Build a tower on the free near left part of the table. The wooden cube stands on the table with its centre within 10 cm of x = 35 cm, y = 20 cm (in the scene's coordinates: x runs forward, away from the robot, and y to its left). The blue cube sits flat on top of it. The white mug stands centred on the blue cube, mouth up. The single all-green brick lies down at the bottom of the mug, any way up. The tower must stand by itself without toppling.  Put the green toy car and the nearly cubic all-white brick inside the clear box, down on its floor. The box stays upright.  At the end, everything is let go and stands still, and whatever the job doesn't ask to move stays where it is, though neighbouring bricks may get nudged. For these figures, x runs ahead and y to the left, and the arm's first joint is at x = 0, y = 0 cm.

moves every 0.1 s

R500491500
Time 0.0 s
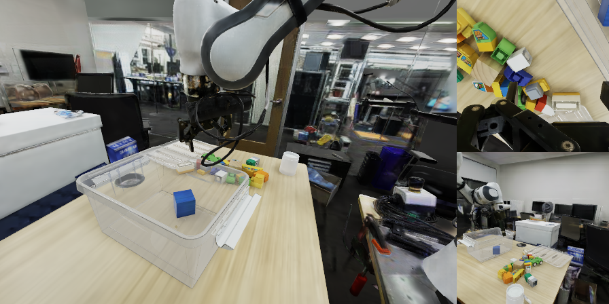C524 R488558372507596527412519457088e581440313

R500482500
R501474502499498500485
R504467504499497499485
R513462514496490497489
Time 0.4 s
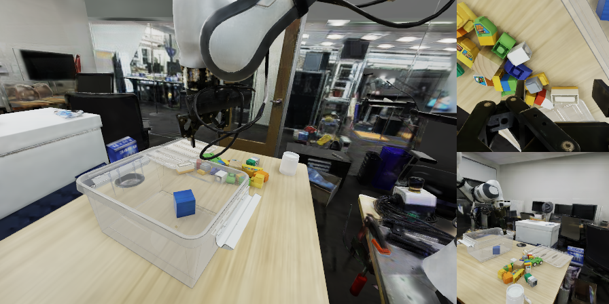C524 R488553373506596528412519456074e583439313

R521461524494485496500
R532467538491479496500
R539474546490476495500
R542494546489474495500
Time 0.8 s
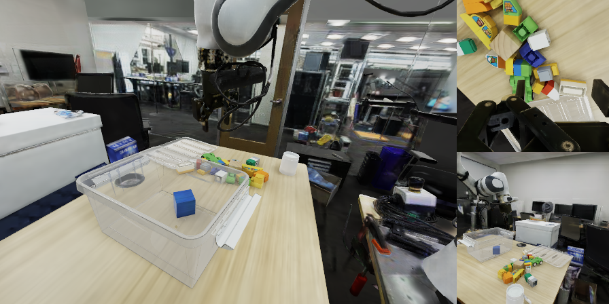C524 R496545386505597522424518438074e588436316

R542511542489473496500
R539534536489470497500
R534551533489468498500
R526566531489466499500
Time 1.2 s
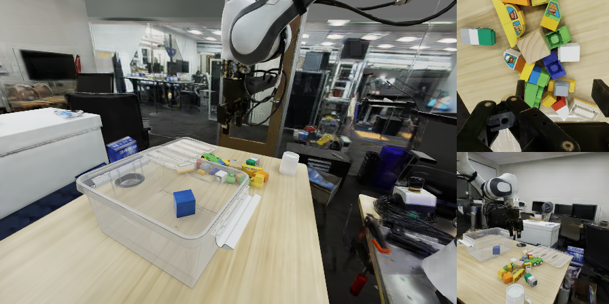C524 R509553399505599513446513417074e590438322

R521574529489466500500
R512573524490468502500
R506568519491470503500
R499553513493476503500
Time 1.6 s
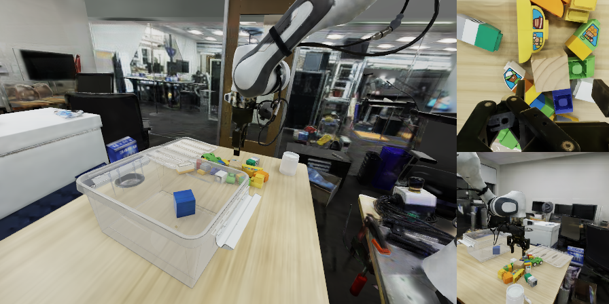C524 R516575405503600503474504403074e585445333

R493539509495481503500
R489524506497488503500
R488514504498492503500
R489505503499496503500
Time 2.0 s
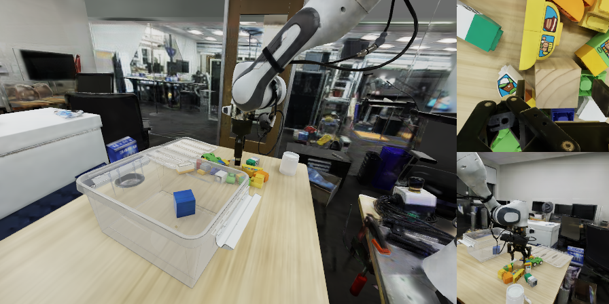C524 R516584406503600500486500401074e582450338

R491501504500497503500
R492499504500498503500
R493499504
R494499503
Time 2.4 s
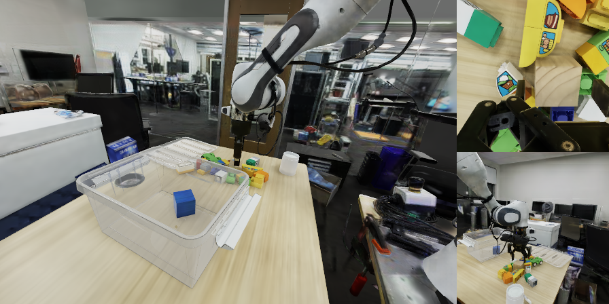C524 R515584407502600500488500401074e582450338

R494499503
R495499503
R497500502
R498501501
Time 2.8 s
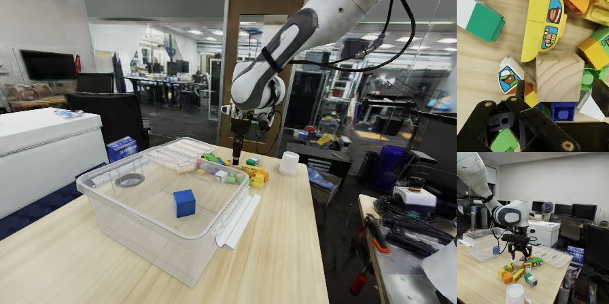C524 R514584407500600500488500401074e582450339

hold
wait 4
R500502499
R500504497
R500510497
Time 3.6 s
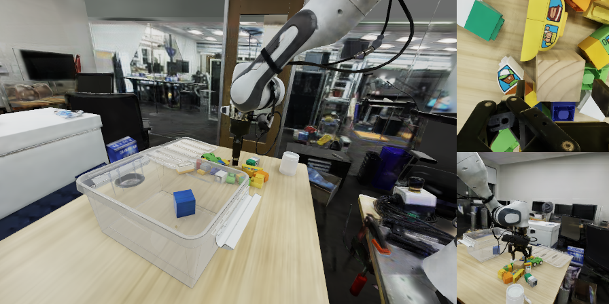C524 R514585407500600500489500401074e582451339

R500514496500501500500
R501516497
R501516498
R501510498
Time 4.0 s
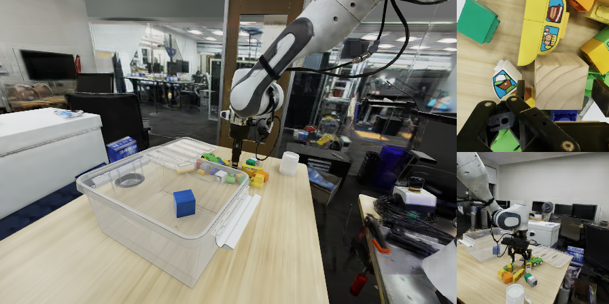C524 R514589407500600500488500401074e581452340

R501505498
hold
hold
hold
hold
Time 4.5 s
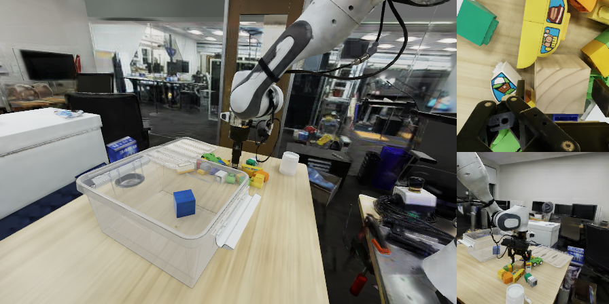C524 R514590407500600500488500401074e580453341

R500500499500501500460
R500500499500501500460
R500500499500501499460
R500500499500501499460
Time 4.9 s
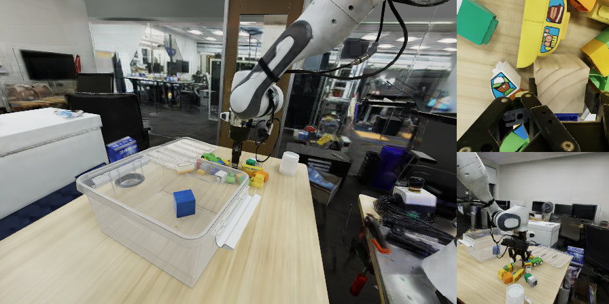C524 R514590407500600500488500401052e581453341

R501501499500501499460
R501501499500501499460
R501501499500501499460
hold
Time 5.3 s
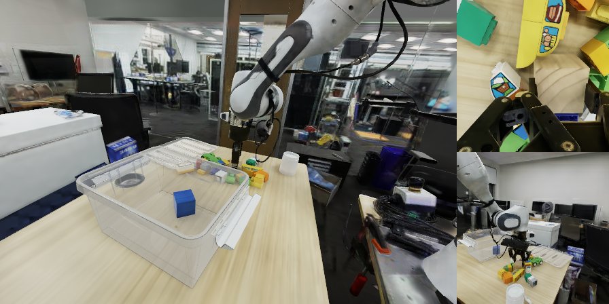C524 R514590406500600500487500401051e580453341

hold
hold
R502492500
R502484500
R502473500
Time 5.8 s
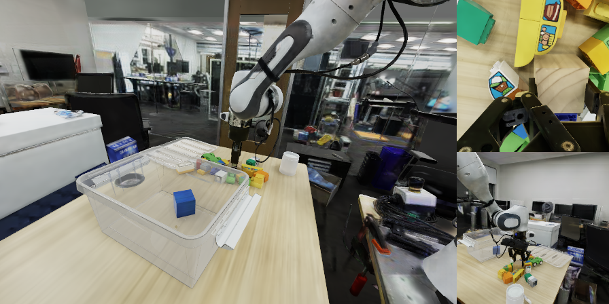C524 R513590406500600500487499401051e581453340

R502463501
R503451499
R505444496
R511440483
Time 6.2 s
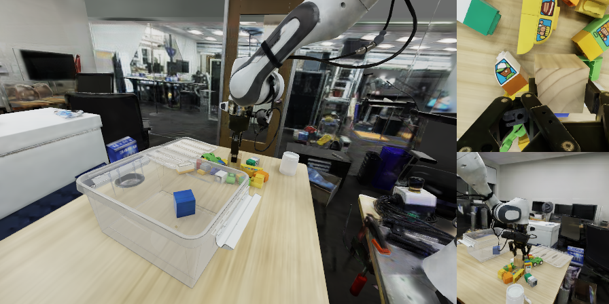C524 R512579406499600499487499401051e584448337

R517440470
R528448449
R538456432
R547468420
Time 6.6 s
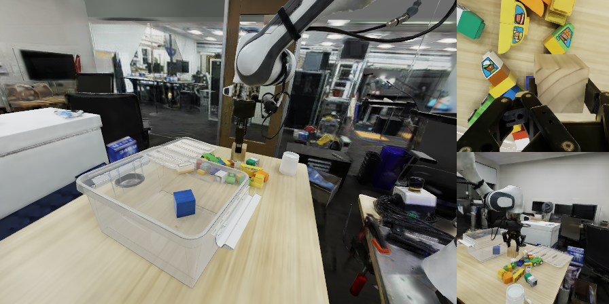C524 R516566394500600499486499401051e591439327

R551477414
R552485412502497500490
R550491414503496502490
R547496415503486502490
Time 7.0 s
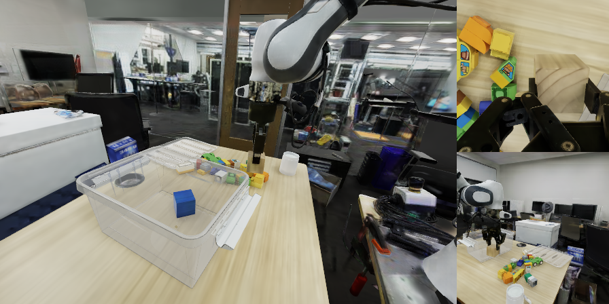C524 R527564369502600497490497401051e603430313

R544499416503477503490
R539502416503470503490
R535505417502466504490
R531508418502464504490
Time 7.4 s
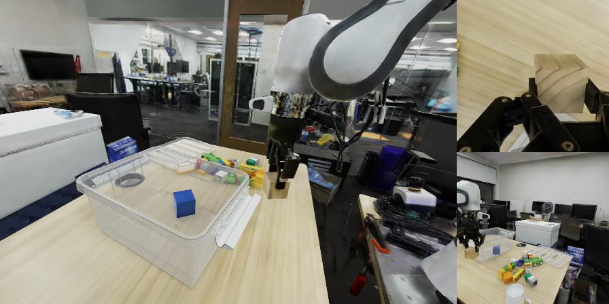C524 R537567343503600498517498401051e614426302

R527510419501463504490
R522513420501463504490
R517515421501463504490
R510519423501464504490
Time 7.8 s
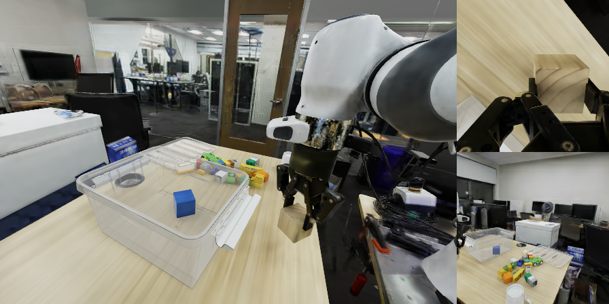C524 R542573317504600499551498414051e620425296

R505521424500464504490
R499522434500468504490
R495524443500472503490
R492524458499481502490
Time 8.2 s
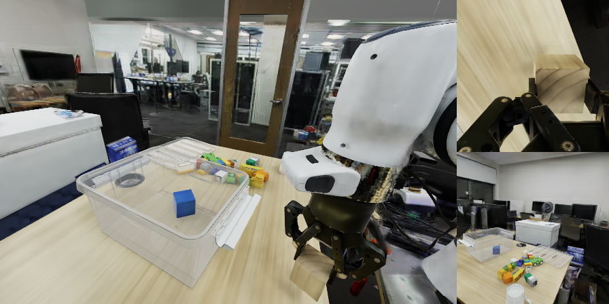C524 R543579296501600501574499433051e617426294

R491524469499488502490
R491522484499493501490
R490520492500496501490
R491517497
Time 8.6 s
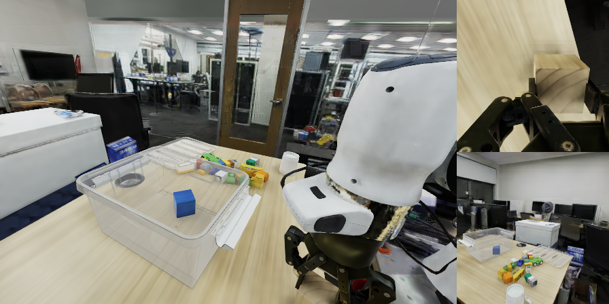C524 R543585290501600500579499438051e608427295

R492514499
R492510501
R492507502
R492504503
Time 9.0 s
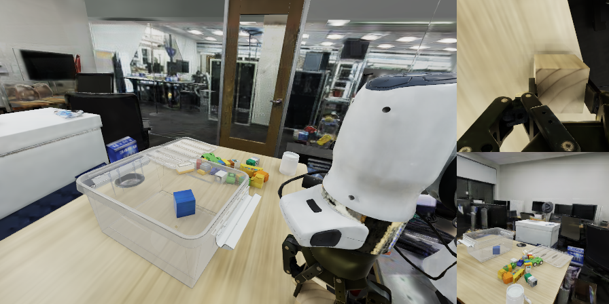C524 R543589289502600500579499439051e603428296

R493502503
R493500503
R493499503
R493499504
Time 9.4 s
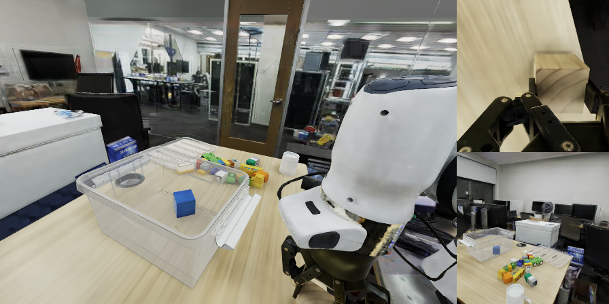C524 R542589289502600500579499439051e602429296

R493499504
R495499503
R497500502
hold
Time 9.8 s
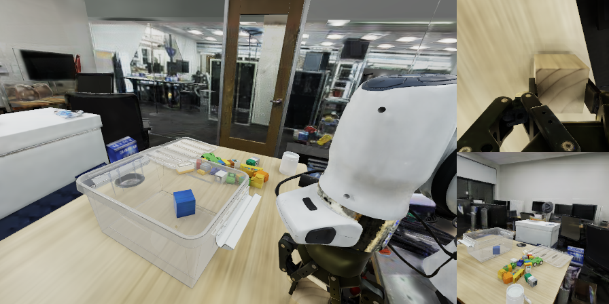C524 R541589290500600500579500439051e601429296

hold
hold
hold
hold
R500500499500500500528
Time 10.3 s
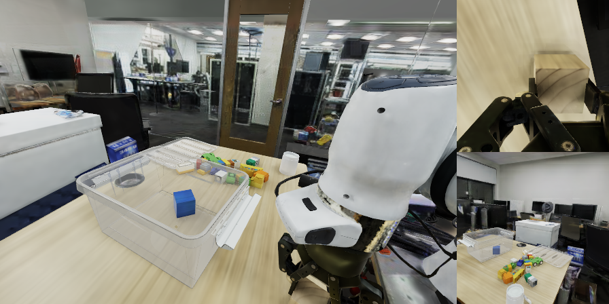C524 R541589290500600500579500439051e601429296

R500501499500500500528
R500501499500500500528
R500501499500500500520
R500501500500500500510
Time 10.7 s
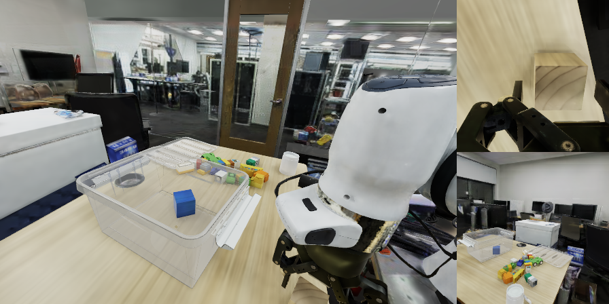C524 R541589290500600500579500439079e601429296

hold
R500491500
R500482500
R499465502
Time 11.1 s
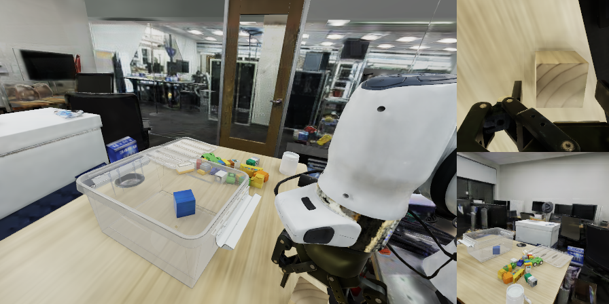C524 R540588290500600500578500438079e603428296

R498449505
R489432515
R481422523
R471422532500500500500
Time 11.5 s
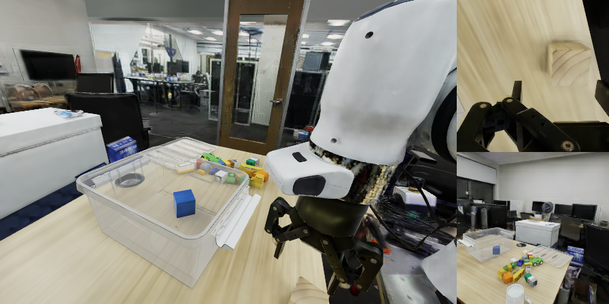C524 R534573295500600501578501437079e616426294

R465428538500502499500
R458441544500503497500
R452452547501502496500
R445468550500502495500
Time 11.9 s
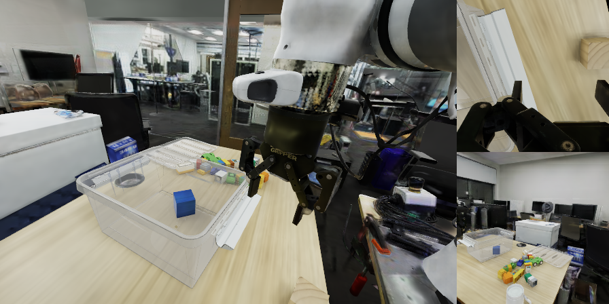C524 R520554308499600504574503433079e621426295

R439480550500502495500
R435498551500503494500
R432511551500503493500
R433525548500503493500
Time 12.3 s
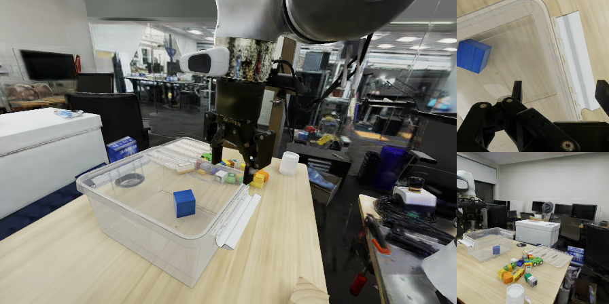C524 R502550325501600506571504430079e605428301

R435534545500504493500
R439545543500505494500
R442552541500505494500
R449557538500504495500
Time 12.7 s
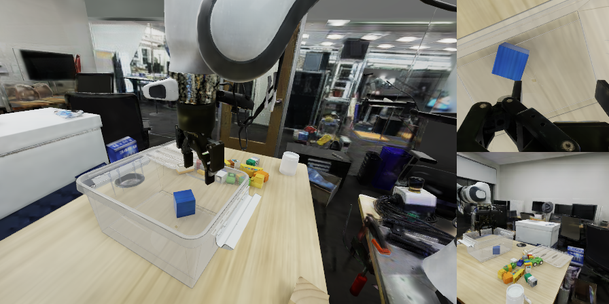C524 R486563339505600507568502426079e584438311

R453560535500502496500
R463553527500501497500
R471545520
R480529511
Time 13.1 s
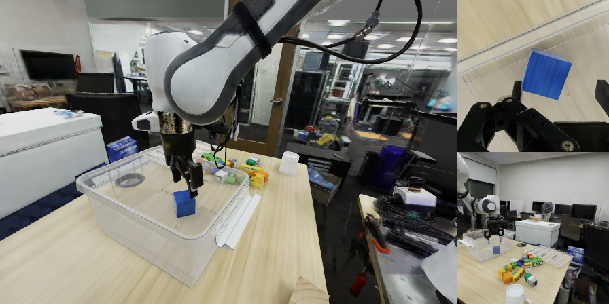C524 R477580348508599507566500425079e570450317

R486517505
R491505501
R494498500
R496496499
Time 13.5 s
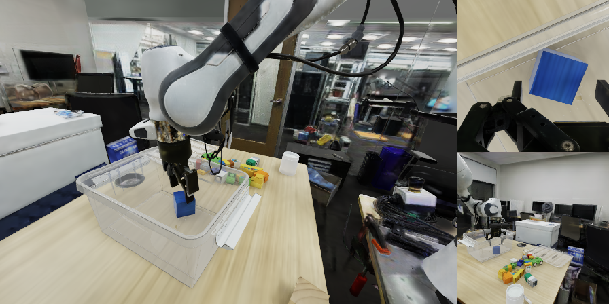C524 R475584349508599507566500425079e567454319

R497496499
R498497498
R499497498
R500498498
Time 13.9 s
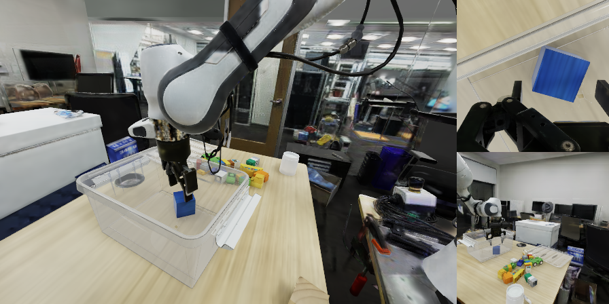C524 R474583349507599507566500425079e567454319

R500498498
R501499498
R502499499
R502499500
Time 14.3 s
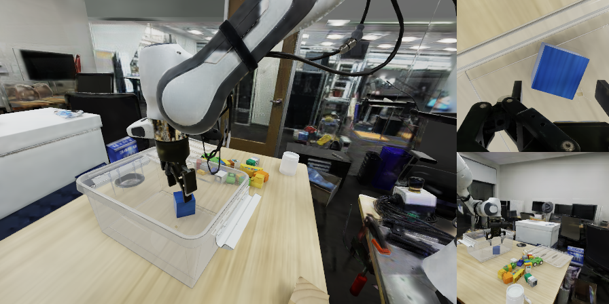C524 R473583348507599507567500425079e566454318

R502499501
R502499500
R502499500
hold
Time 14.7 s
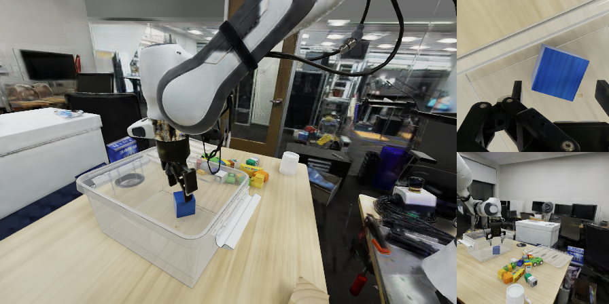C524 R474583349508599507566500425079e566454318

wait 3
R501503500
R501506500
R502515500
R503523501
R502527501
R501529501
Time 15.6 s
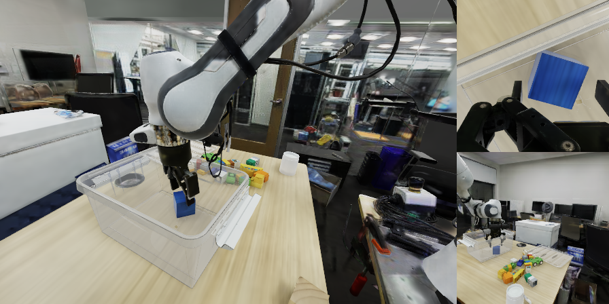C524 R475587349510599507566498425079e565455319

R498522502
R496515502
R495509502
R495506501
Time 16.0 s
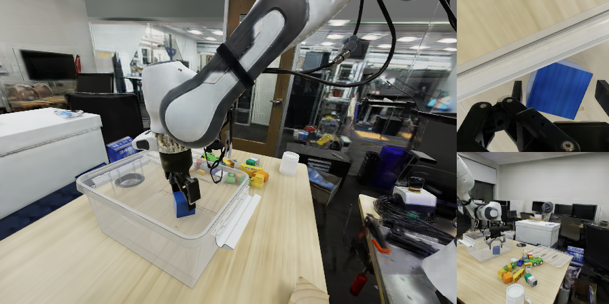C524 R476590349510599506566498425079e564457319

R494505501
R495505501
R496506501500500502460
R498507501500500501460
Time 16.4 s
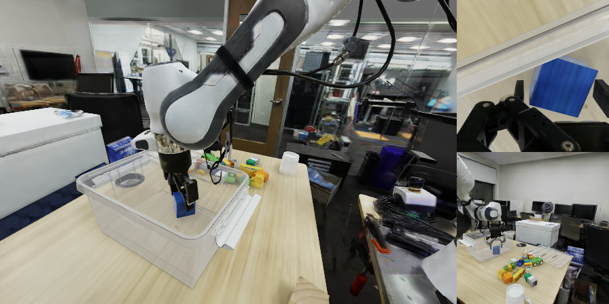C524 R475591349508599506566499425071e564457319

R500505501500500501460
R500503501500500500460
R501501501500500500460
R501501501500500500460
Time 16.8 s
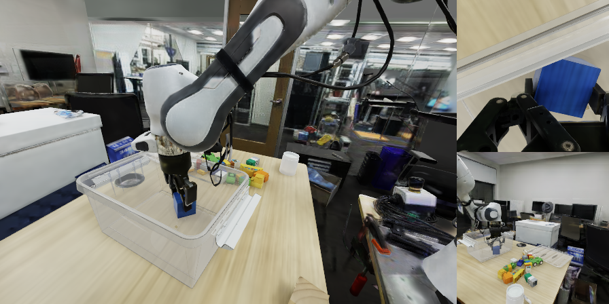C524 R475591349508599506566500425058e564458319

R501501501500500500460
hold
R501492501
R501484501
R502474499
R504464496
R509455491500502500490
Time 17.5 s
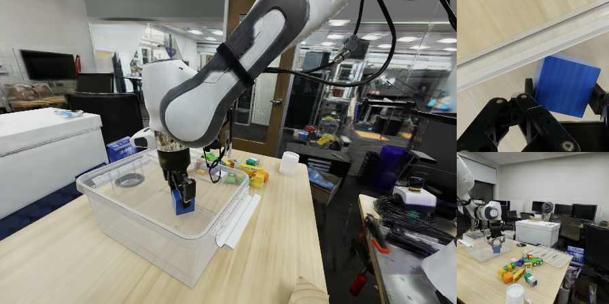C524 R473588349506600507566501425058e565456319

R515451486500504499490
R522447479499510499490
R527444474499516499490
R533438467498522499490
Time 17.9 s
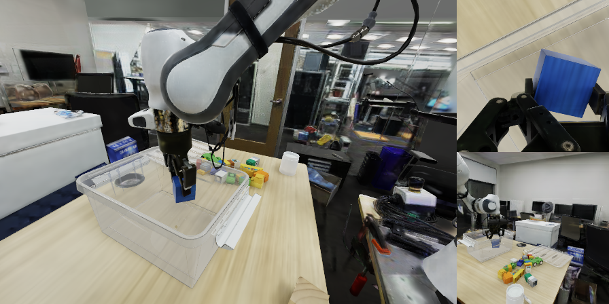C524 R475576347506600508561503420058e571449316

R539433462497526499490
R547428456497530499490
R555426451497533500490
R563432447498534500490
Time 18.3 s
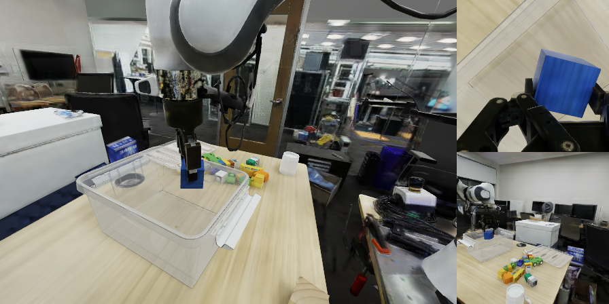C524 R483558337507600505537502407058e583438310

R569439445498534500490
R577456441498534499490
R583469439498535499490
R585489439498535499490
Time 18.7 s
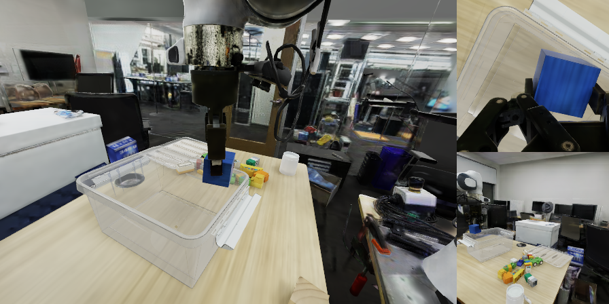C524 R500546322507600501505501400058e601429302

R585504440498535499490
R580519443498534499490
R574530447499534500490
R568540451500535500490
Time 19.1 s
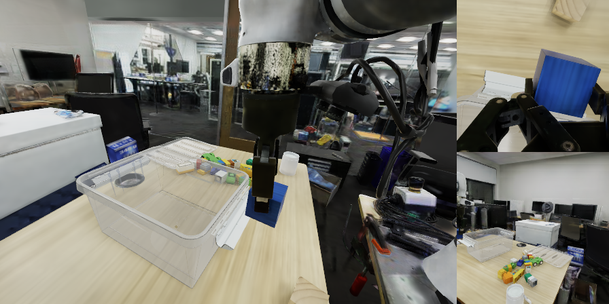C524 R521553306510599497473500404058e615426297

R563546454500535500490
R554545460500532500490
R545542466500529500490
R533533475500521501490
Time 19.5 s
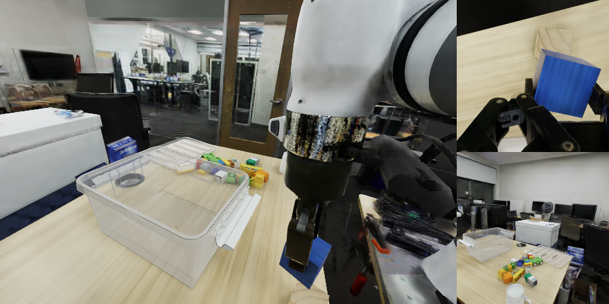C524 R536568295509599495446501416058e618426295

R524528480500513501490
R514522487500508501490
R508519490499506500490
R504515492499505499490
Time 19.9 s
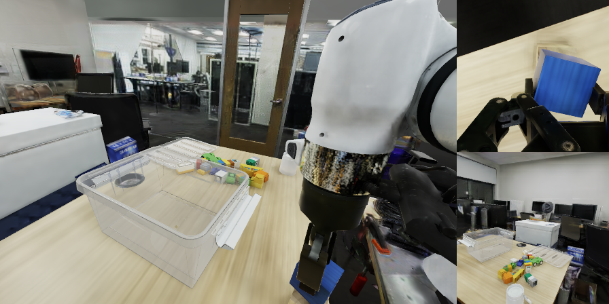C524 R540575293508600495442500419058e616426295

R502512493499504499490
R502509493499504499490
R501507493499504499490
R501504493499503500490
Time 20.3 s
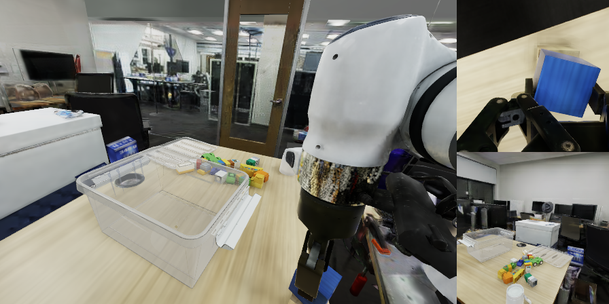C524 R540578293508600495441500419058e612426295

R501501493499503500490
R501500493499503500490
R502499493499503499490
R502499493499503499490
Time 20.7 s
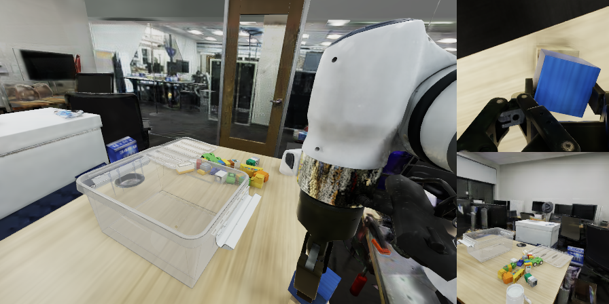C524 R540579292508600494441500420058e612426295

R502499494
R502499496
R502499498
R501499499
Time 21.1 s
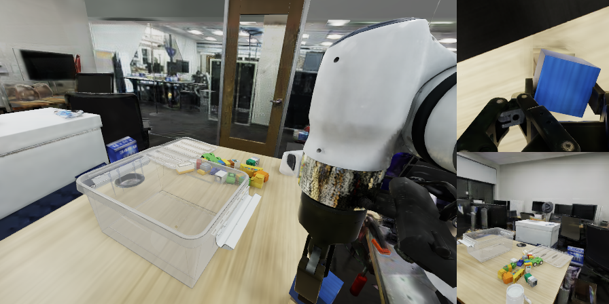C524 R540579291508599494439500421058e612426295

hold
hold
hold
hold
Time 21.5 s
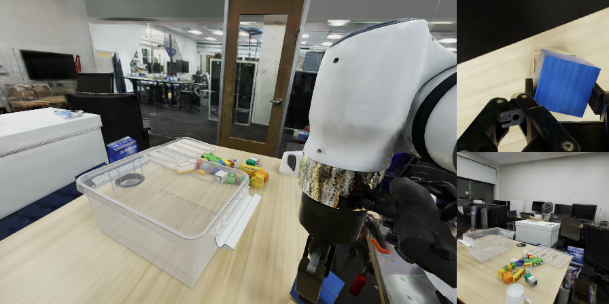C524 R540579291508599494439500421058e612426295

hold
hold
R499498500
R499498500
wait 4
R500498501500496501490
R500498501500492501490
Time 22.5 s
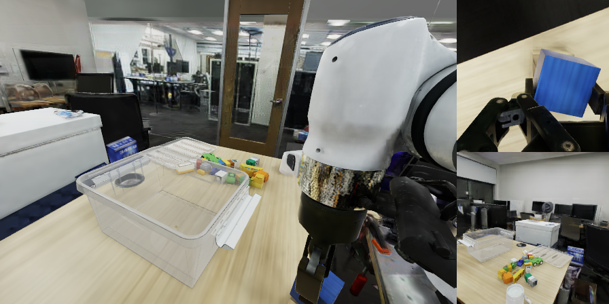C524 R540579291508599493439500420058e612426295

R500498502500486500490
R500498503500482500490
R499500504501482500490
R499501505501483500490
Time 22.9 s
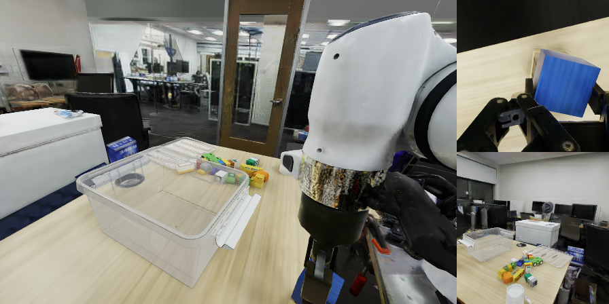C524 R540578291509599494450500413058e612426295

R499501505501488500490
R499502504500492500490
R499502504500494500490
R500502504500495500490
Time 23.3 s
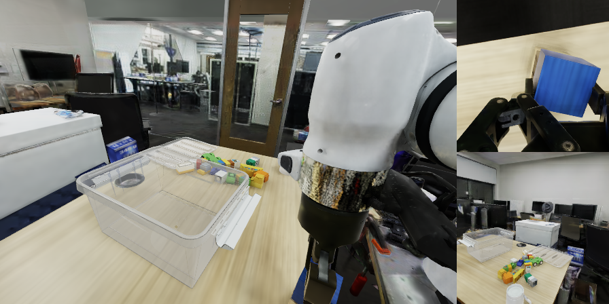C524 R540578291509599495455500411058e612426295

R500502504500496500490
R500502504500496500490
R500502504
R500502504
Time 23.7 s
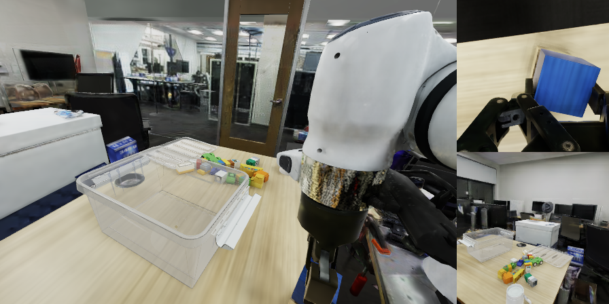C524 R540578291509599495458500409058e612426295

R500502503
R500502501
hold
R500502499
hold
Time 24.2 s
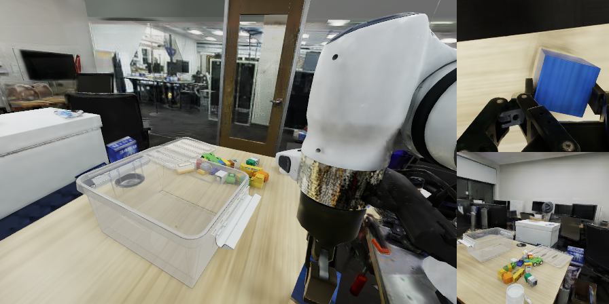C524 R540578292510599495459500409058e612426295

hold
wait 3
R498500500
hold
R499501500500501501529
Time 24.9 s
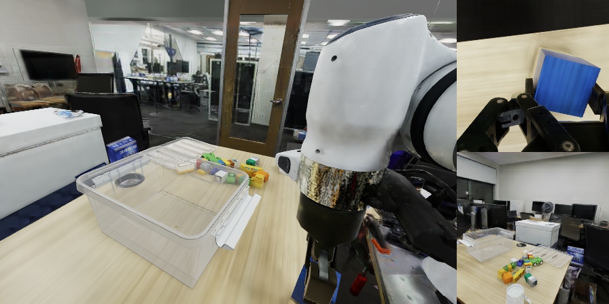C524 R540579292510599495459500409058e611426295

R499502500500501500529
R499502500500501500529
R499501500500501500520
R500501500501501500510
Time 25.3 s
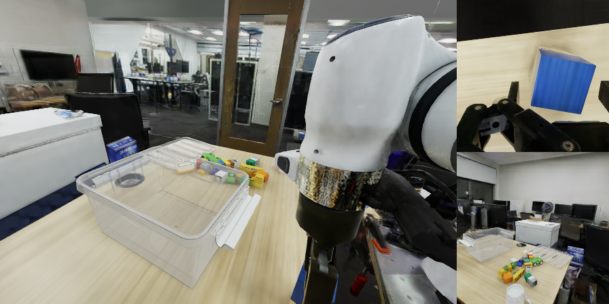C524 R540579292510599495459500409086e611426295

hold
R500492500
R499482500
R497474506500501500493
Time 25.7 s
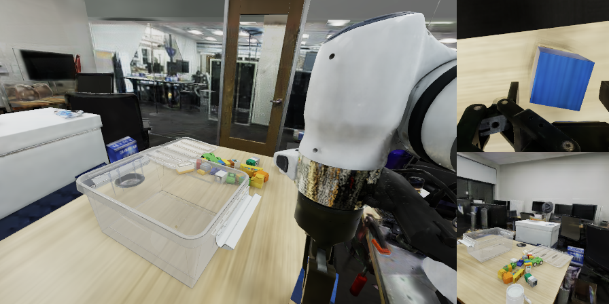C524 R539578292509599496459500409085e612426295

R497467512500500500493
R494461530500500500495
R491457545
R488455563
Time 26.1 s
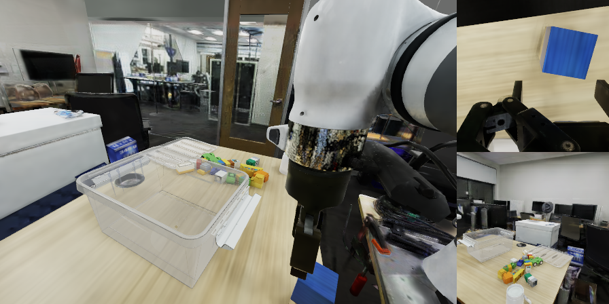C524 R535569300508600496457500410079e617426296

R486455573
R484459579501500500500
R483463580501501500500
R483470580502503501500
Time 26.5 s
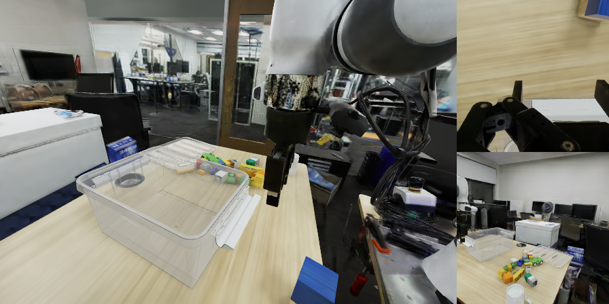C524 R528557324506600497455500411079e619425299

R482477579503504501500
R479487580503505501500
R477495580503505501500
R474503579502505501500
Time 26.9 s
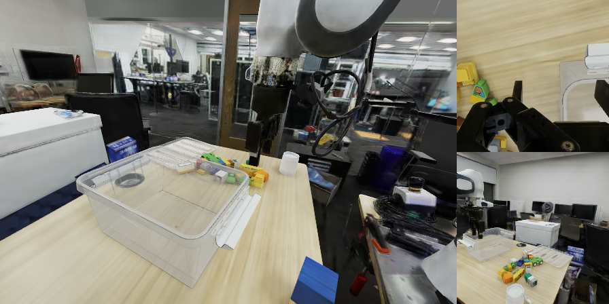C524 R523552349502600501448502415079e614426304

R472509579503505502500
R468515579503505503500
R466520580503506503500
R463525580503506503500
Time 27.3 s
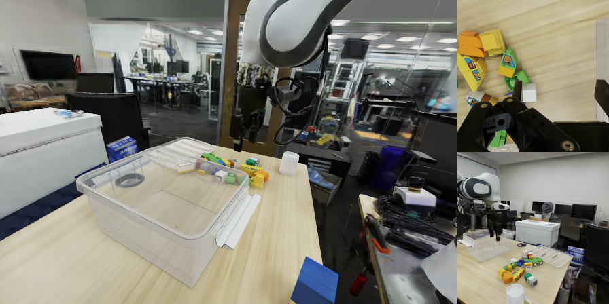C524 R515555373499600506441504419079e601430312

R461528580503506504500
R458532578502506505500
R456534577501506506500
R455536576501506506500
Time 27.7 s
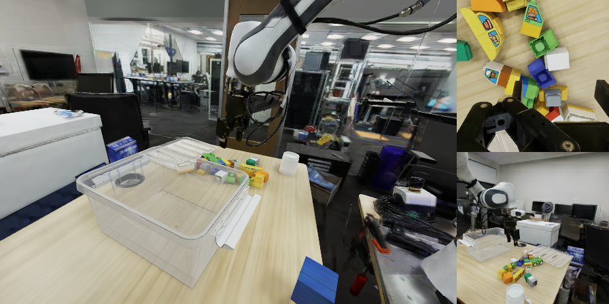C524 R505563396495599510435505424079e587439323

R454538577501506506500
R453539576502506507500
R451541576502507507500
R451541572501506507500
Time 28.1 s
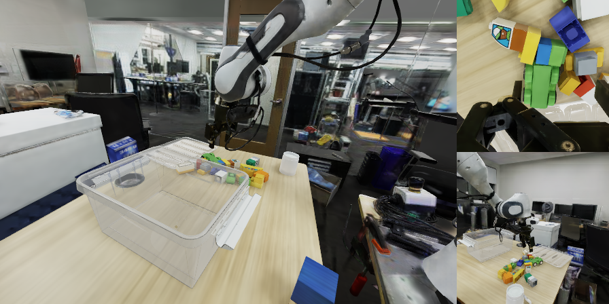C524 R495574418492599515429504430079e575454335

R451540569501506507500
R457535557500505506500
R463531546498503505500
R474522528497502504500
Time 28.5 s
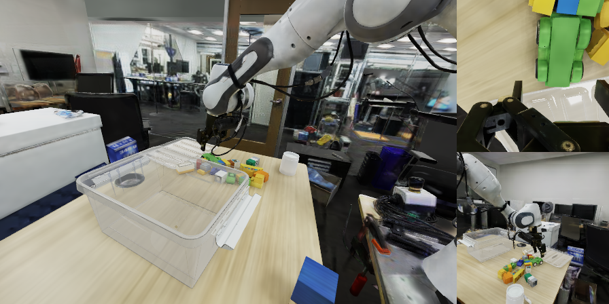C524 R485585434489598519426504432079e567472344

R481515515496502503500
R487506506496502503500
R491500501496502503500
R494497499495502503500
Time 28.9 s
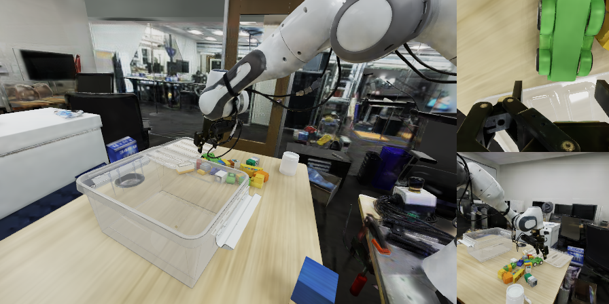C524 R482589438488597519426504432079e566479347

R496496498495502502500
R497497497495502502500
R498498497495502502500
R498499498496501502500
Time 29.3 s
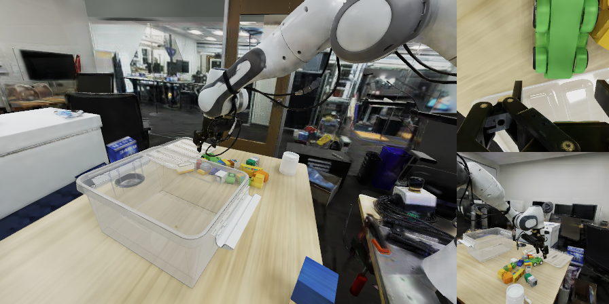C524 R482588437487598517425502433079e566479347

hold
hold
hold
hold
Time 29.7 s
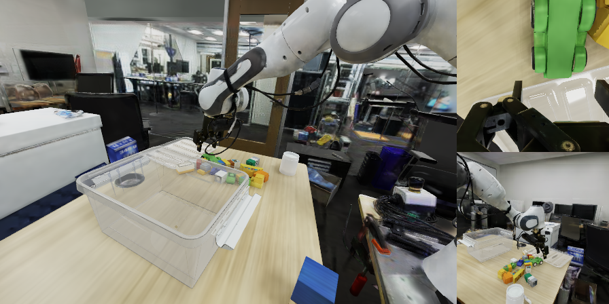C524 R481588437486598515425500434079e567479348

hold
hold
hold
hold
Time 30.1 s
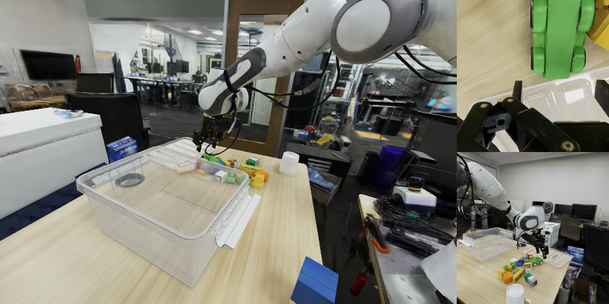C524 R481588437486598515425500434079e567479348

R502502498500499499500
R502504497499499498500
R503510494498499497500
R503514493497499497500
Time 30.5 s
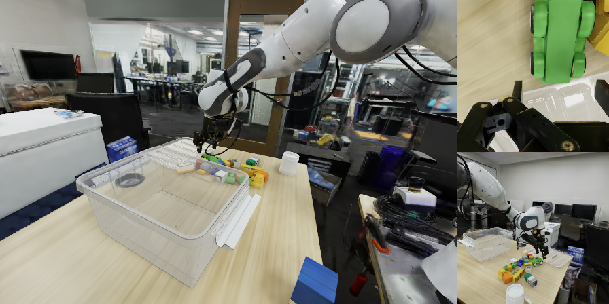C524 R482589436488598513426500433079e566480348

R503519494498499497500
R502521495
R502520497
R502517498
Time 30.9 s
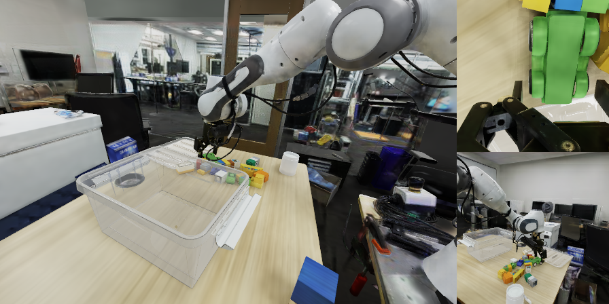C524 R483595434490599511426500432079e566482349

R500510500
R498504502
R497501503
R497499503
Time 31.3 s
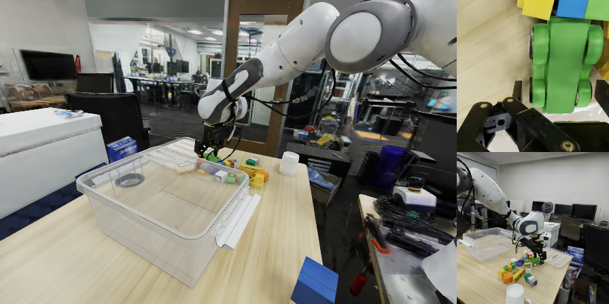C524 R484597433491599510426500432079e566483349

R497501502502500502460
R498502502502500501460
R499502501501500501460
R499502501501500501460
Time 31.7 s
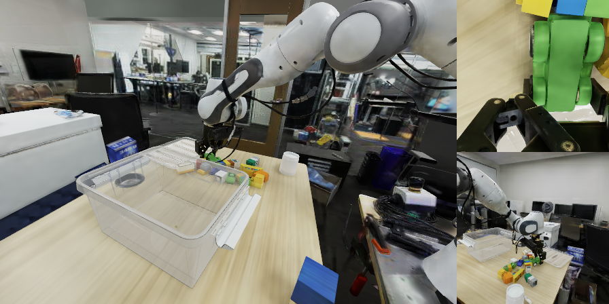C524 R483597434490599511426500432061e566483349

R499502501501500501460
R499502501501500501460
R499502501501500501460
R500502501
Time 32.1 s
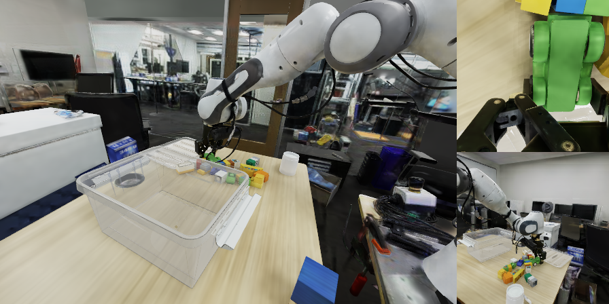C524 R483597434490599511427500432061e566484349

R501502500
R501502500
R502502499
R502502499
R502502499
R502502498
R502502498
R502494498
R502485498
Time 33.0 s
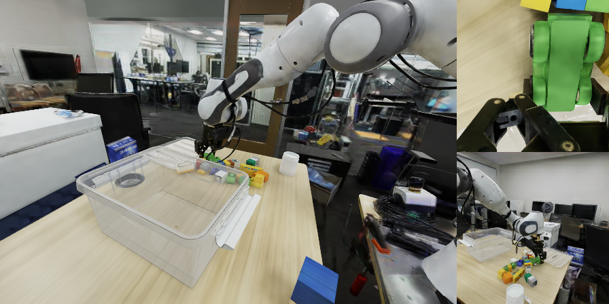C524 R483597434489599512426500432061e566483349

R502474498
R502463498
R502448495
R503437490499498499490
R501426473499496498490
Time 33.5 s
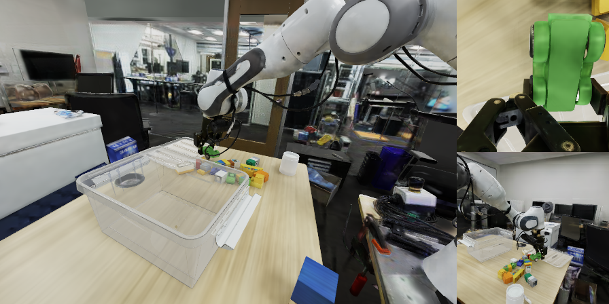C524 R480587435486598513427499432061e567478347

R499420457498494497490
R495422439498493496490
R493427426498493496490
R492437418499493496490
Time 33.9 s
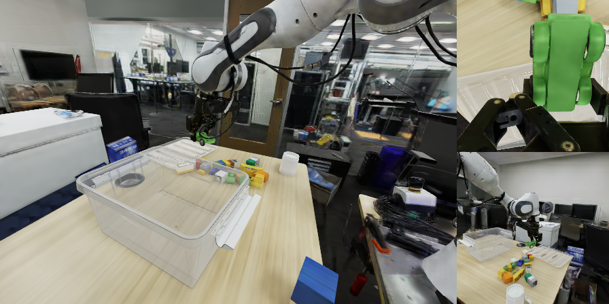C524 R474568420485598511433498426061e569465340

R492445414499494496490
R493453414500495496490
R493458415500496496490
R493465417500497496490
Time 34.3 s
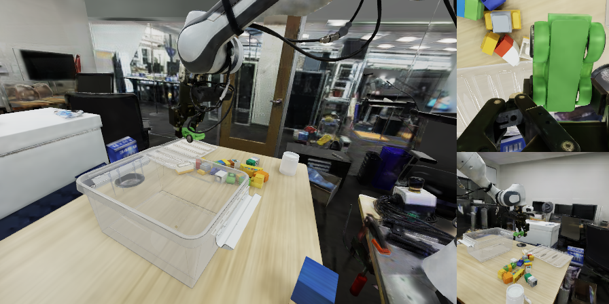C524 R465557395484598509440498420061e571454329

R493469419500497496490
R492477420501497496490
R491482421501497497490
R492495425501497497490
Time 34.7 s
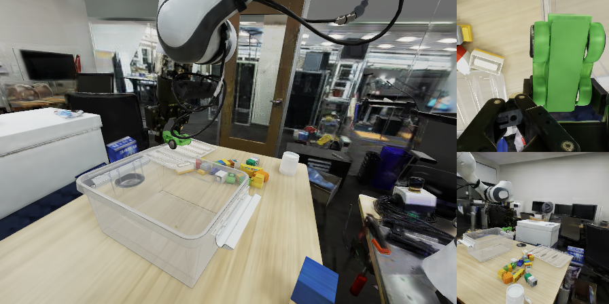C524 R458553369485599507447498415061e571449320

R492506429501497498490
R493526441502497498490
R493541452502497499490
R493559468503497500490
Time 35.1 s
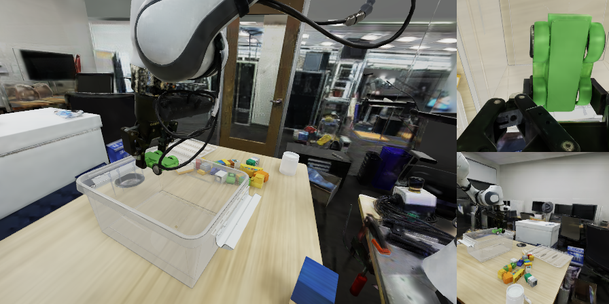C524 R455563348486599505453498412061e569451315

R493571481503497500490
R493571493503498500490
R492565500502499500490
R491547505
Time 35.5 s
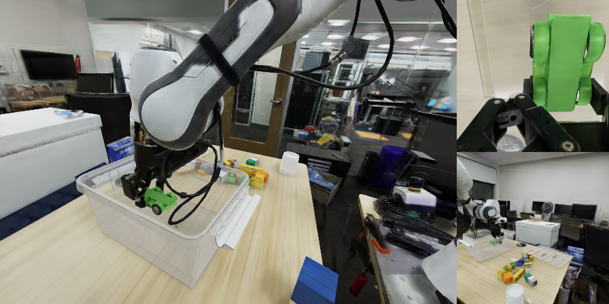C524 R455587342486599505457499410061e561459316

R489531507
R487516508
R487507508
R488502508
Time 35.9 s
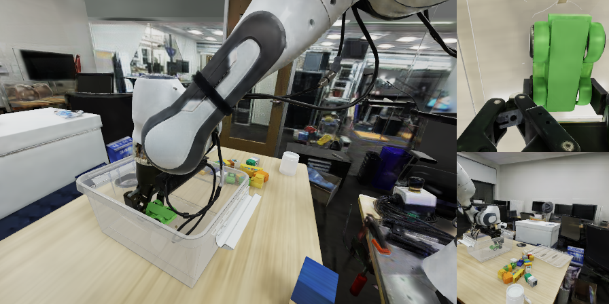C524 R455596342486599505457498410061e558465317

R489499507
R490497507
R491496507
R492497507502501500523
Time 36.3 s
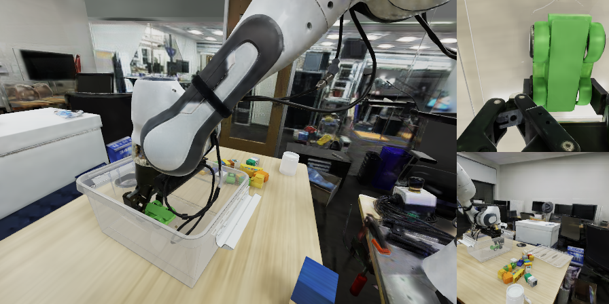C524 R454596343486599505457498410061e557466317

R492498506502501500523
R493498506502501500523
R494498506502501500515
R495497505502502500506
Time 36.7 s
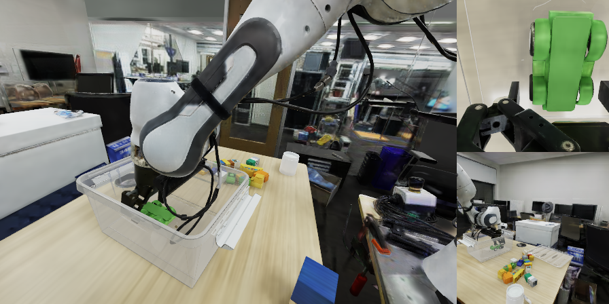C524 R453597343486599505458499409085e557467317

R495496505
R495495505
R496496505
R499497504
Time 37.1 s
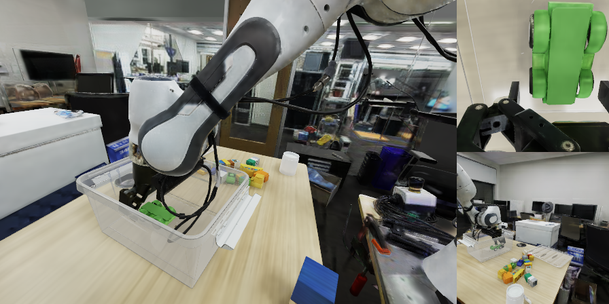C524 R452596344485599506457499410084e557467317

R501499503
R502500501
R502500499
R502500499
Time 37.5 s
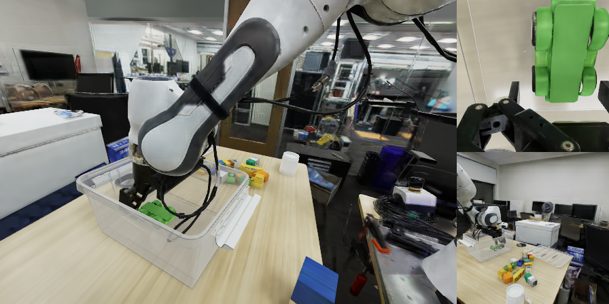C524 R452596344485599507456500410084e557467317

hold
hold
hold
hold
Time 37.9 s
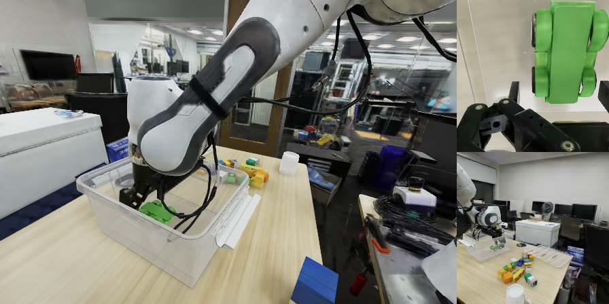C524 R452595344486599507456500410084e557467316

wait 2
R501490499
R503481498
R506466497500499500464
R509454496500498499464
R516437496502489497468
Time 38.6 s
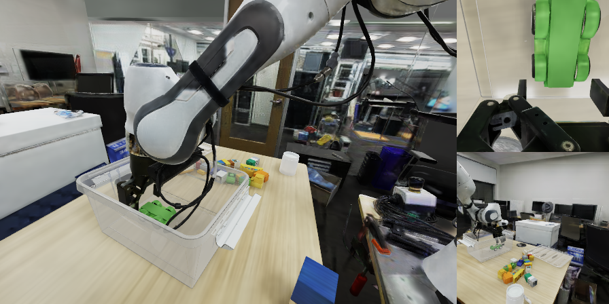C524 R451588345486599508457501410065e559463316

R522425496504479494478
R532418501505471492488
R540416507504467491500
R549425521504465490500
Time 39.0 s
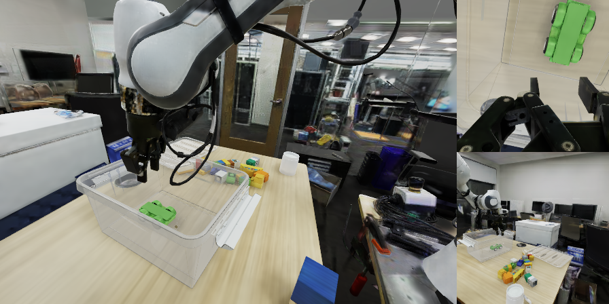C524 R456565348491599511481510402048e567452315

R555435533504464490500
R561454545503463490500
R564468552503462489500
R565488555502462489500
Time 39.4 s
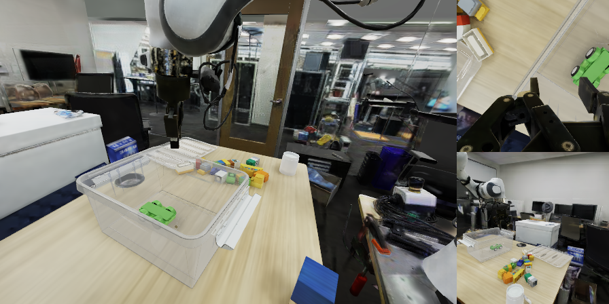C524 R470550364498599514516515402048e577444318

R564502554502462489500
R560522547501463489500
R556536541500463489500
R546553532500462489500
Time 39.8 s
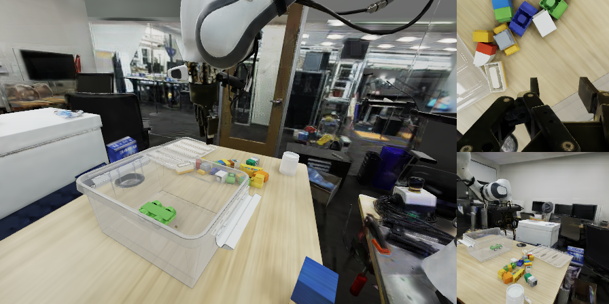C524 R489555382507598517550511414048e582442323

R536566527499462490500
R523572519499464491500
R514573513498467492500
R505559507498473495500
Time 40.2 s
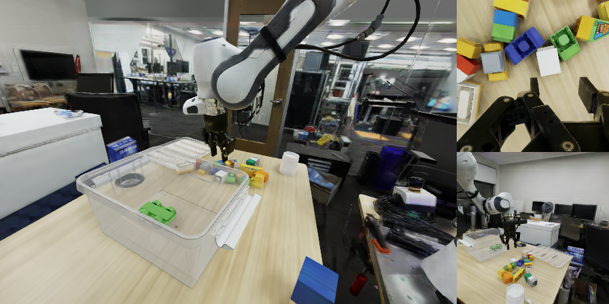C524 R498575389514597520576503435048e578447329

R500545503498478497500
R496528502498485499500
R494516502498490501500
R492507502499493502500
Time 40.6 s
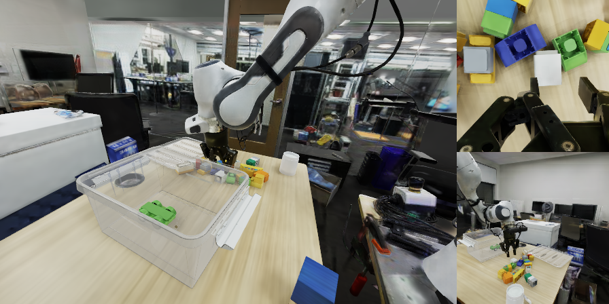C524 R500585390516597521583498444048e575452332

R492503502499495503500
R493501502499495503500
R493502501499496503500
R494502501499496503500
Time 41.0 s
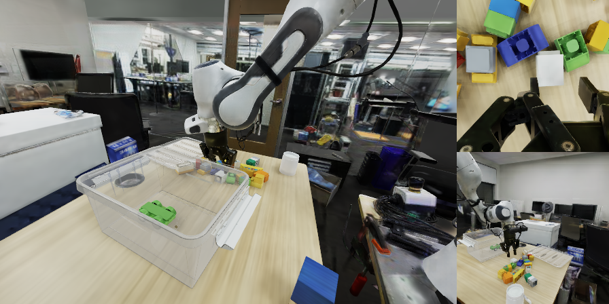C524 R499585390516596521584498445048e575452332

R494502500499496503500
R496502500499497503500
R498502499499498502500
R499502498
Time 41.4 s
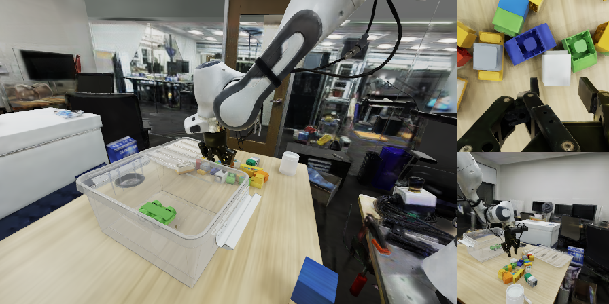C524 R498585391513597521585500448048e575452332

R500501496
R501500496
R501500496
R501500497
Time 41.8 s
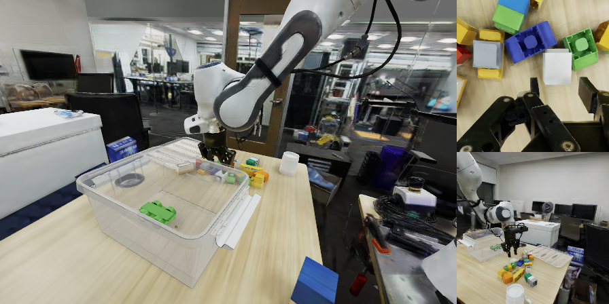C524 R498586391512597521586500448048e575453332

R502499498
R502499499
R501498499
R501498499
R501498499
R501498499
R501498499
R501498499
R501498499
R501498499
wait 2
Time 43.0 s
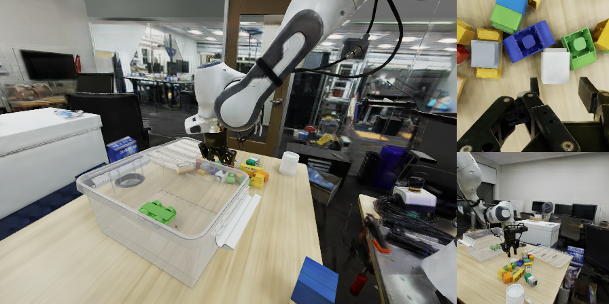C524 R498586390512597521586500448048e575452332

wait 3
R500504500
R501507501
R502513502
R502519504
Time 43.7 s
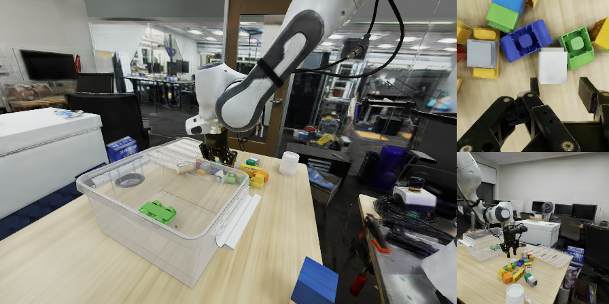C524 R499586390512597520586500448048e575452332

R502522506
R500524508
R499520508
R498515508
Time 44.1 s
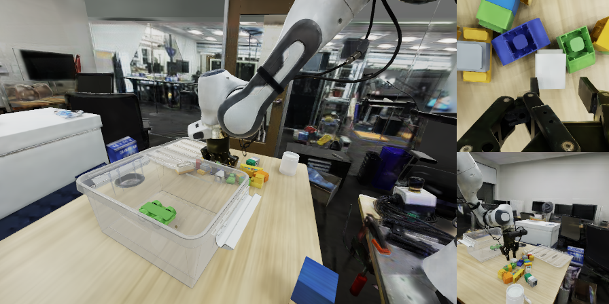C524 R500591389512597519585499448048e574454334

R497510508
R496507508
R496506508
R496506507
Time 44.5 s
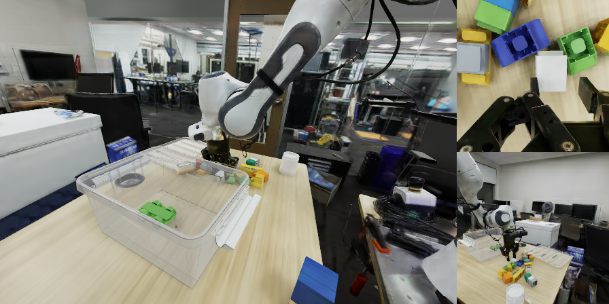C524 R500592390512597519585500448048e574454334

R496506506502500499460
R496505505501500499460
R496503503501500500460
R497501501501500500466
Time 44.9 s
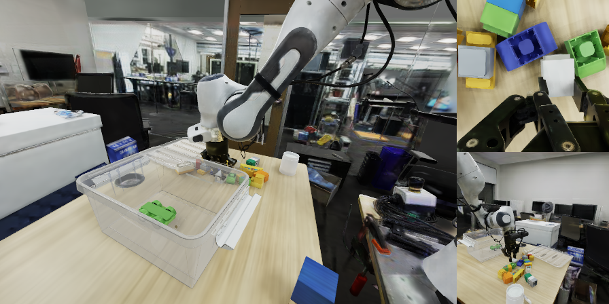C524 R499593392512597520586500448032e573456335

R499500500500500499468
R500500499500500499468
R500500499500500499468
hold
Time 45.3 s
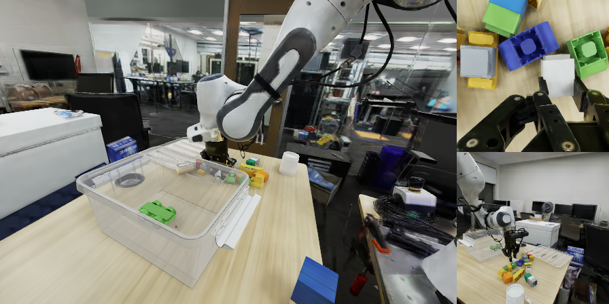C524 R499593392512597521586500448032e573456335

R501492499
R501483499
R502472499
R503463498
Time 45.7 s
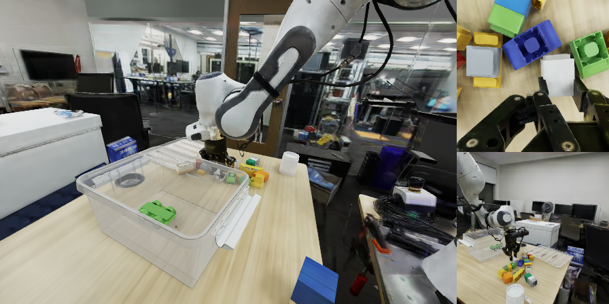C524 R498591393512597521586501448032e573455334

R504450494
R505440490
R503428477498504500490
R501419465497508500490
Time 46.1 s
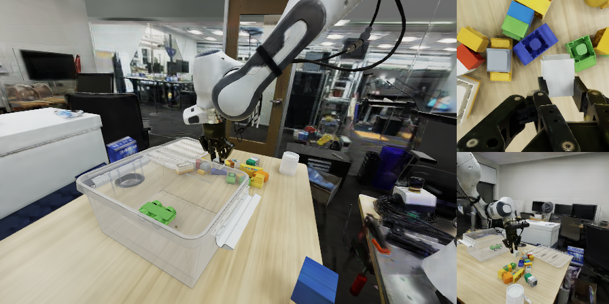C524 R496576392513597523584502446032e577449330

R498417450496513500490
R496419439496517501490
R492429429497520501490
R491439425497521500490
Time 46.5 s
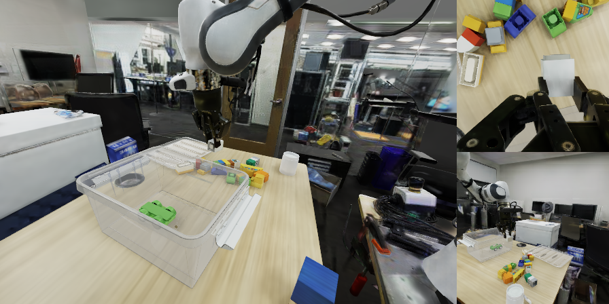C524 R492554376515597519574502433032e583441321

R489456420497522500490
R486469418497522500490
R487491422497521499490
R488508426497520499490
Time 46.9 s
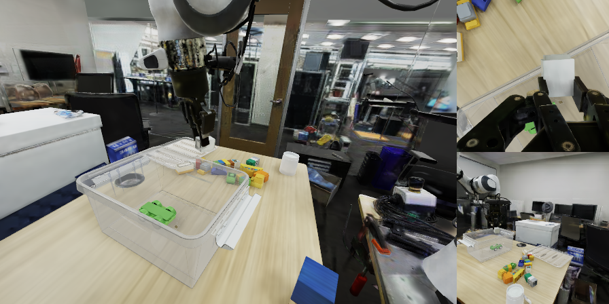C524 R486546353517597515558502418032e583439314

R492533437497521499490
R494552447497521498490
R499571461497522498490
R501582472498523499490
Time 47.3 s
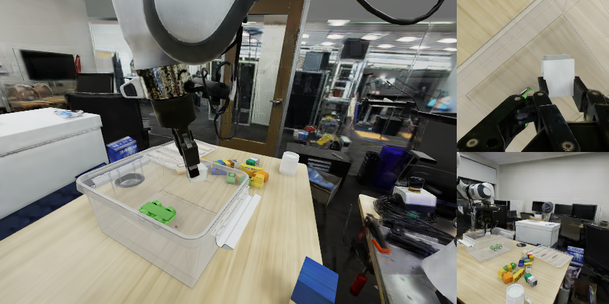C524 R484561337522597511539502408032e576444313

R504581483498519500490
R507574490498514500490
R507555495498509500490
R506539497499505501490
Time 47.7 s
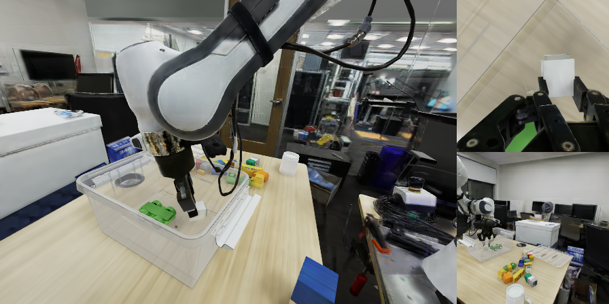C524 R485585334524597507526500404032e567452316

R504523498
R504513498
R504507498
R504504498
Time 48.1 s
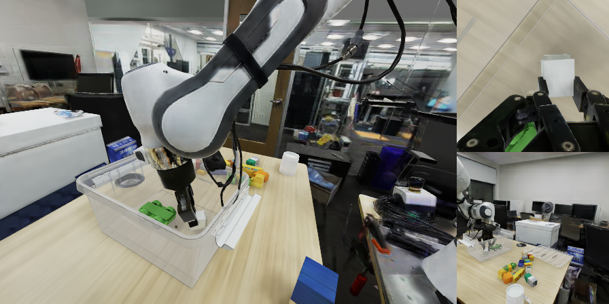C524 R485591334524597506525500403032e565455317

R504501498
R504499499
R504499499500500501522
R504499499500500501522
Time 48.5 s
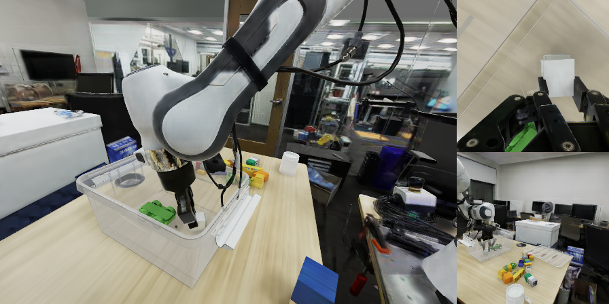C524 R485592334524597506525500403036e564456317

R505499499500500500522
R505498499500500500514
R504497499
R503496499
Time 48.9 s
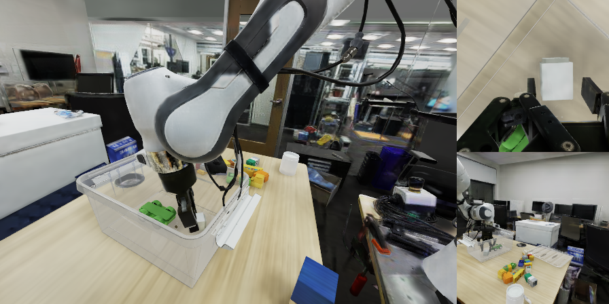C524 R486592334524597506525500403054e564456317

R502495500
R502495500
R502495500
R502496500
R502498499
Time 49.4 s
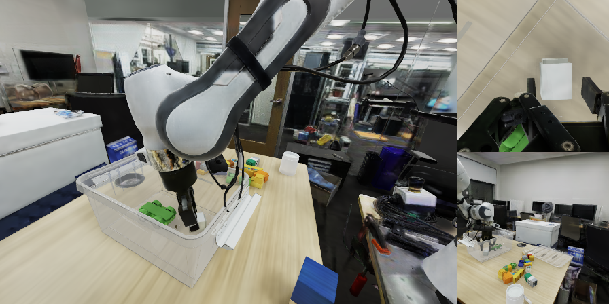C524 R486591334523597506525500403054e565455317

hold
hold
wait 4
R497491499
R494482499
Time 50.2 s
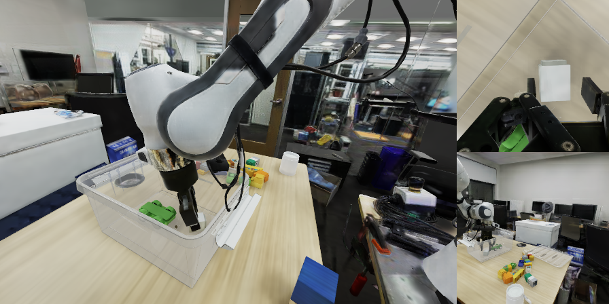C524 R486590334523597506525500403054e566454316

R491467498500500500534
R490456497499500499534
R494438498499500498531
R498426499498500498521
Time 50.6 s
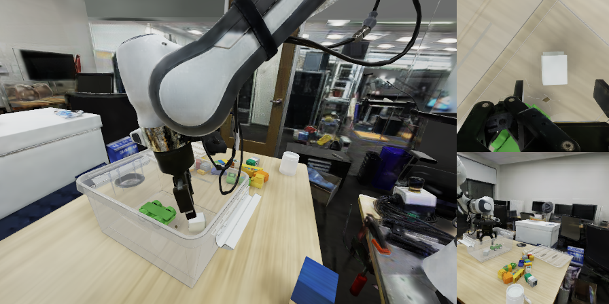C524 R484578334522597508524502403082e570449315

R513422507498499498511
R526423514497499498500
R542436525491496503500
R555449534486494508500
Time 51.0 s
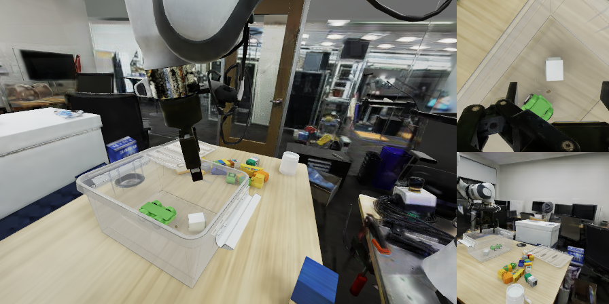C524 R488556340520598505524500403088e581440313

R566467544481492514500
R570479551479490519500
R570491555479489523500
R567499557480489526500
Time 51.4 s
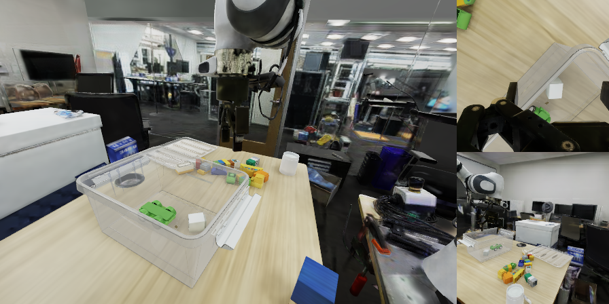C524 R508550356503599484531484406088e598431314

R562505557481489527500
R557509557482488528500
R552512558483488529500
R549514558483489530500
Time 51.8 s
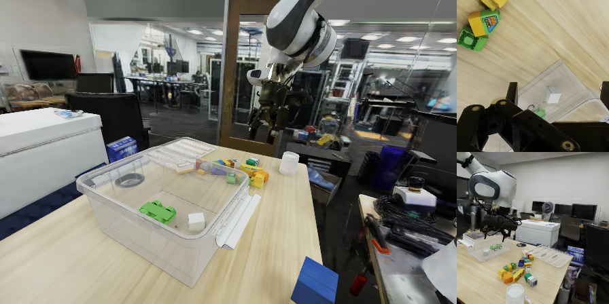C524 R529552375478591466543478413088e607430318

R546516558483489530500
R543518561483489531500
R540519565484489532500
R538521569485490533500
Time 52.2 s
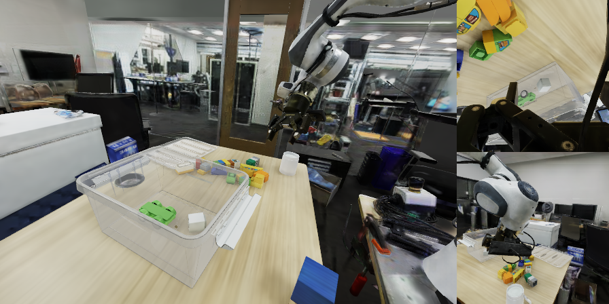C524 R547556391457575450555478420088e608435333

R540523571485491534500
R541525572486491535500
R543527572486492536500
R545528571487493537500
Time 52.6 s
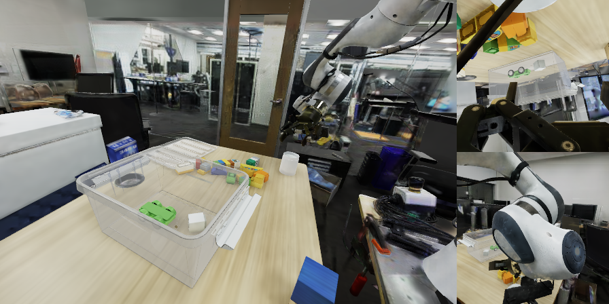C524 R564562408440551439564485425088e612452357

R541529565488495535500
R537529559490495533500
R527528548494496526500
R520527539497496521500
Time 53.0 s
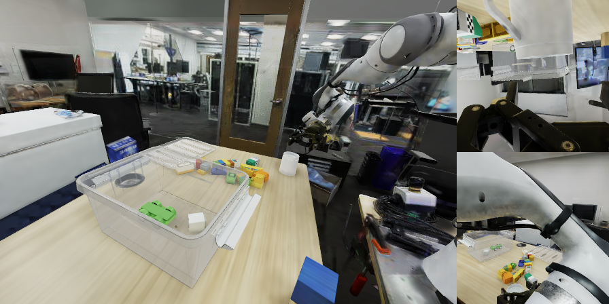C524 R577571422430528434567492426088e623477375

R509520527499496515500
R501512519501496511500
R497504513502496509500
R496498509502497508500
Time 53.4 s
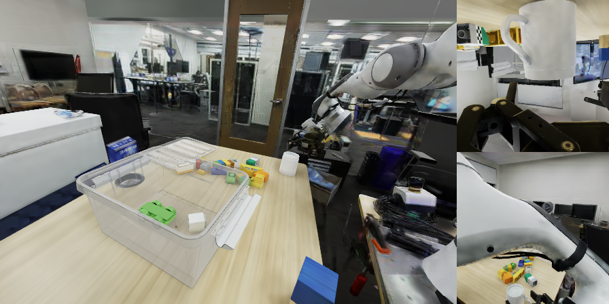C524 R579576426430524433568495427088e626489379

R498495507501498507500
R499496506501498506500
R500497504500498506500
R500498503500499506500
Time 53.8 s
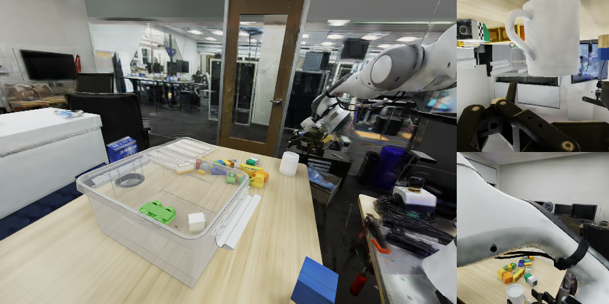C524 R579575427431523432569496428088e626491379

R500499504500499506500
R501499505501500505500
R501498505502500503500
R500497504
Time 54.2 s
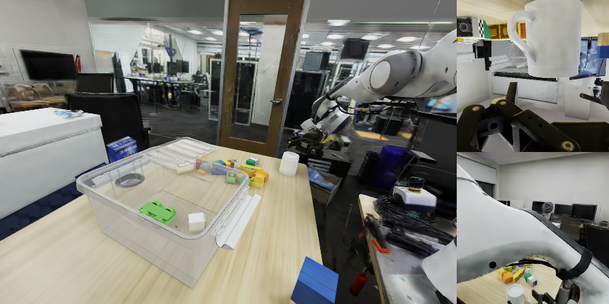C524 R579576428430520432570499428088e628494379

R499497502
R498497500
R498499499
R499500498
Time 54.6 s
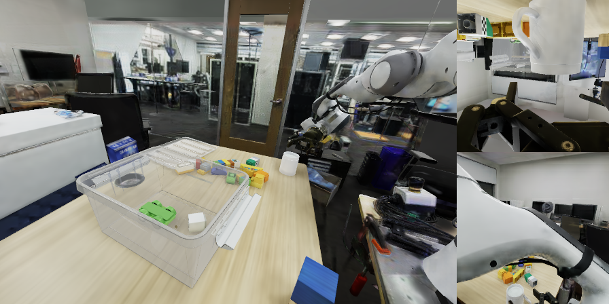C524 R579575428430521432570500429088e628494380

R500500498
R500500498
R500500498
R500500498
R500500498
R500500498
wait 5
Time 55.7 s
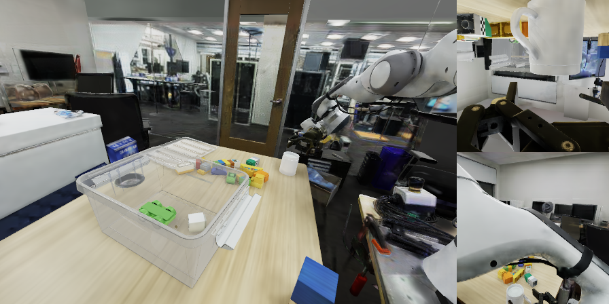C524 R579575428430520431570500429088e627494379

hold
hold
hold
hold
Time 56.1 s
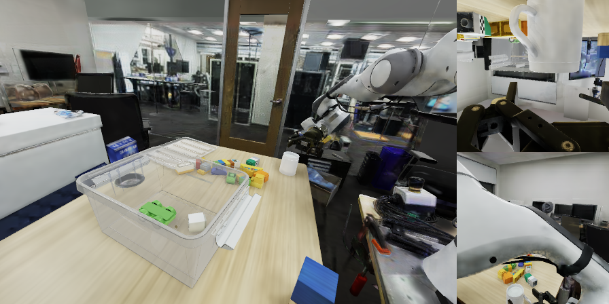C524 R579574428430521431570500429088e627493379

R499502501
R499502501
hold
hold
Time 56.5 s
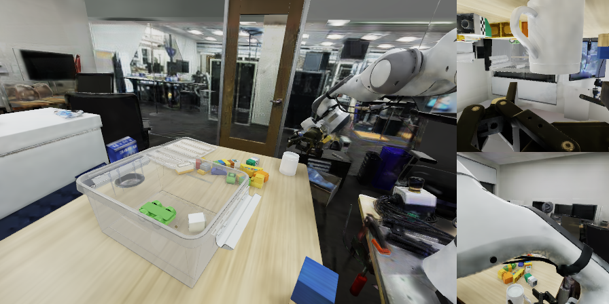C524 R579575428430521432570500429088e627493379

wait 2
R500501499
R499502498
R497503496
R495505494
R492506492
R490506490
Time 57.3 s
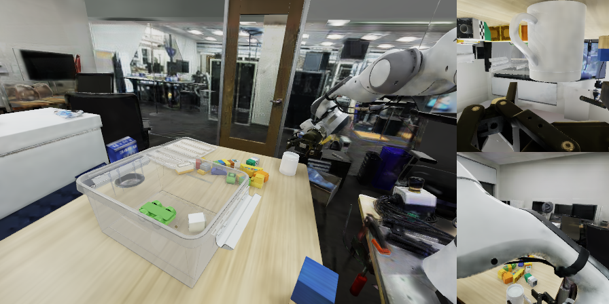C524 R577577426430521432570500429088e626493379

R489506488
R488505487
R487505486
R487504486e502488498
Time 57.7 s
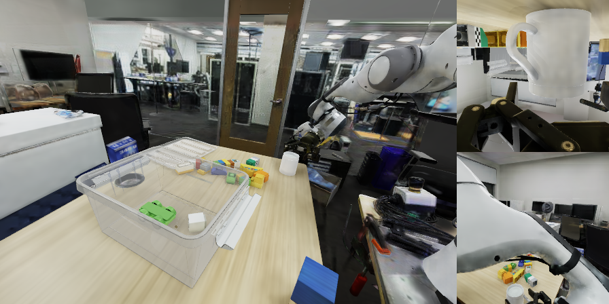C524 R574580423430522431570500429088e624491379

R487503487e504489498
R488502487
R492501489
R495500491
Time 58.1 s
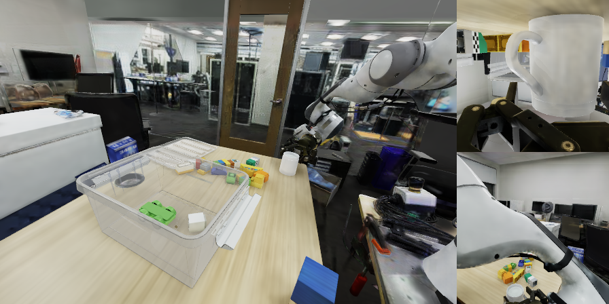C524 R570582420430521432570500428088e624489379

R499498494
R500497496
R501496498
R501496499
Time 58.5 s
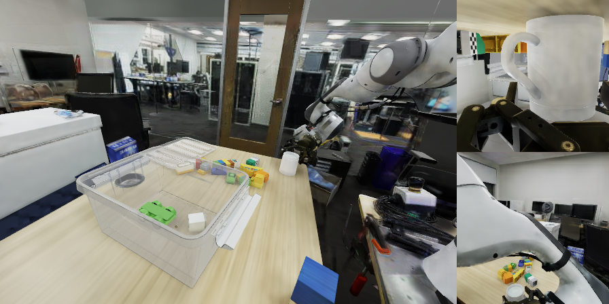C524 R569582419430521432569500428088e624488378

R501497499
R501497499
R501498499500500501460
R500499499499500501460
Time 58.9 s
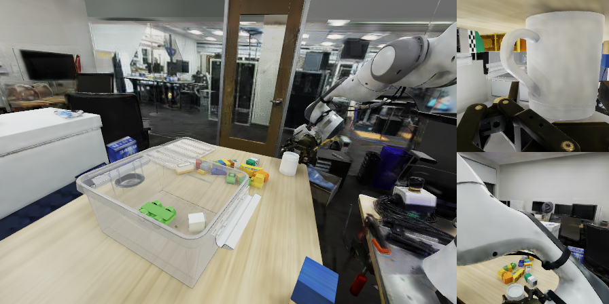C524 R569582418430521432570500429079e624488378

R500500500499500500460
R500500500499500500460
R500501500500500500460e505501500
R500501500500500500460
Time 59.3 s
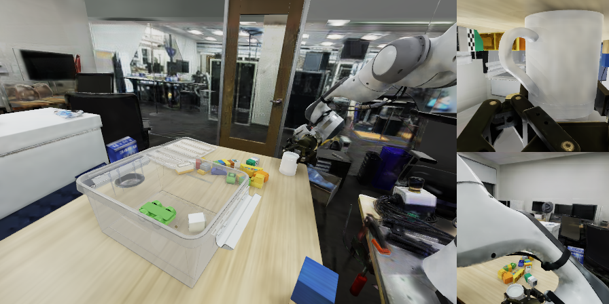C524 R569581418430521431570501429067e625488378

R500501501499500500460
hold
R499491501
R499482501
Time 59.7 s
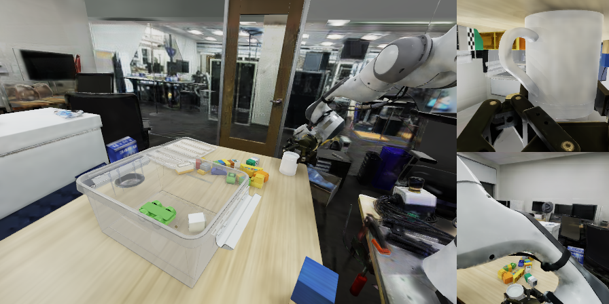C524 R569581418430521432570501429067e626487378

R498476497497501497490
R498473493495501496490
R496473484488503491490
R494476476482505487490
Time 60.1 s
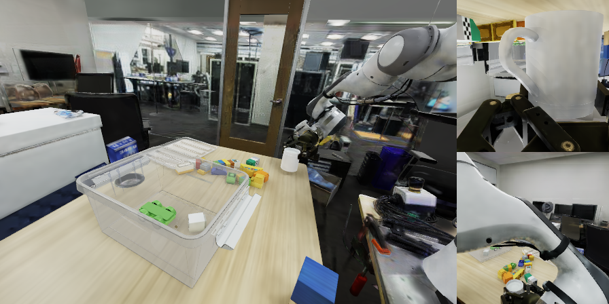C524 R569576416430521431569493428067e626482377

R491479468476506482490
R489480464473507479490
R487481462472508478490e490465485
R487481462472508476490e489464483
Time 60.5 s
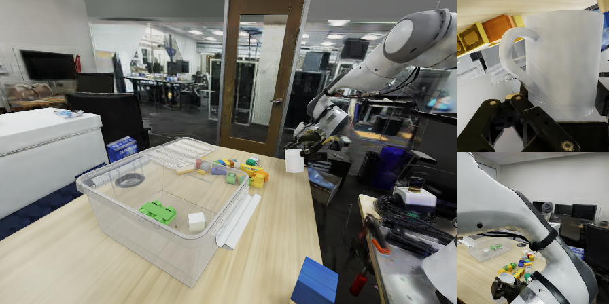C524 R567571406431516429561461431067e624475374

R487482463472509476490
R488482464472509475490
R488483464472508475490
R488483465472508475490
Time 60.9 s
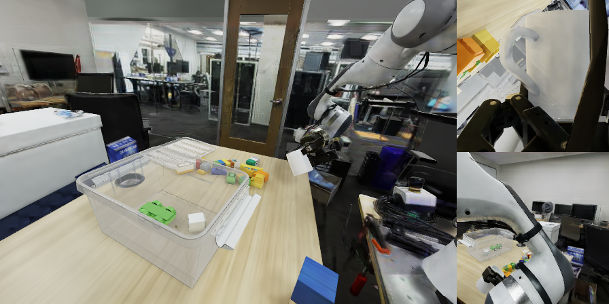C524 R564568394431512429544429445067e622467370

R487484465472508475490
R487485466471507475490
R488485466471507475490
R488486467472507475490
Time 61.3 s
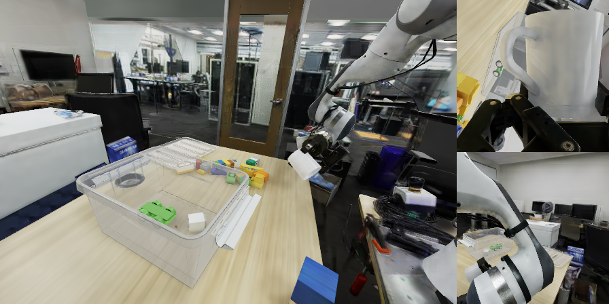C524 R561565381430507429523408469067e618461366

R488487468472506474490
R487487468472506474490
R487488469472505474490
R487489469472505475490
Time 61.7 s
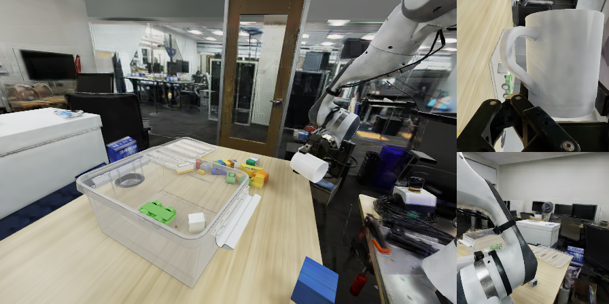C524 R558562369430504429498400497067e615456362

R487491469472505475490
R487492470472505475490
R487495470471504474490
R486496471471504474490
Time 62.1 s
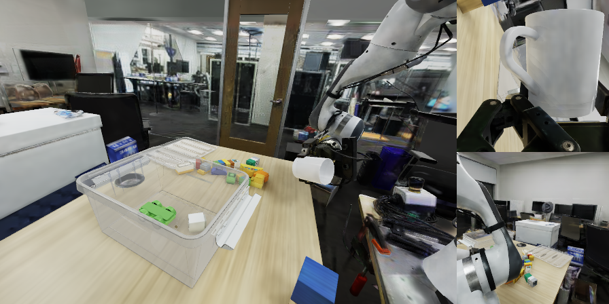C524 R555562357430500429474407526067e612453359

R486499471471503474490
R486501472472503475490
R485503473472502475490
R485504474471502475490
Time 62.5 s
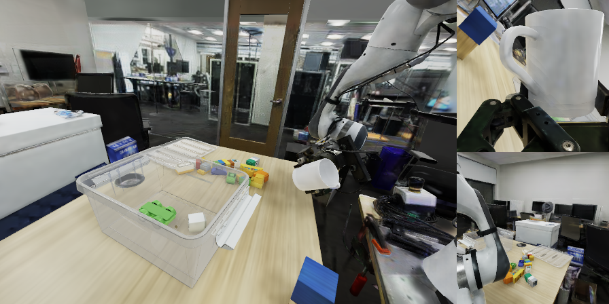C524 R552563345429496429453428551067e609452357

R484504475471501474490
R483505475471501474490
R482506475471501474490
R482506475470500475490
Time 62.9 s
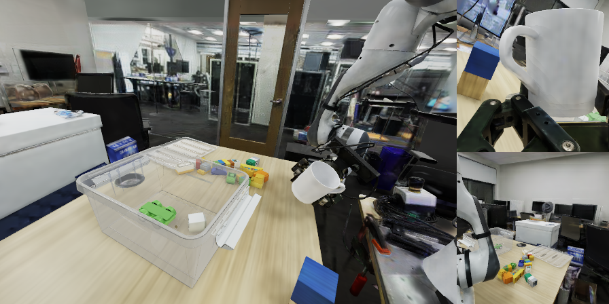C524 R549564334429493430438459567067e605453356

R482505477472500476490
R482506479473500478490
R484506486478500482490
R485505491483501486490
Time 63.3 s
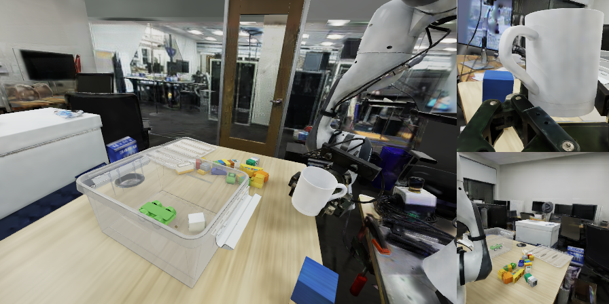C524 R546564324429490430431490571067e601453355

R487505499489501490490
R489504503493502494490
R490504507496502496490
R490504510497502497490
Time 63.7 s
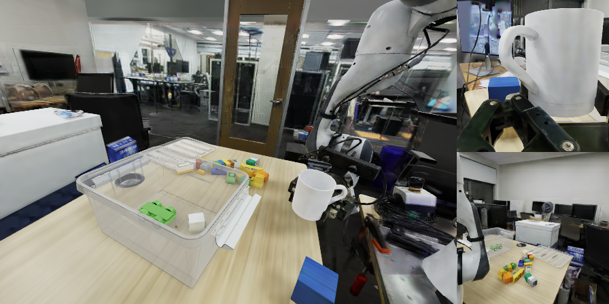C524 R546565321429489430430498571067e600454355

R490504511498502498490
R490504511498502498490
R490504511498502498490
R492503509
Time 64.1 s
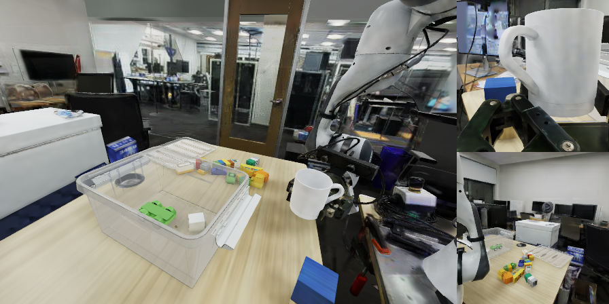C524 R544565323428490432431499573067e600454355

R495503507
R497503505
R500502504
R501500502
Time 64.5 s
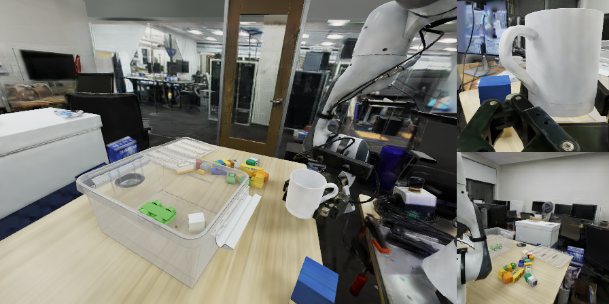C524 R543566324428490432431500573067e599455356

R502499502
R502498501
R501497500
R500497499
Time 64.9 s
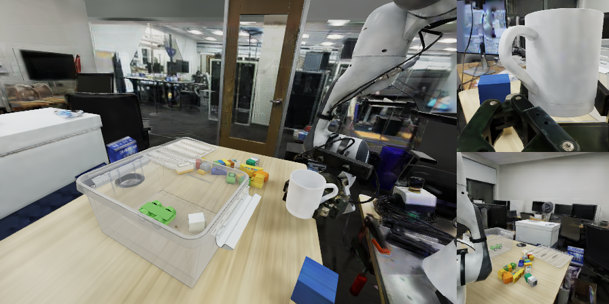C524 R543566324427490432432501573067e599455356

R500497499
R500498499
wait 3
R500496492
R498493483
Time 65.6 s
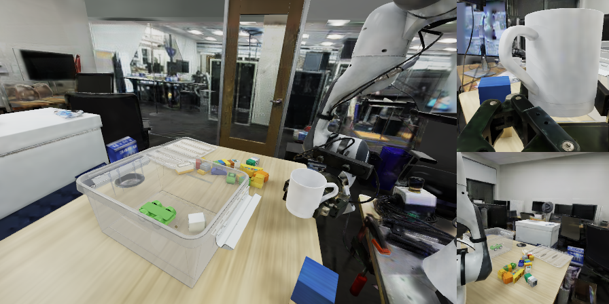C524 R543566324428489432431501573067e598455356

R496486466500497501490
R494479451499495502490
R491476434499492504490
R490476423499490504490
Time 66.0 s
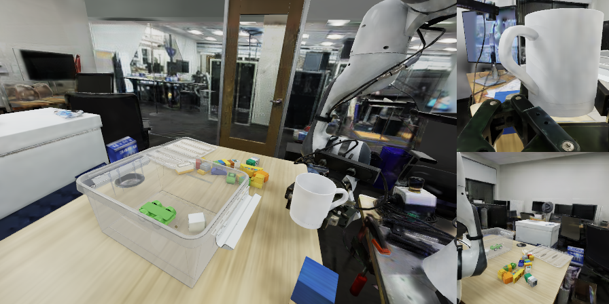C524 R541562311432485428427503568067e595454353

R491486425499490504490
R493498432500491504490
R496510449502495502490
R498519463503498501490
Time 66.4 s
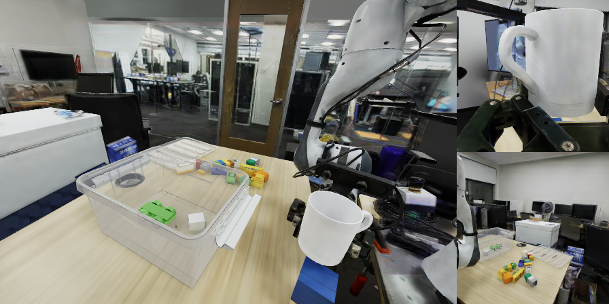C524 R539559292441480422420502560067e589454349

R500522477
R500523486
R500520492
R498519495
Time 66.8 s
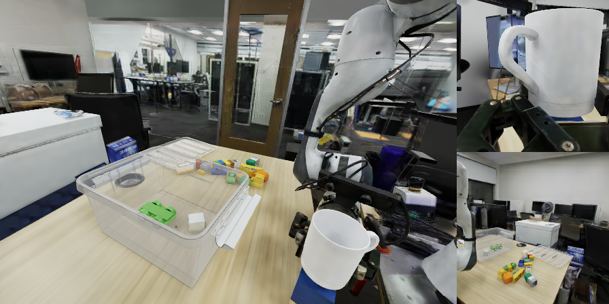C524 R539564288440481422420502560067e586458351

R497516497
R497514497
R498510497
R498508497
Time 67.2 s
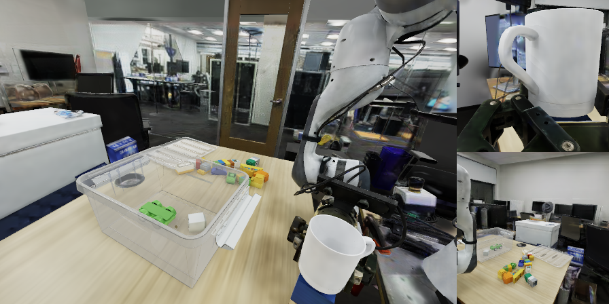C524 R539566288440481422421502561067e585461353

R499506497
R499506497
R499505496
R499504496
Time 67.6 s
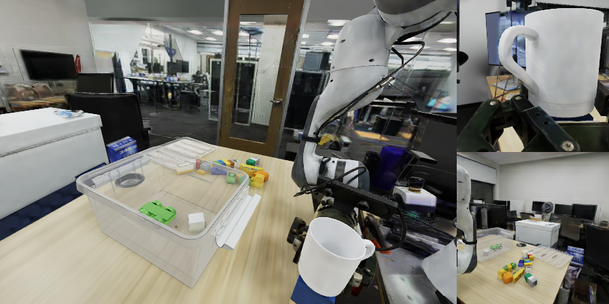C524 R539568287440482422420501561067e584461353

R498502497
hold
hold
R500500502
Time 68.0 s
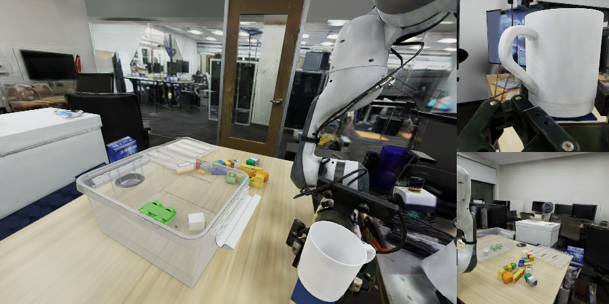C524 R538568287440482422420500561067e584461353

R500500502
hold
hold
hold
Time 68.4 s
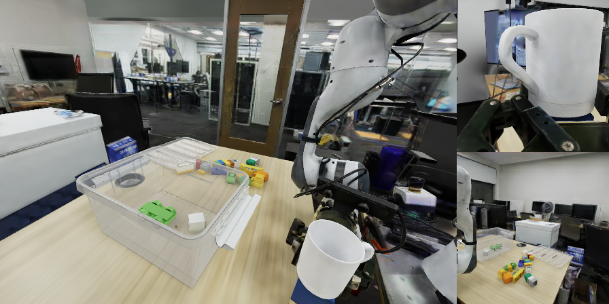C524 R538568287440482422421500561067e585462353

hold
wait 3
R501500500500500500521
R501501500500500500521
R501501500500500500521
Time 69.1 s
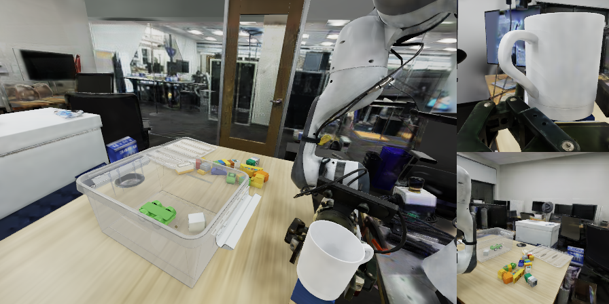C524 R538568287440482422421500561079e585462353

R501501500500500500513
hold
hold
R507500508
R512500516
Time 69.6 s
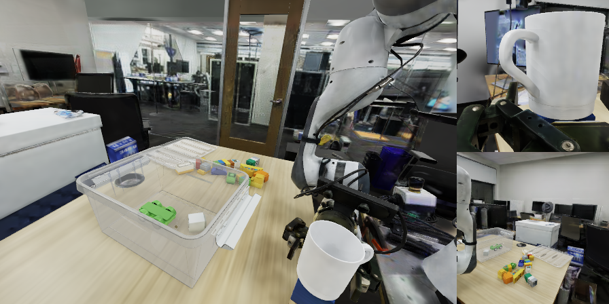C524 R539568287440482422421500561088e585462354

R520498526
R526496535
R528493540500500500461
R528491542501500499461
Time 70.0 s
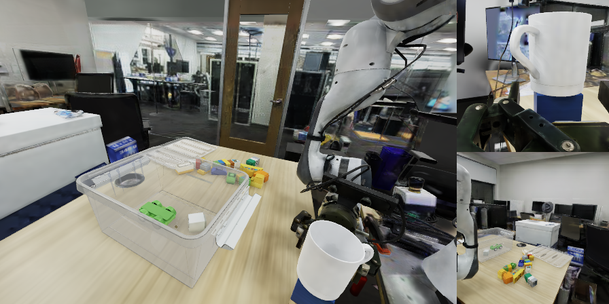C524 R546570296439484422421499562079e589461356

R521489549509500495464
R513487556518499491475
R500484563526498488485
R491482566531497485495
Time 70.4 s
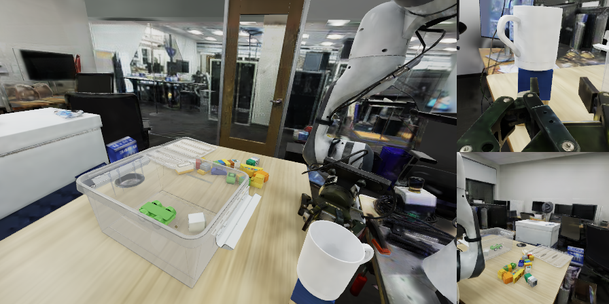C524 R549572313437501423423493563048e596453352

R482480565534496484500
R477480561535495483500
R472483557534494482500
R470486555534494482500
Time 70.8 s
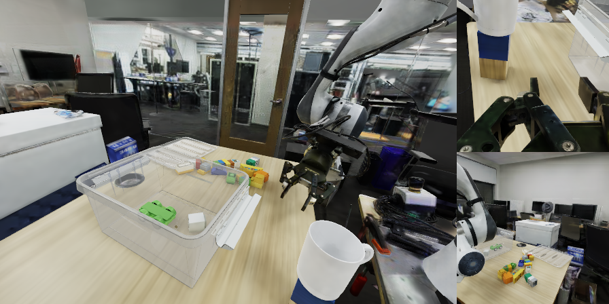C524 R542570333442538428419484556048e602437334

R467489554533494482500
R465492554532494482500
R462495553532494482500
R460497553531494482500
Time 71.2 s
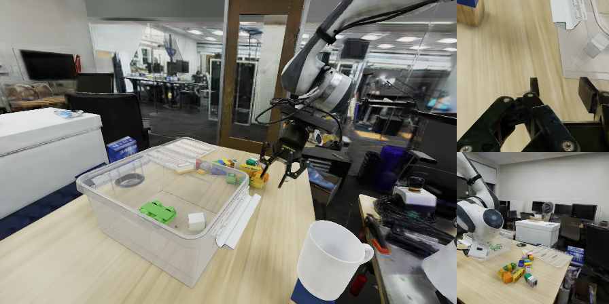C524 R532569351456570444412480544048e603432323

R457501552531494482500
R455505551530494482500
R454513550529493481500
R453522550529493481500
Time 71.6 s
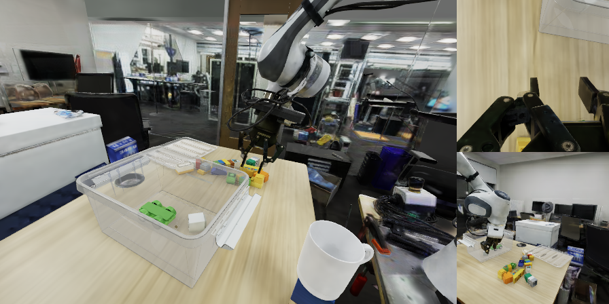C524 R520570366475591468406485530048e598433321

R457534548527493481500
R462542547526494481500
R474543540521495484500
R483540533518497486500
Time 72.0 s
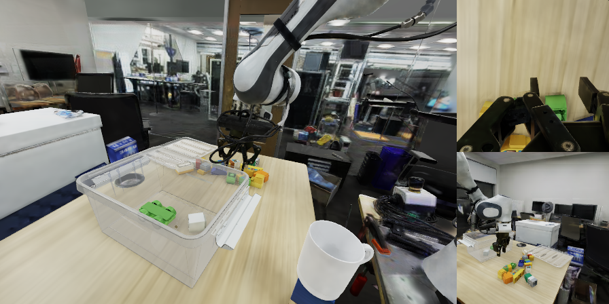C524 R510580377493599492402495519048e586440324

R491529524512499491500
R495519518507500494500
R497508513504501497500
R498501510503501498500
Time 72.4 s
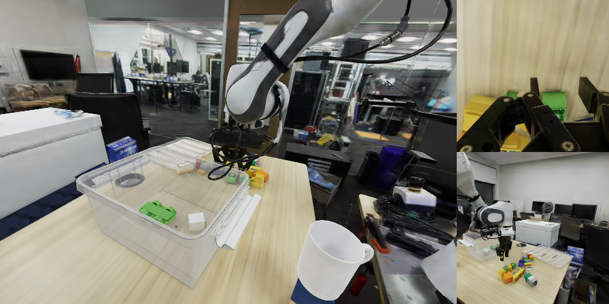C524 R509587381499600498402499517048e579445326

R498498508503501498500
R498498505
R498499504
R499499503
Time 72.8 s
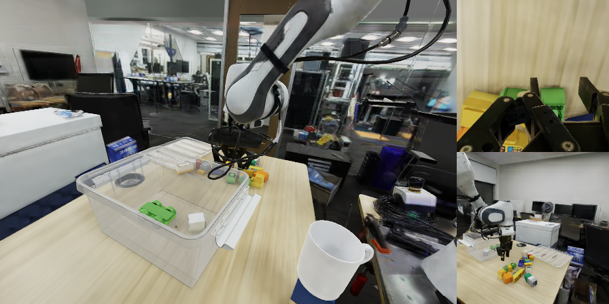C524 R509586382499600500402499517048e579445325

R499500503
hold
hold
hold
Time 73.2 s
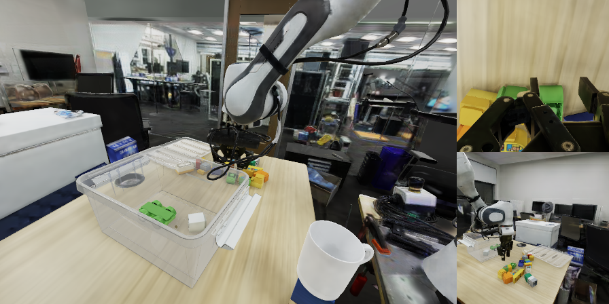C524 R508586383500600501402500518048e578446325

hold
hold
R501499499
R501499498
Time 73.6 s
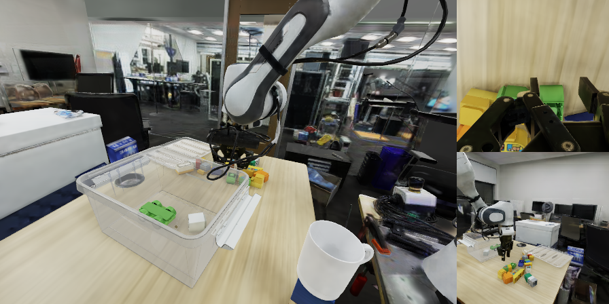C524 R508587383500600501402500518048e578446325

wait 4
R500501500
R500504502
R501510503
R501516504499499501500
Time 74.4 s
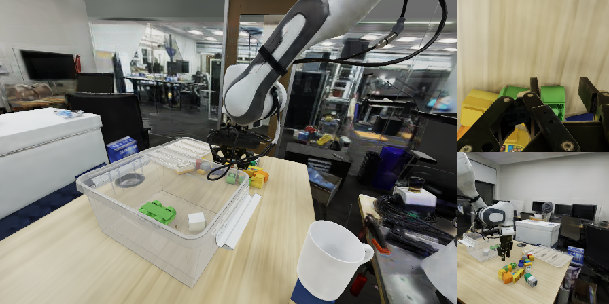C524 R509587382501600500402501518048e577446325

R500522505
R499526506
R496525507
R495523506500499503500
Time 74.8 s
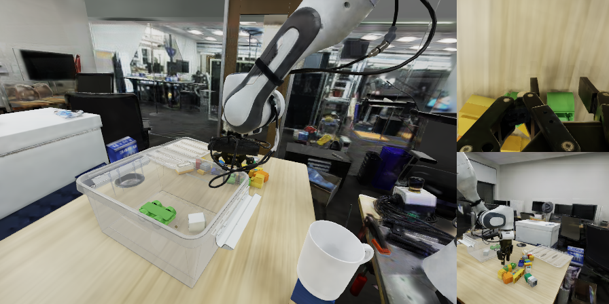C524 R510593383503600500402503519048e575449327

R494516507500499503500
R494510509500499504500
R495505511500499504500
R496503512499499504500
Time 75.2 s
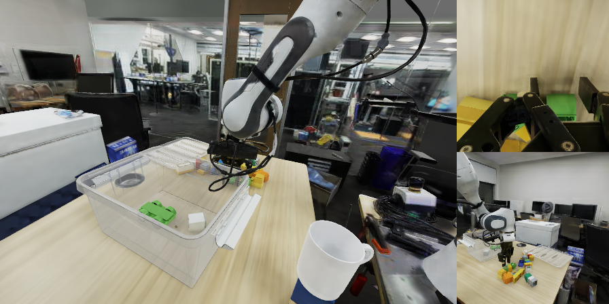C524 R510596385503600501402503519048e573451328

R497502512499498504500
R497503511499498504500
R497504508499499503500
R496504506499499503500
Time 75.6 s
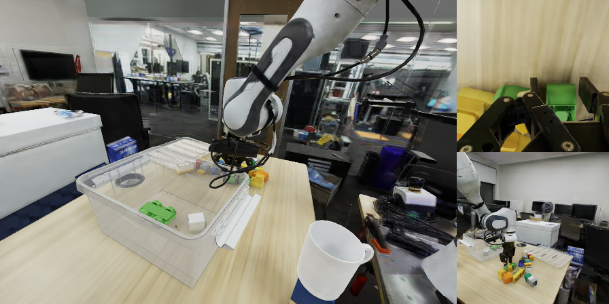C524 R510595387503600501402502519048e574452329

R496504503499499503500
R496504502499499503500
R497504502499499503500
R497503502499499503500
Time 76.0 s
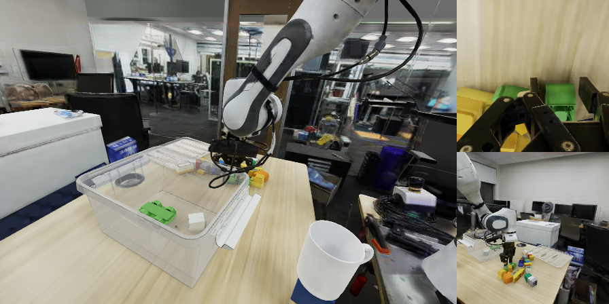C524 R510596388502600501402502519048e573452329

R497503503499499503460
R497502503499499502460
R498502502500499501460
R498501501500499501466
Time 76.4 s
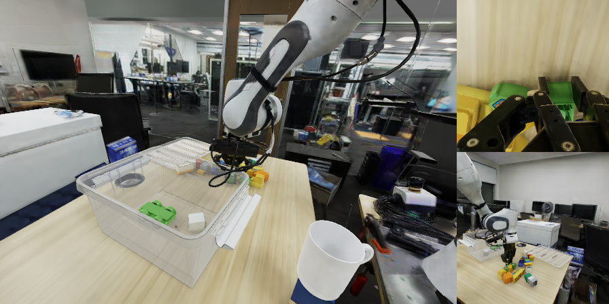C524 R510596389501600500402501518031e573452330

R499501499500500501469
R499501499500500500469
R500501499500500500469
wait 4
R500493497
R500485494
R499475492
R499465489
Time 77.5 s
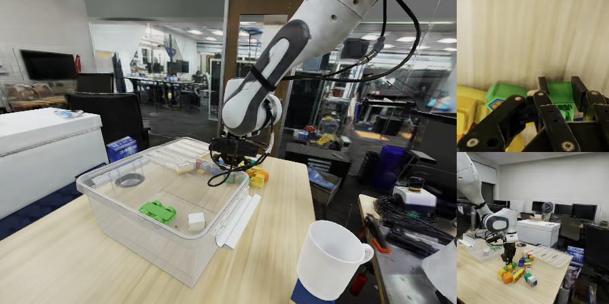C524 R508595388499600500401499517031e574452330

R501454485
R505446481
R513436470
R522429460500502497490
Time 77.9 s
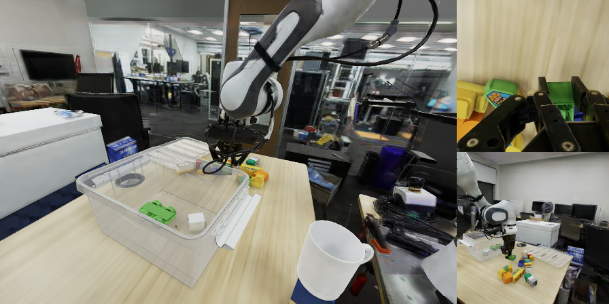C524 R505583384498600500401498515031e579446325

R532427447494502498490
R539427437487501498490
R543429432478501500490
R541432430472500501490
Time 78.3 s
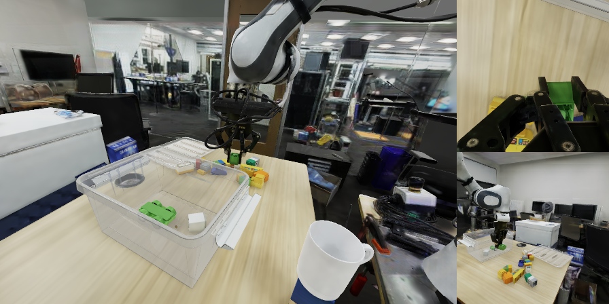C524 R511564368498599486401501516031e591435317

R538436429468499503490
R536440429467498504490
R535447425466498504490
R535452422466498504490
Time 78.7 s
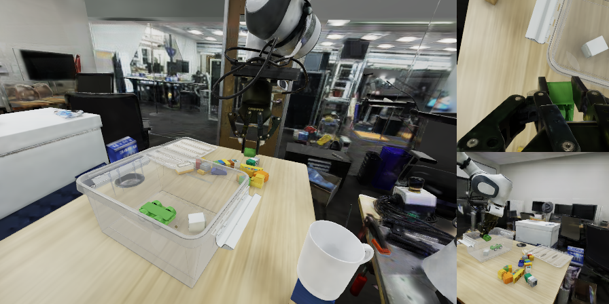C524 R518548348495588453401502514031e602430314

R535459418466498504490
R536464416466499504490
R537470414466499505490
R539475413466499505490
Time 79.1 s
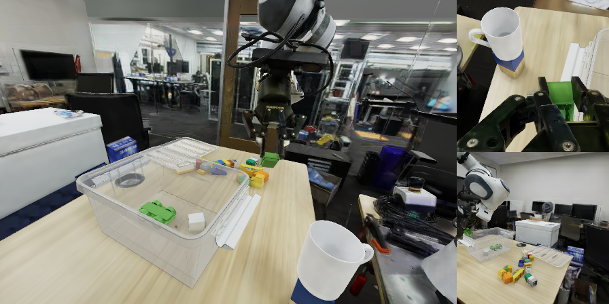C524 R526539324493565424401502511031e607428312

R539481414466499505490
R539485416467500504490
R536490425471500504490
R534494433475500503490
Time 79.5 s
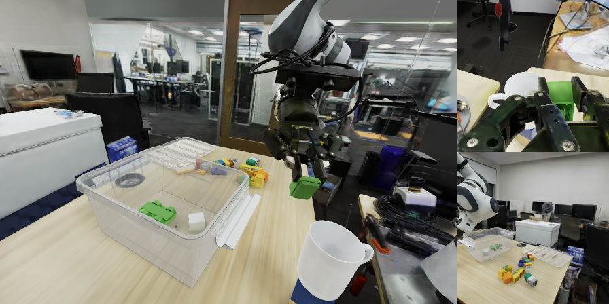C524 R534537301491537408400500510031e608428311

R527497449483500502490
R521499461490500500490
R515499475495500499490
R510498484497500499490
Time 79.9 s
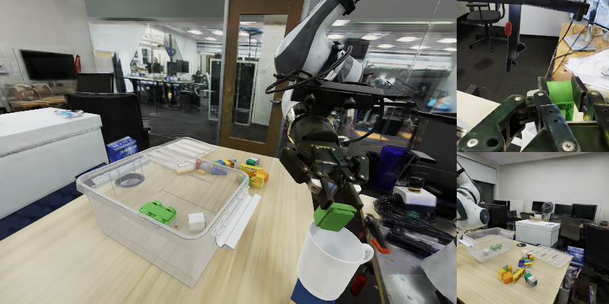C524 R539539290491527404400499510031e607428311

R507497490
R506496493
R506496494
R506496494
R506496494
R505496494
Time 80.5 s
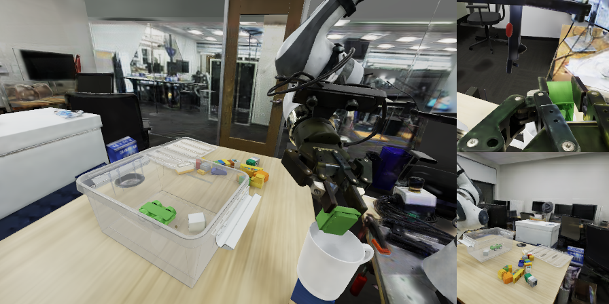C524 R540539289490526404400499510031e607428311

R505496495
R504495496
R502495497
R501495499
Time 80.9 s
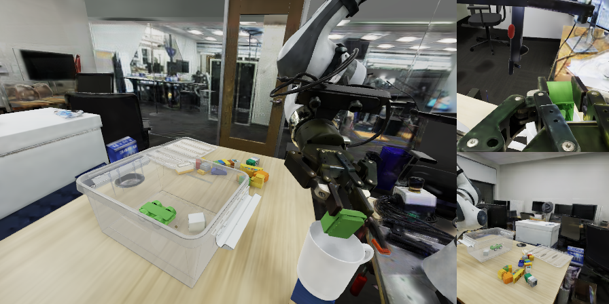C524 R541539288491526404400499509031e608428310

R501496500
R500497501
hold
hold
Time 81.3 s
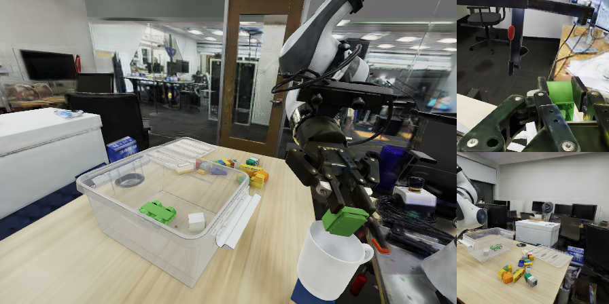C524 R541538288490526404400499510031e609428309

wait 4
R500503500
R500505500
R500509500
R500514500
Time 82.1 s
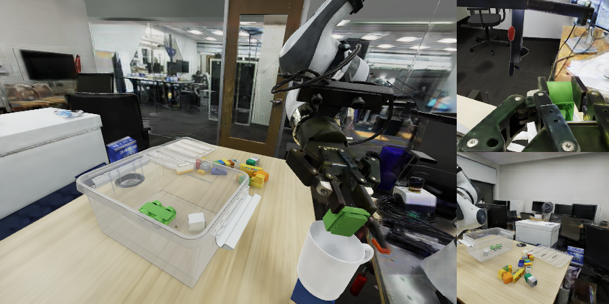C524 R541538288490526404400500510031e609428310

R500521501
R499526501
R498530502
R497531502
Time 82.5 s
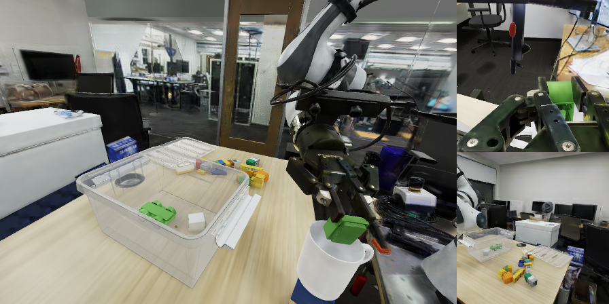C524 R542542288491525404401502510031e606429311

R496529502
R495526502
R495520502501499503490
R494515502502499503490
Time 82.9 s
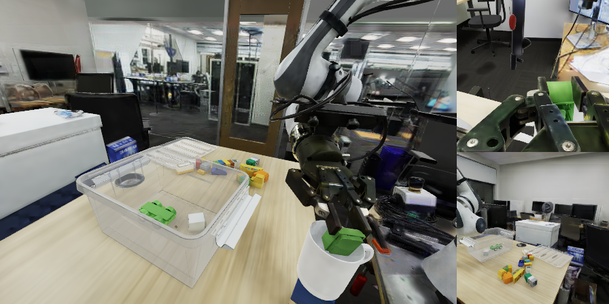C524 R542546288490524404401503511031e602430313

R493512503502499503490
R493510503502499503490
R493510503502499503490
R494510503502499503490
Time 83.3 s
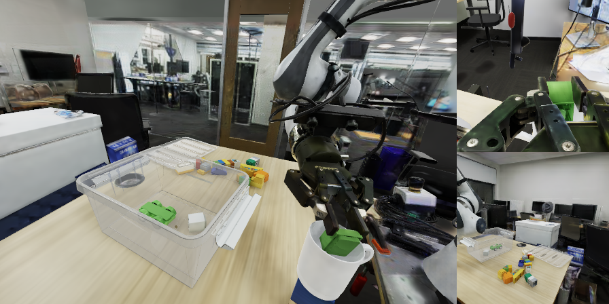C524 R542547288490525404401502511031e602430314

R495510502501499502514
R497508500501499501512
R498506500500499501512
R499503500500500501505
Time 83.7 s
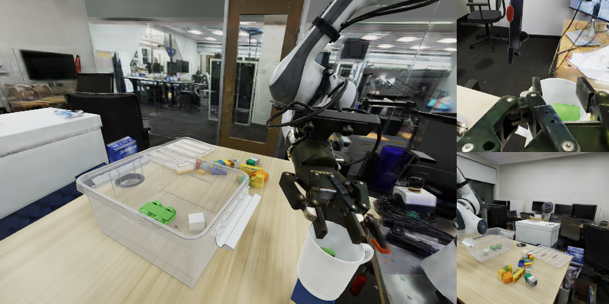C524 R541549288491526404400500510043e599431315

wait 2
R501498501
R501498501
R501498501
R501498501
R501498501
R501498501
R501498501
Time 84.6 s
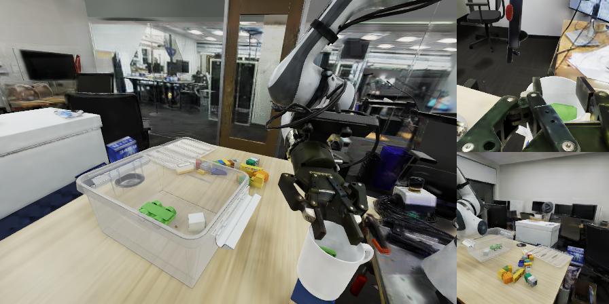C524 R541550288490526404400500510043e599431315

R501498500
R501498499
R501498499
R501498499
R502499498
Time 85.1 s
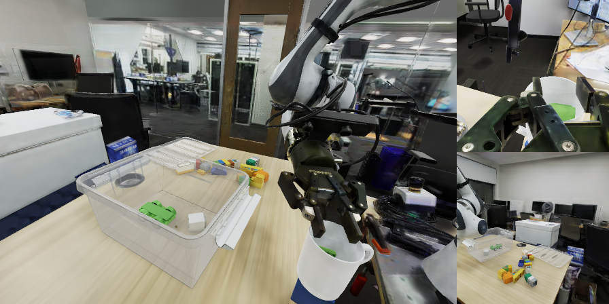C524 R540549289490526404401499510043e599431315

R502499498
R502500498
R502500499
hold
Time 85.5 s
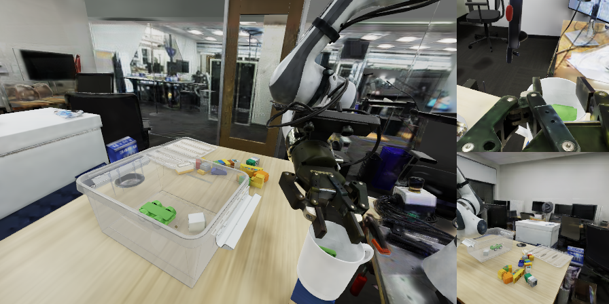C524 R541549288490526404401499510043e599431315

hold
hold
hold
R500492500500500499540
R500484500500500499540
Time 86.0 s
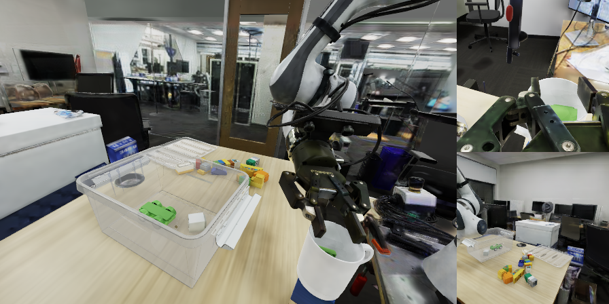C524 R541549288490526404401499510051e601431314

R501473505506500499540
R502464510511500498532
R505455524519499497522
R508450537526499496513
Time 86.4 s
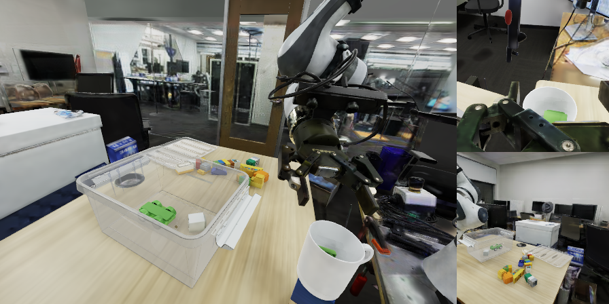C524 R540540292491536407400499510086e611427308

R509455547529500496500
R509462553529501497500
R507474547524501497500
R505484539519500497500
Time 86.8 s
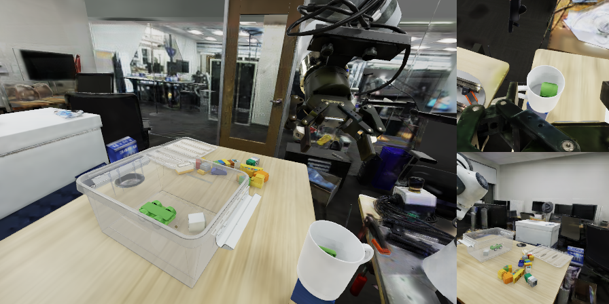C524 R543528306490559420401498511088e628425297

R502494527513499496500
R500499518508499496500
R499502511505499496500
R498502508503499497500
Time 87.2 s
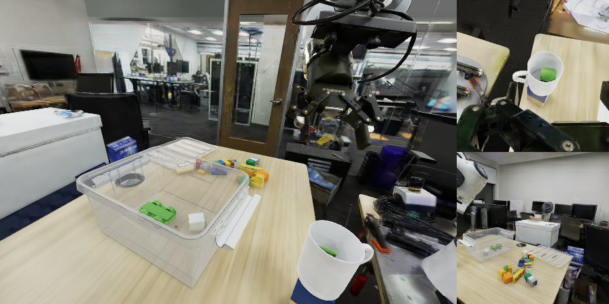C524 R544527311490566425401498511088e632425294

R498502507502499497500
R499501506501498497500
R499501506501498497500
R499501506501498498500
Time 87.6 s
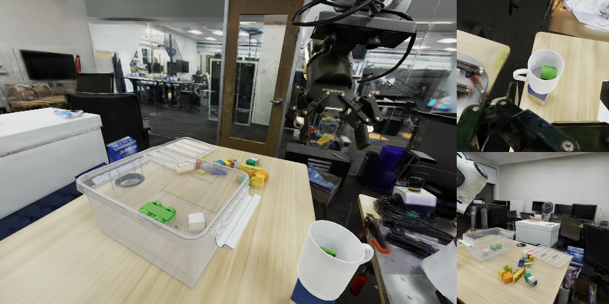C524 R544527311491567426401498511088e631425294

R498500505
R498501504
R498501502
hold
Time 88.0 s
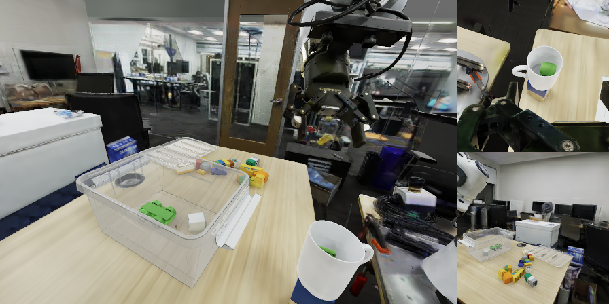C524 R543527313492568427401499510088e630425295

hold
hold
R501498498
R502498498
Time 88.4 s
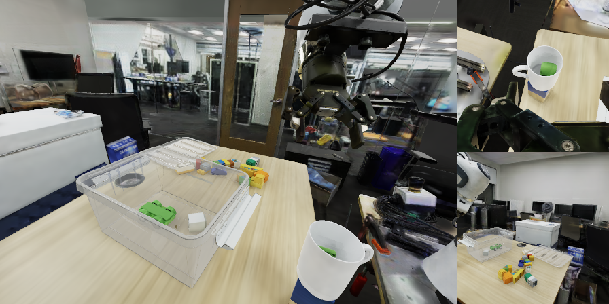C524 R543528313493567426400500510088e629425296

R501498499
hold
hold
hold
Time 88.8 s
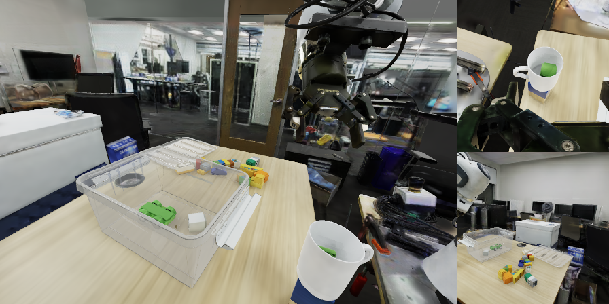C524 R543527312493567426400500510088e629425296

hold
hold
hold
hold
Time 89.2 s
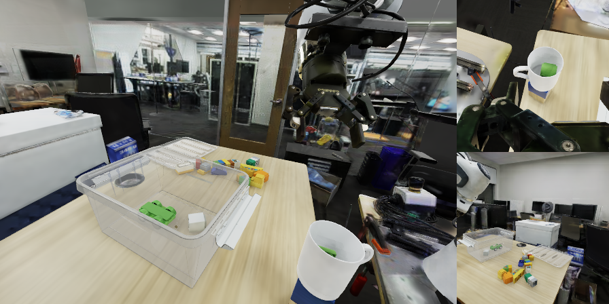C524 R543527312493567426400500510088e629425296

hold
hold
hold
hold
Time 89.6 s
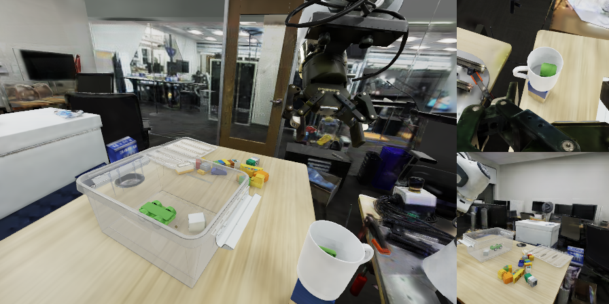C524 R543527312493567426400500510088e629425296

done
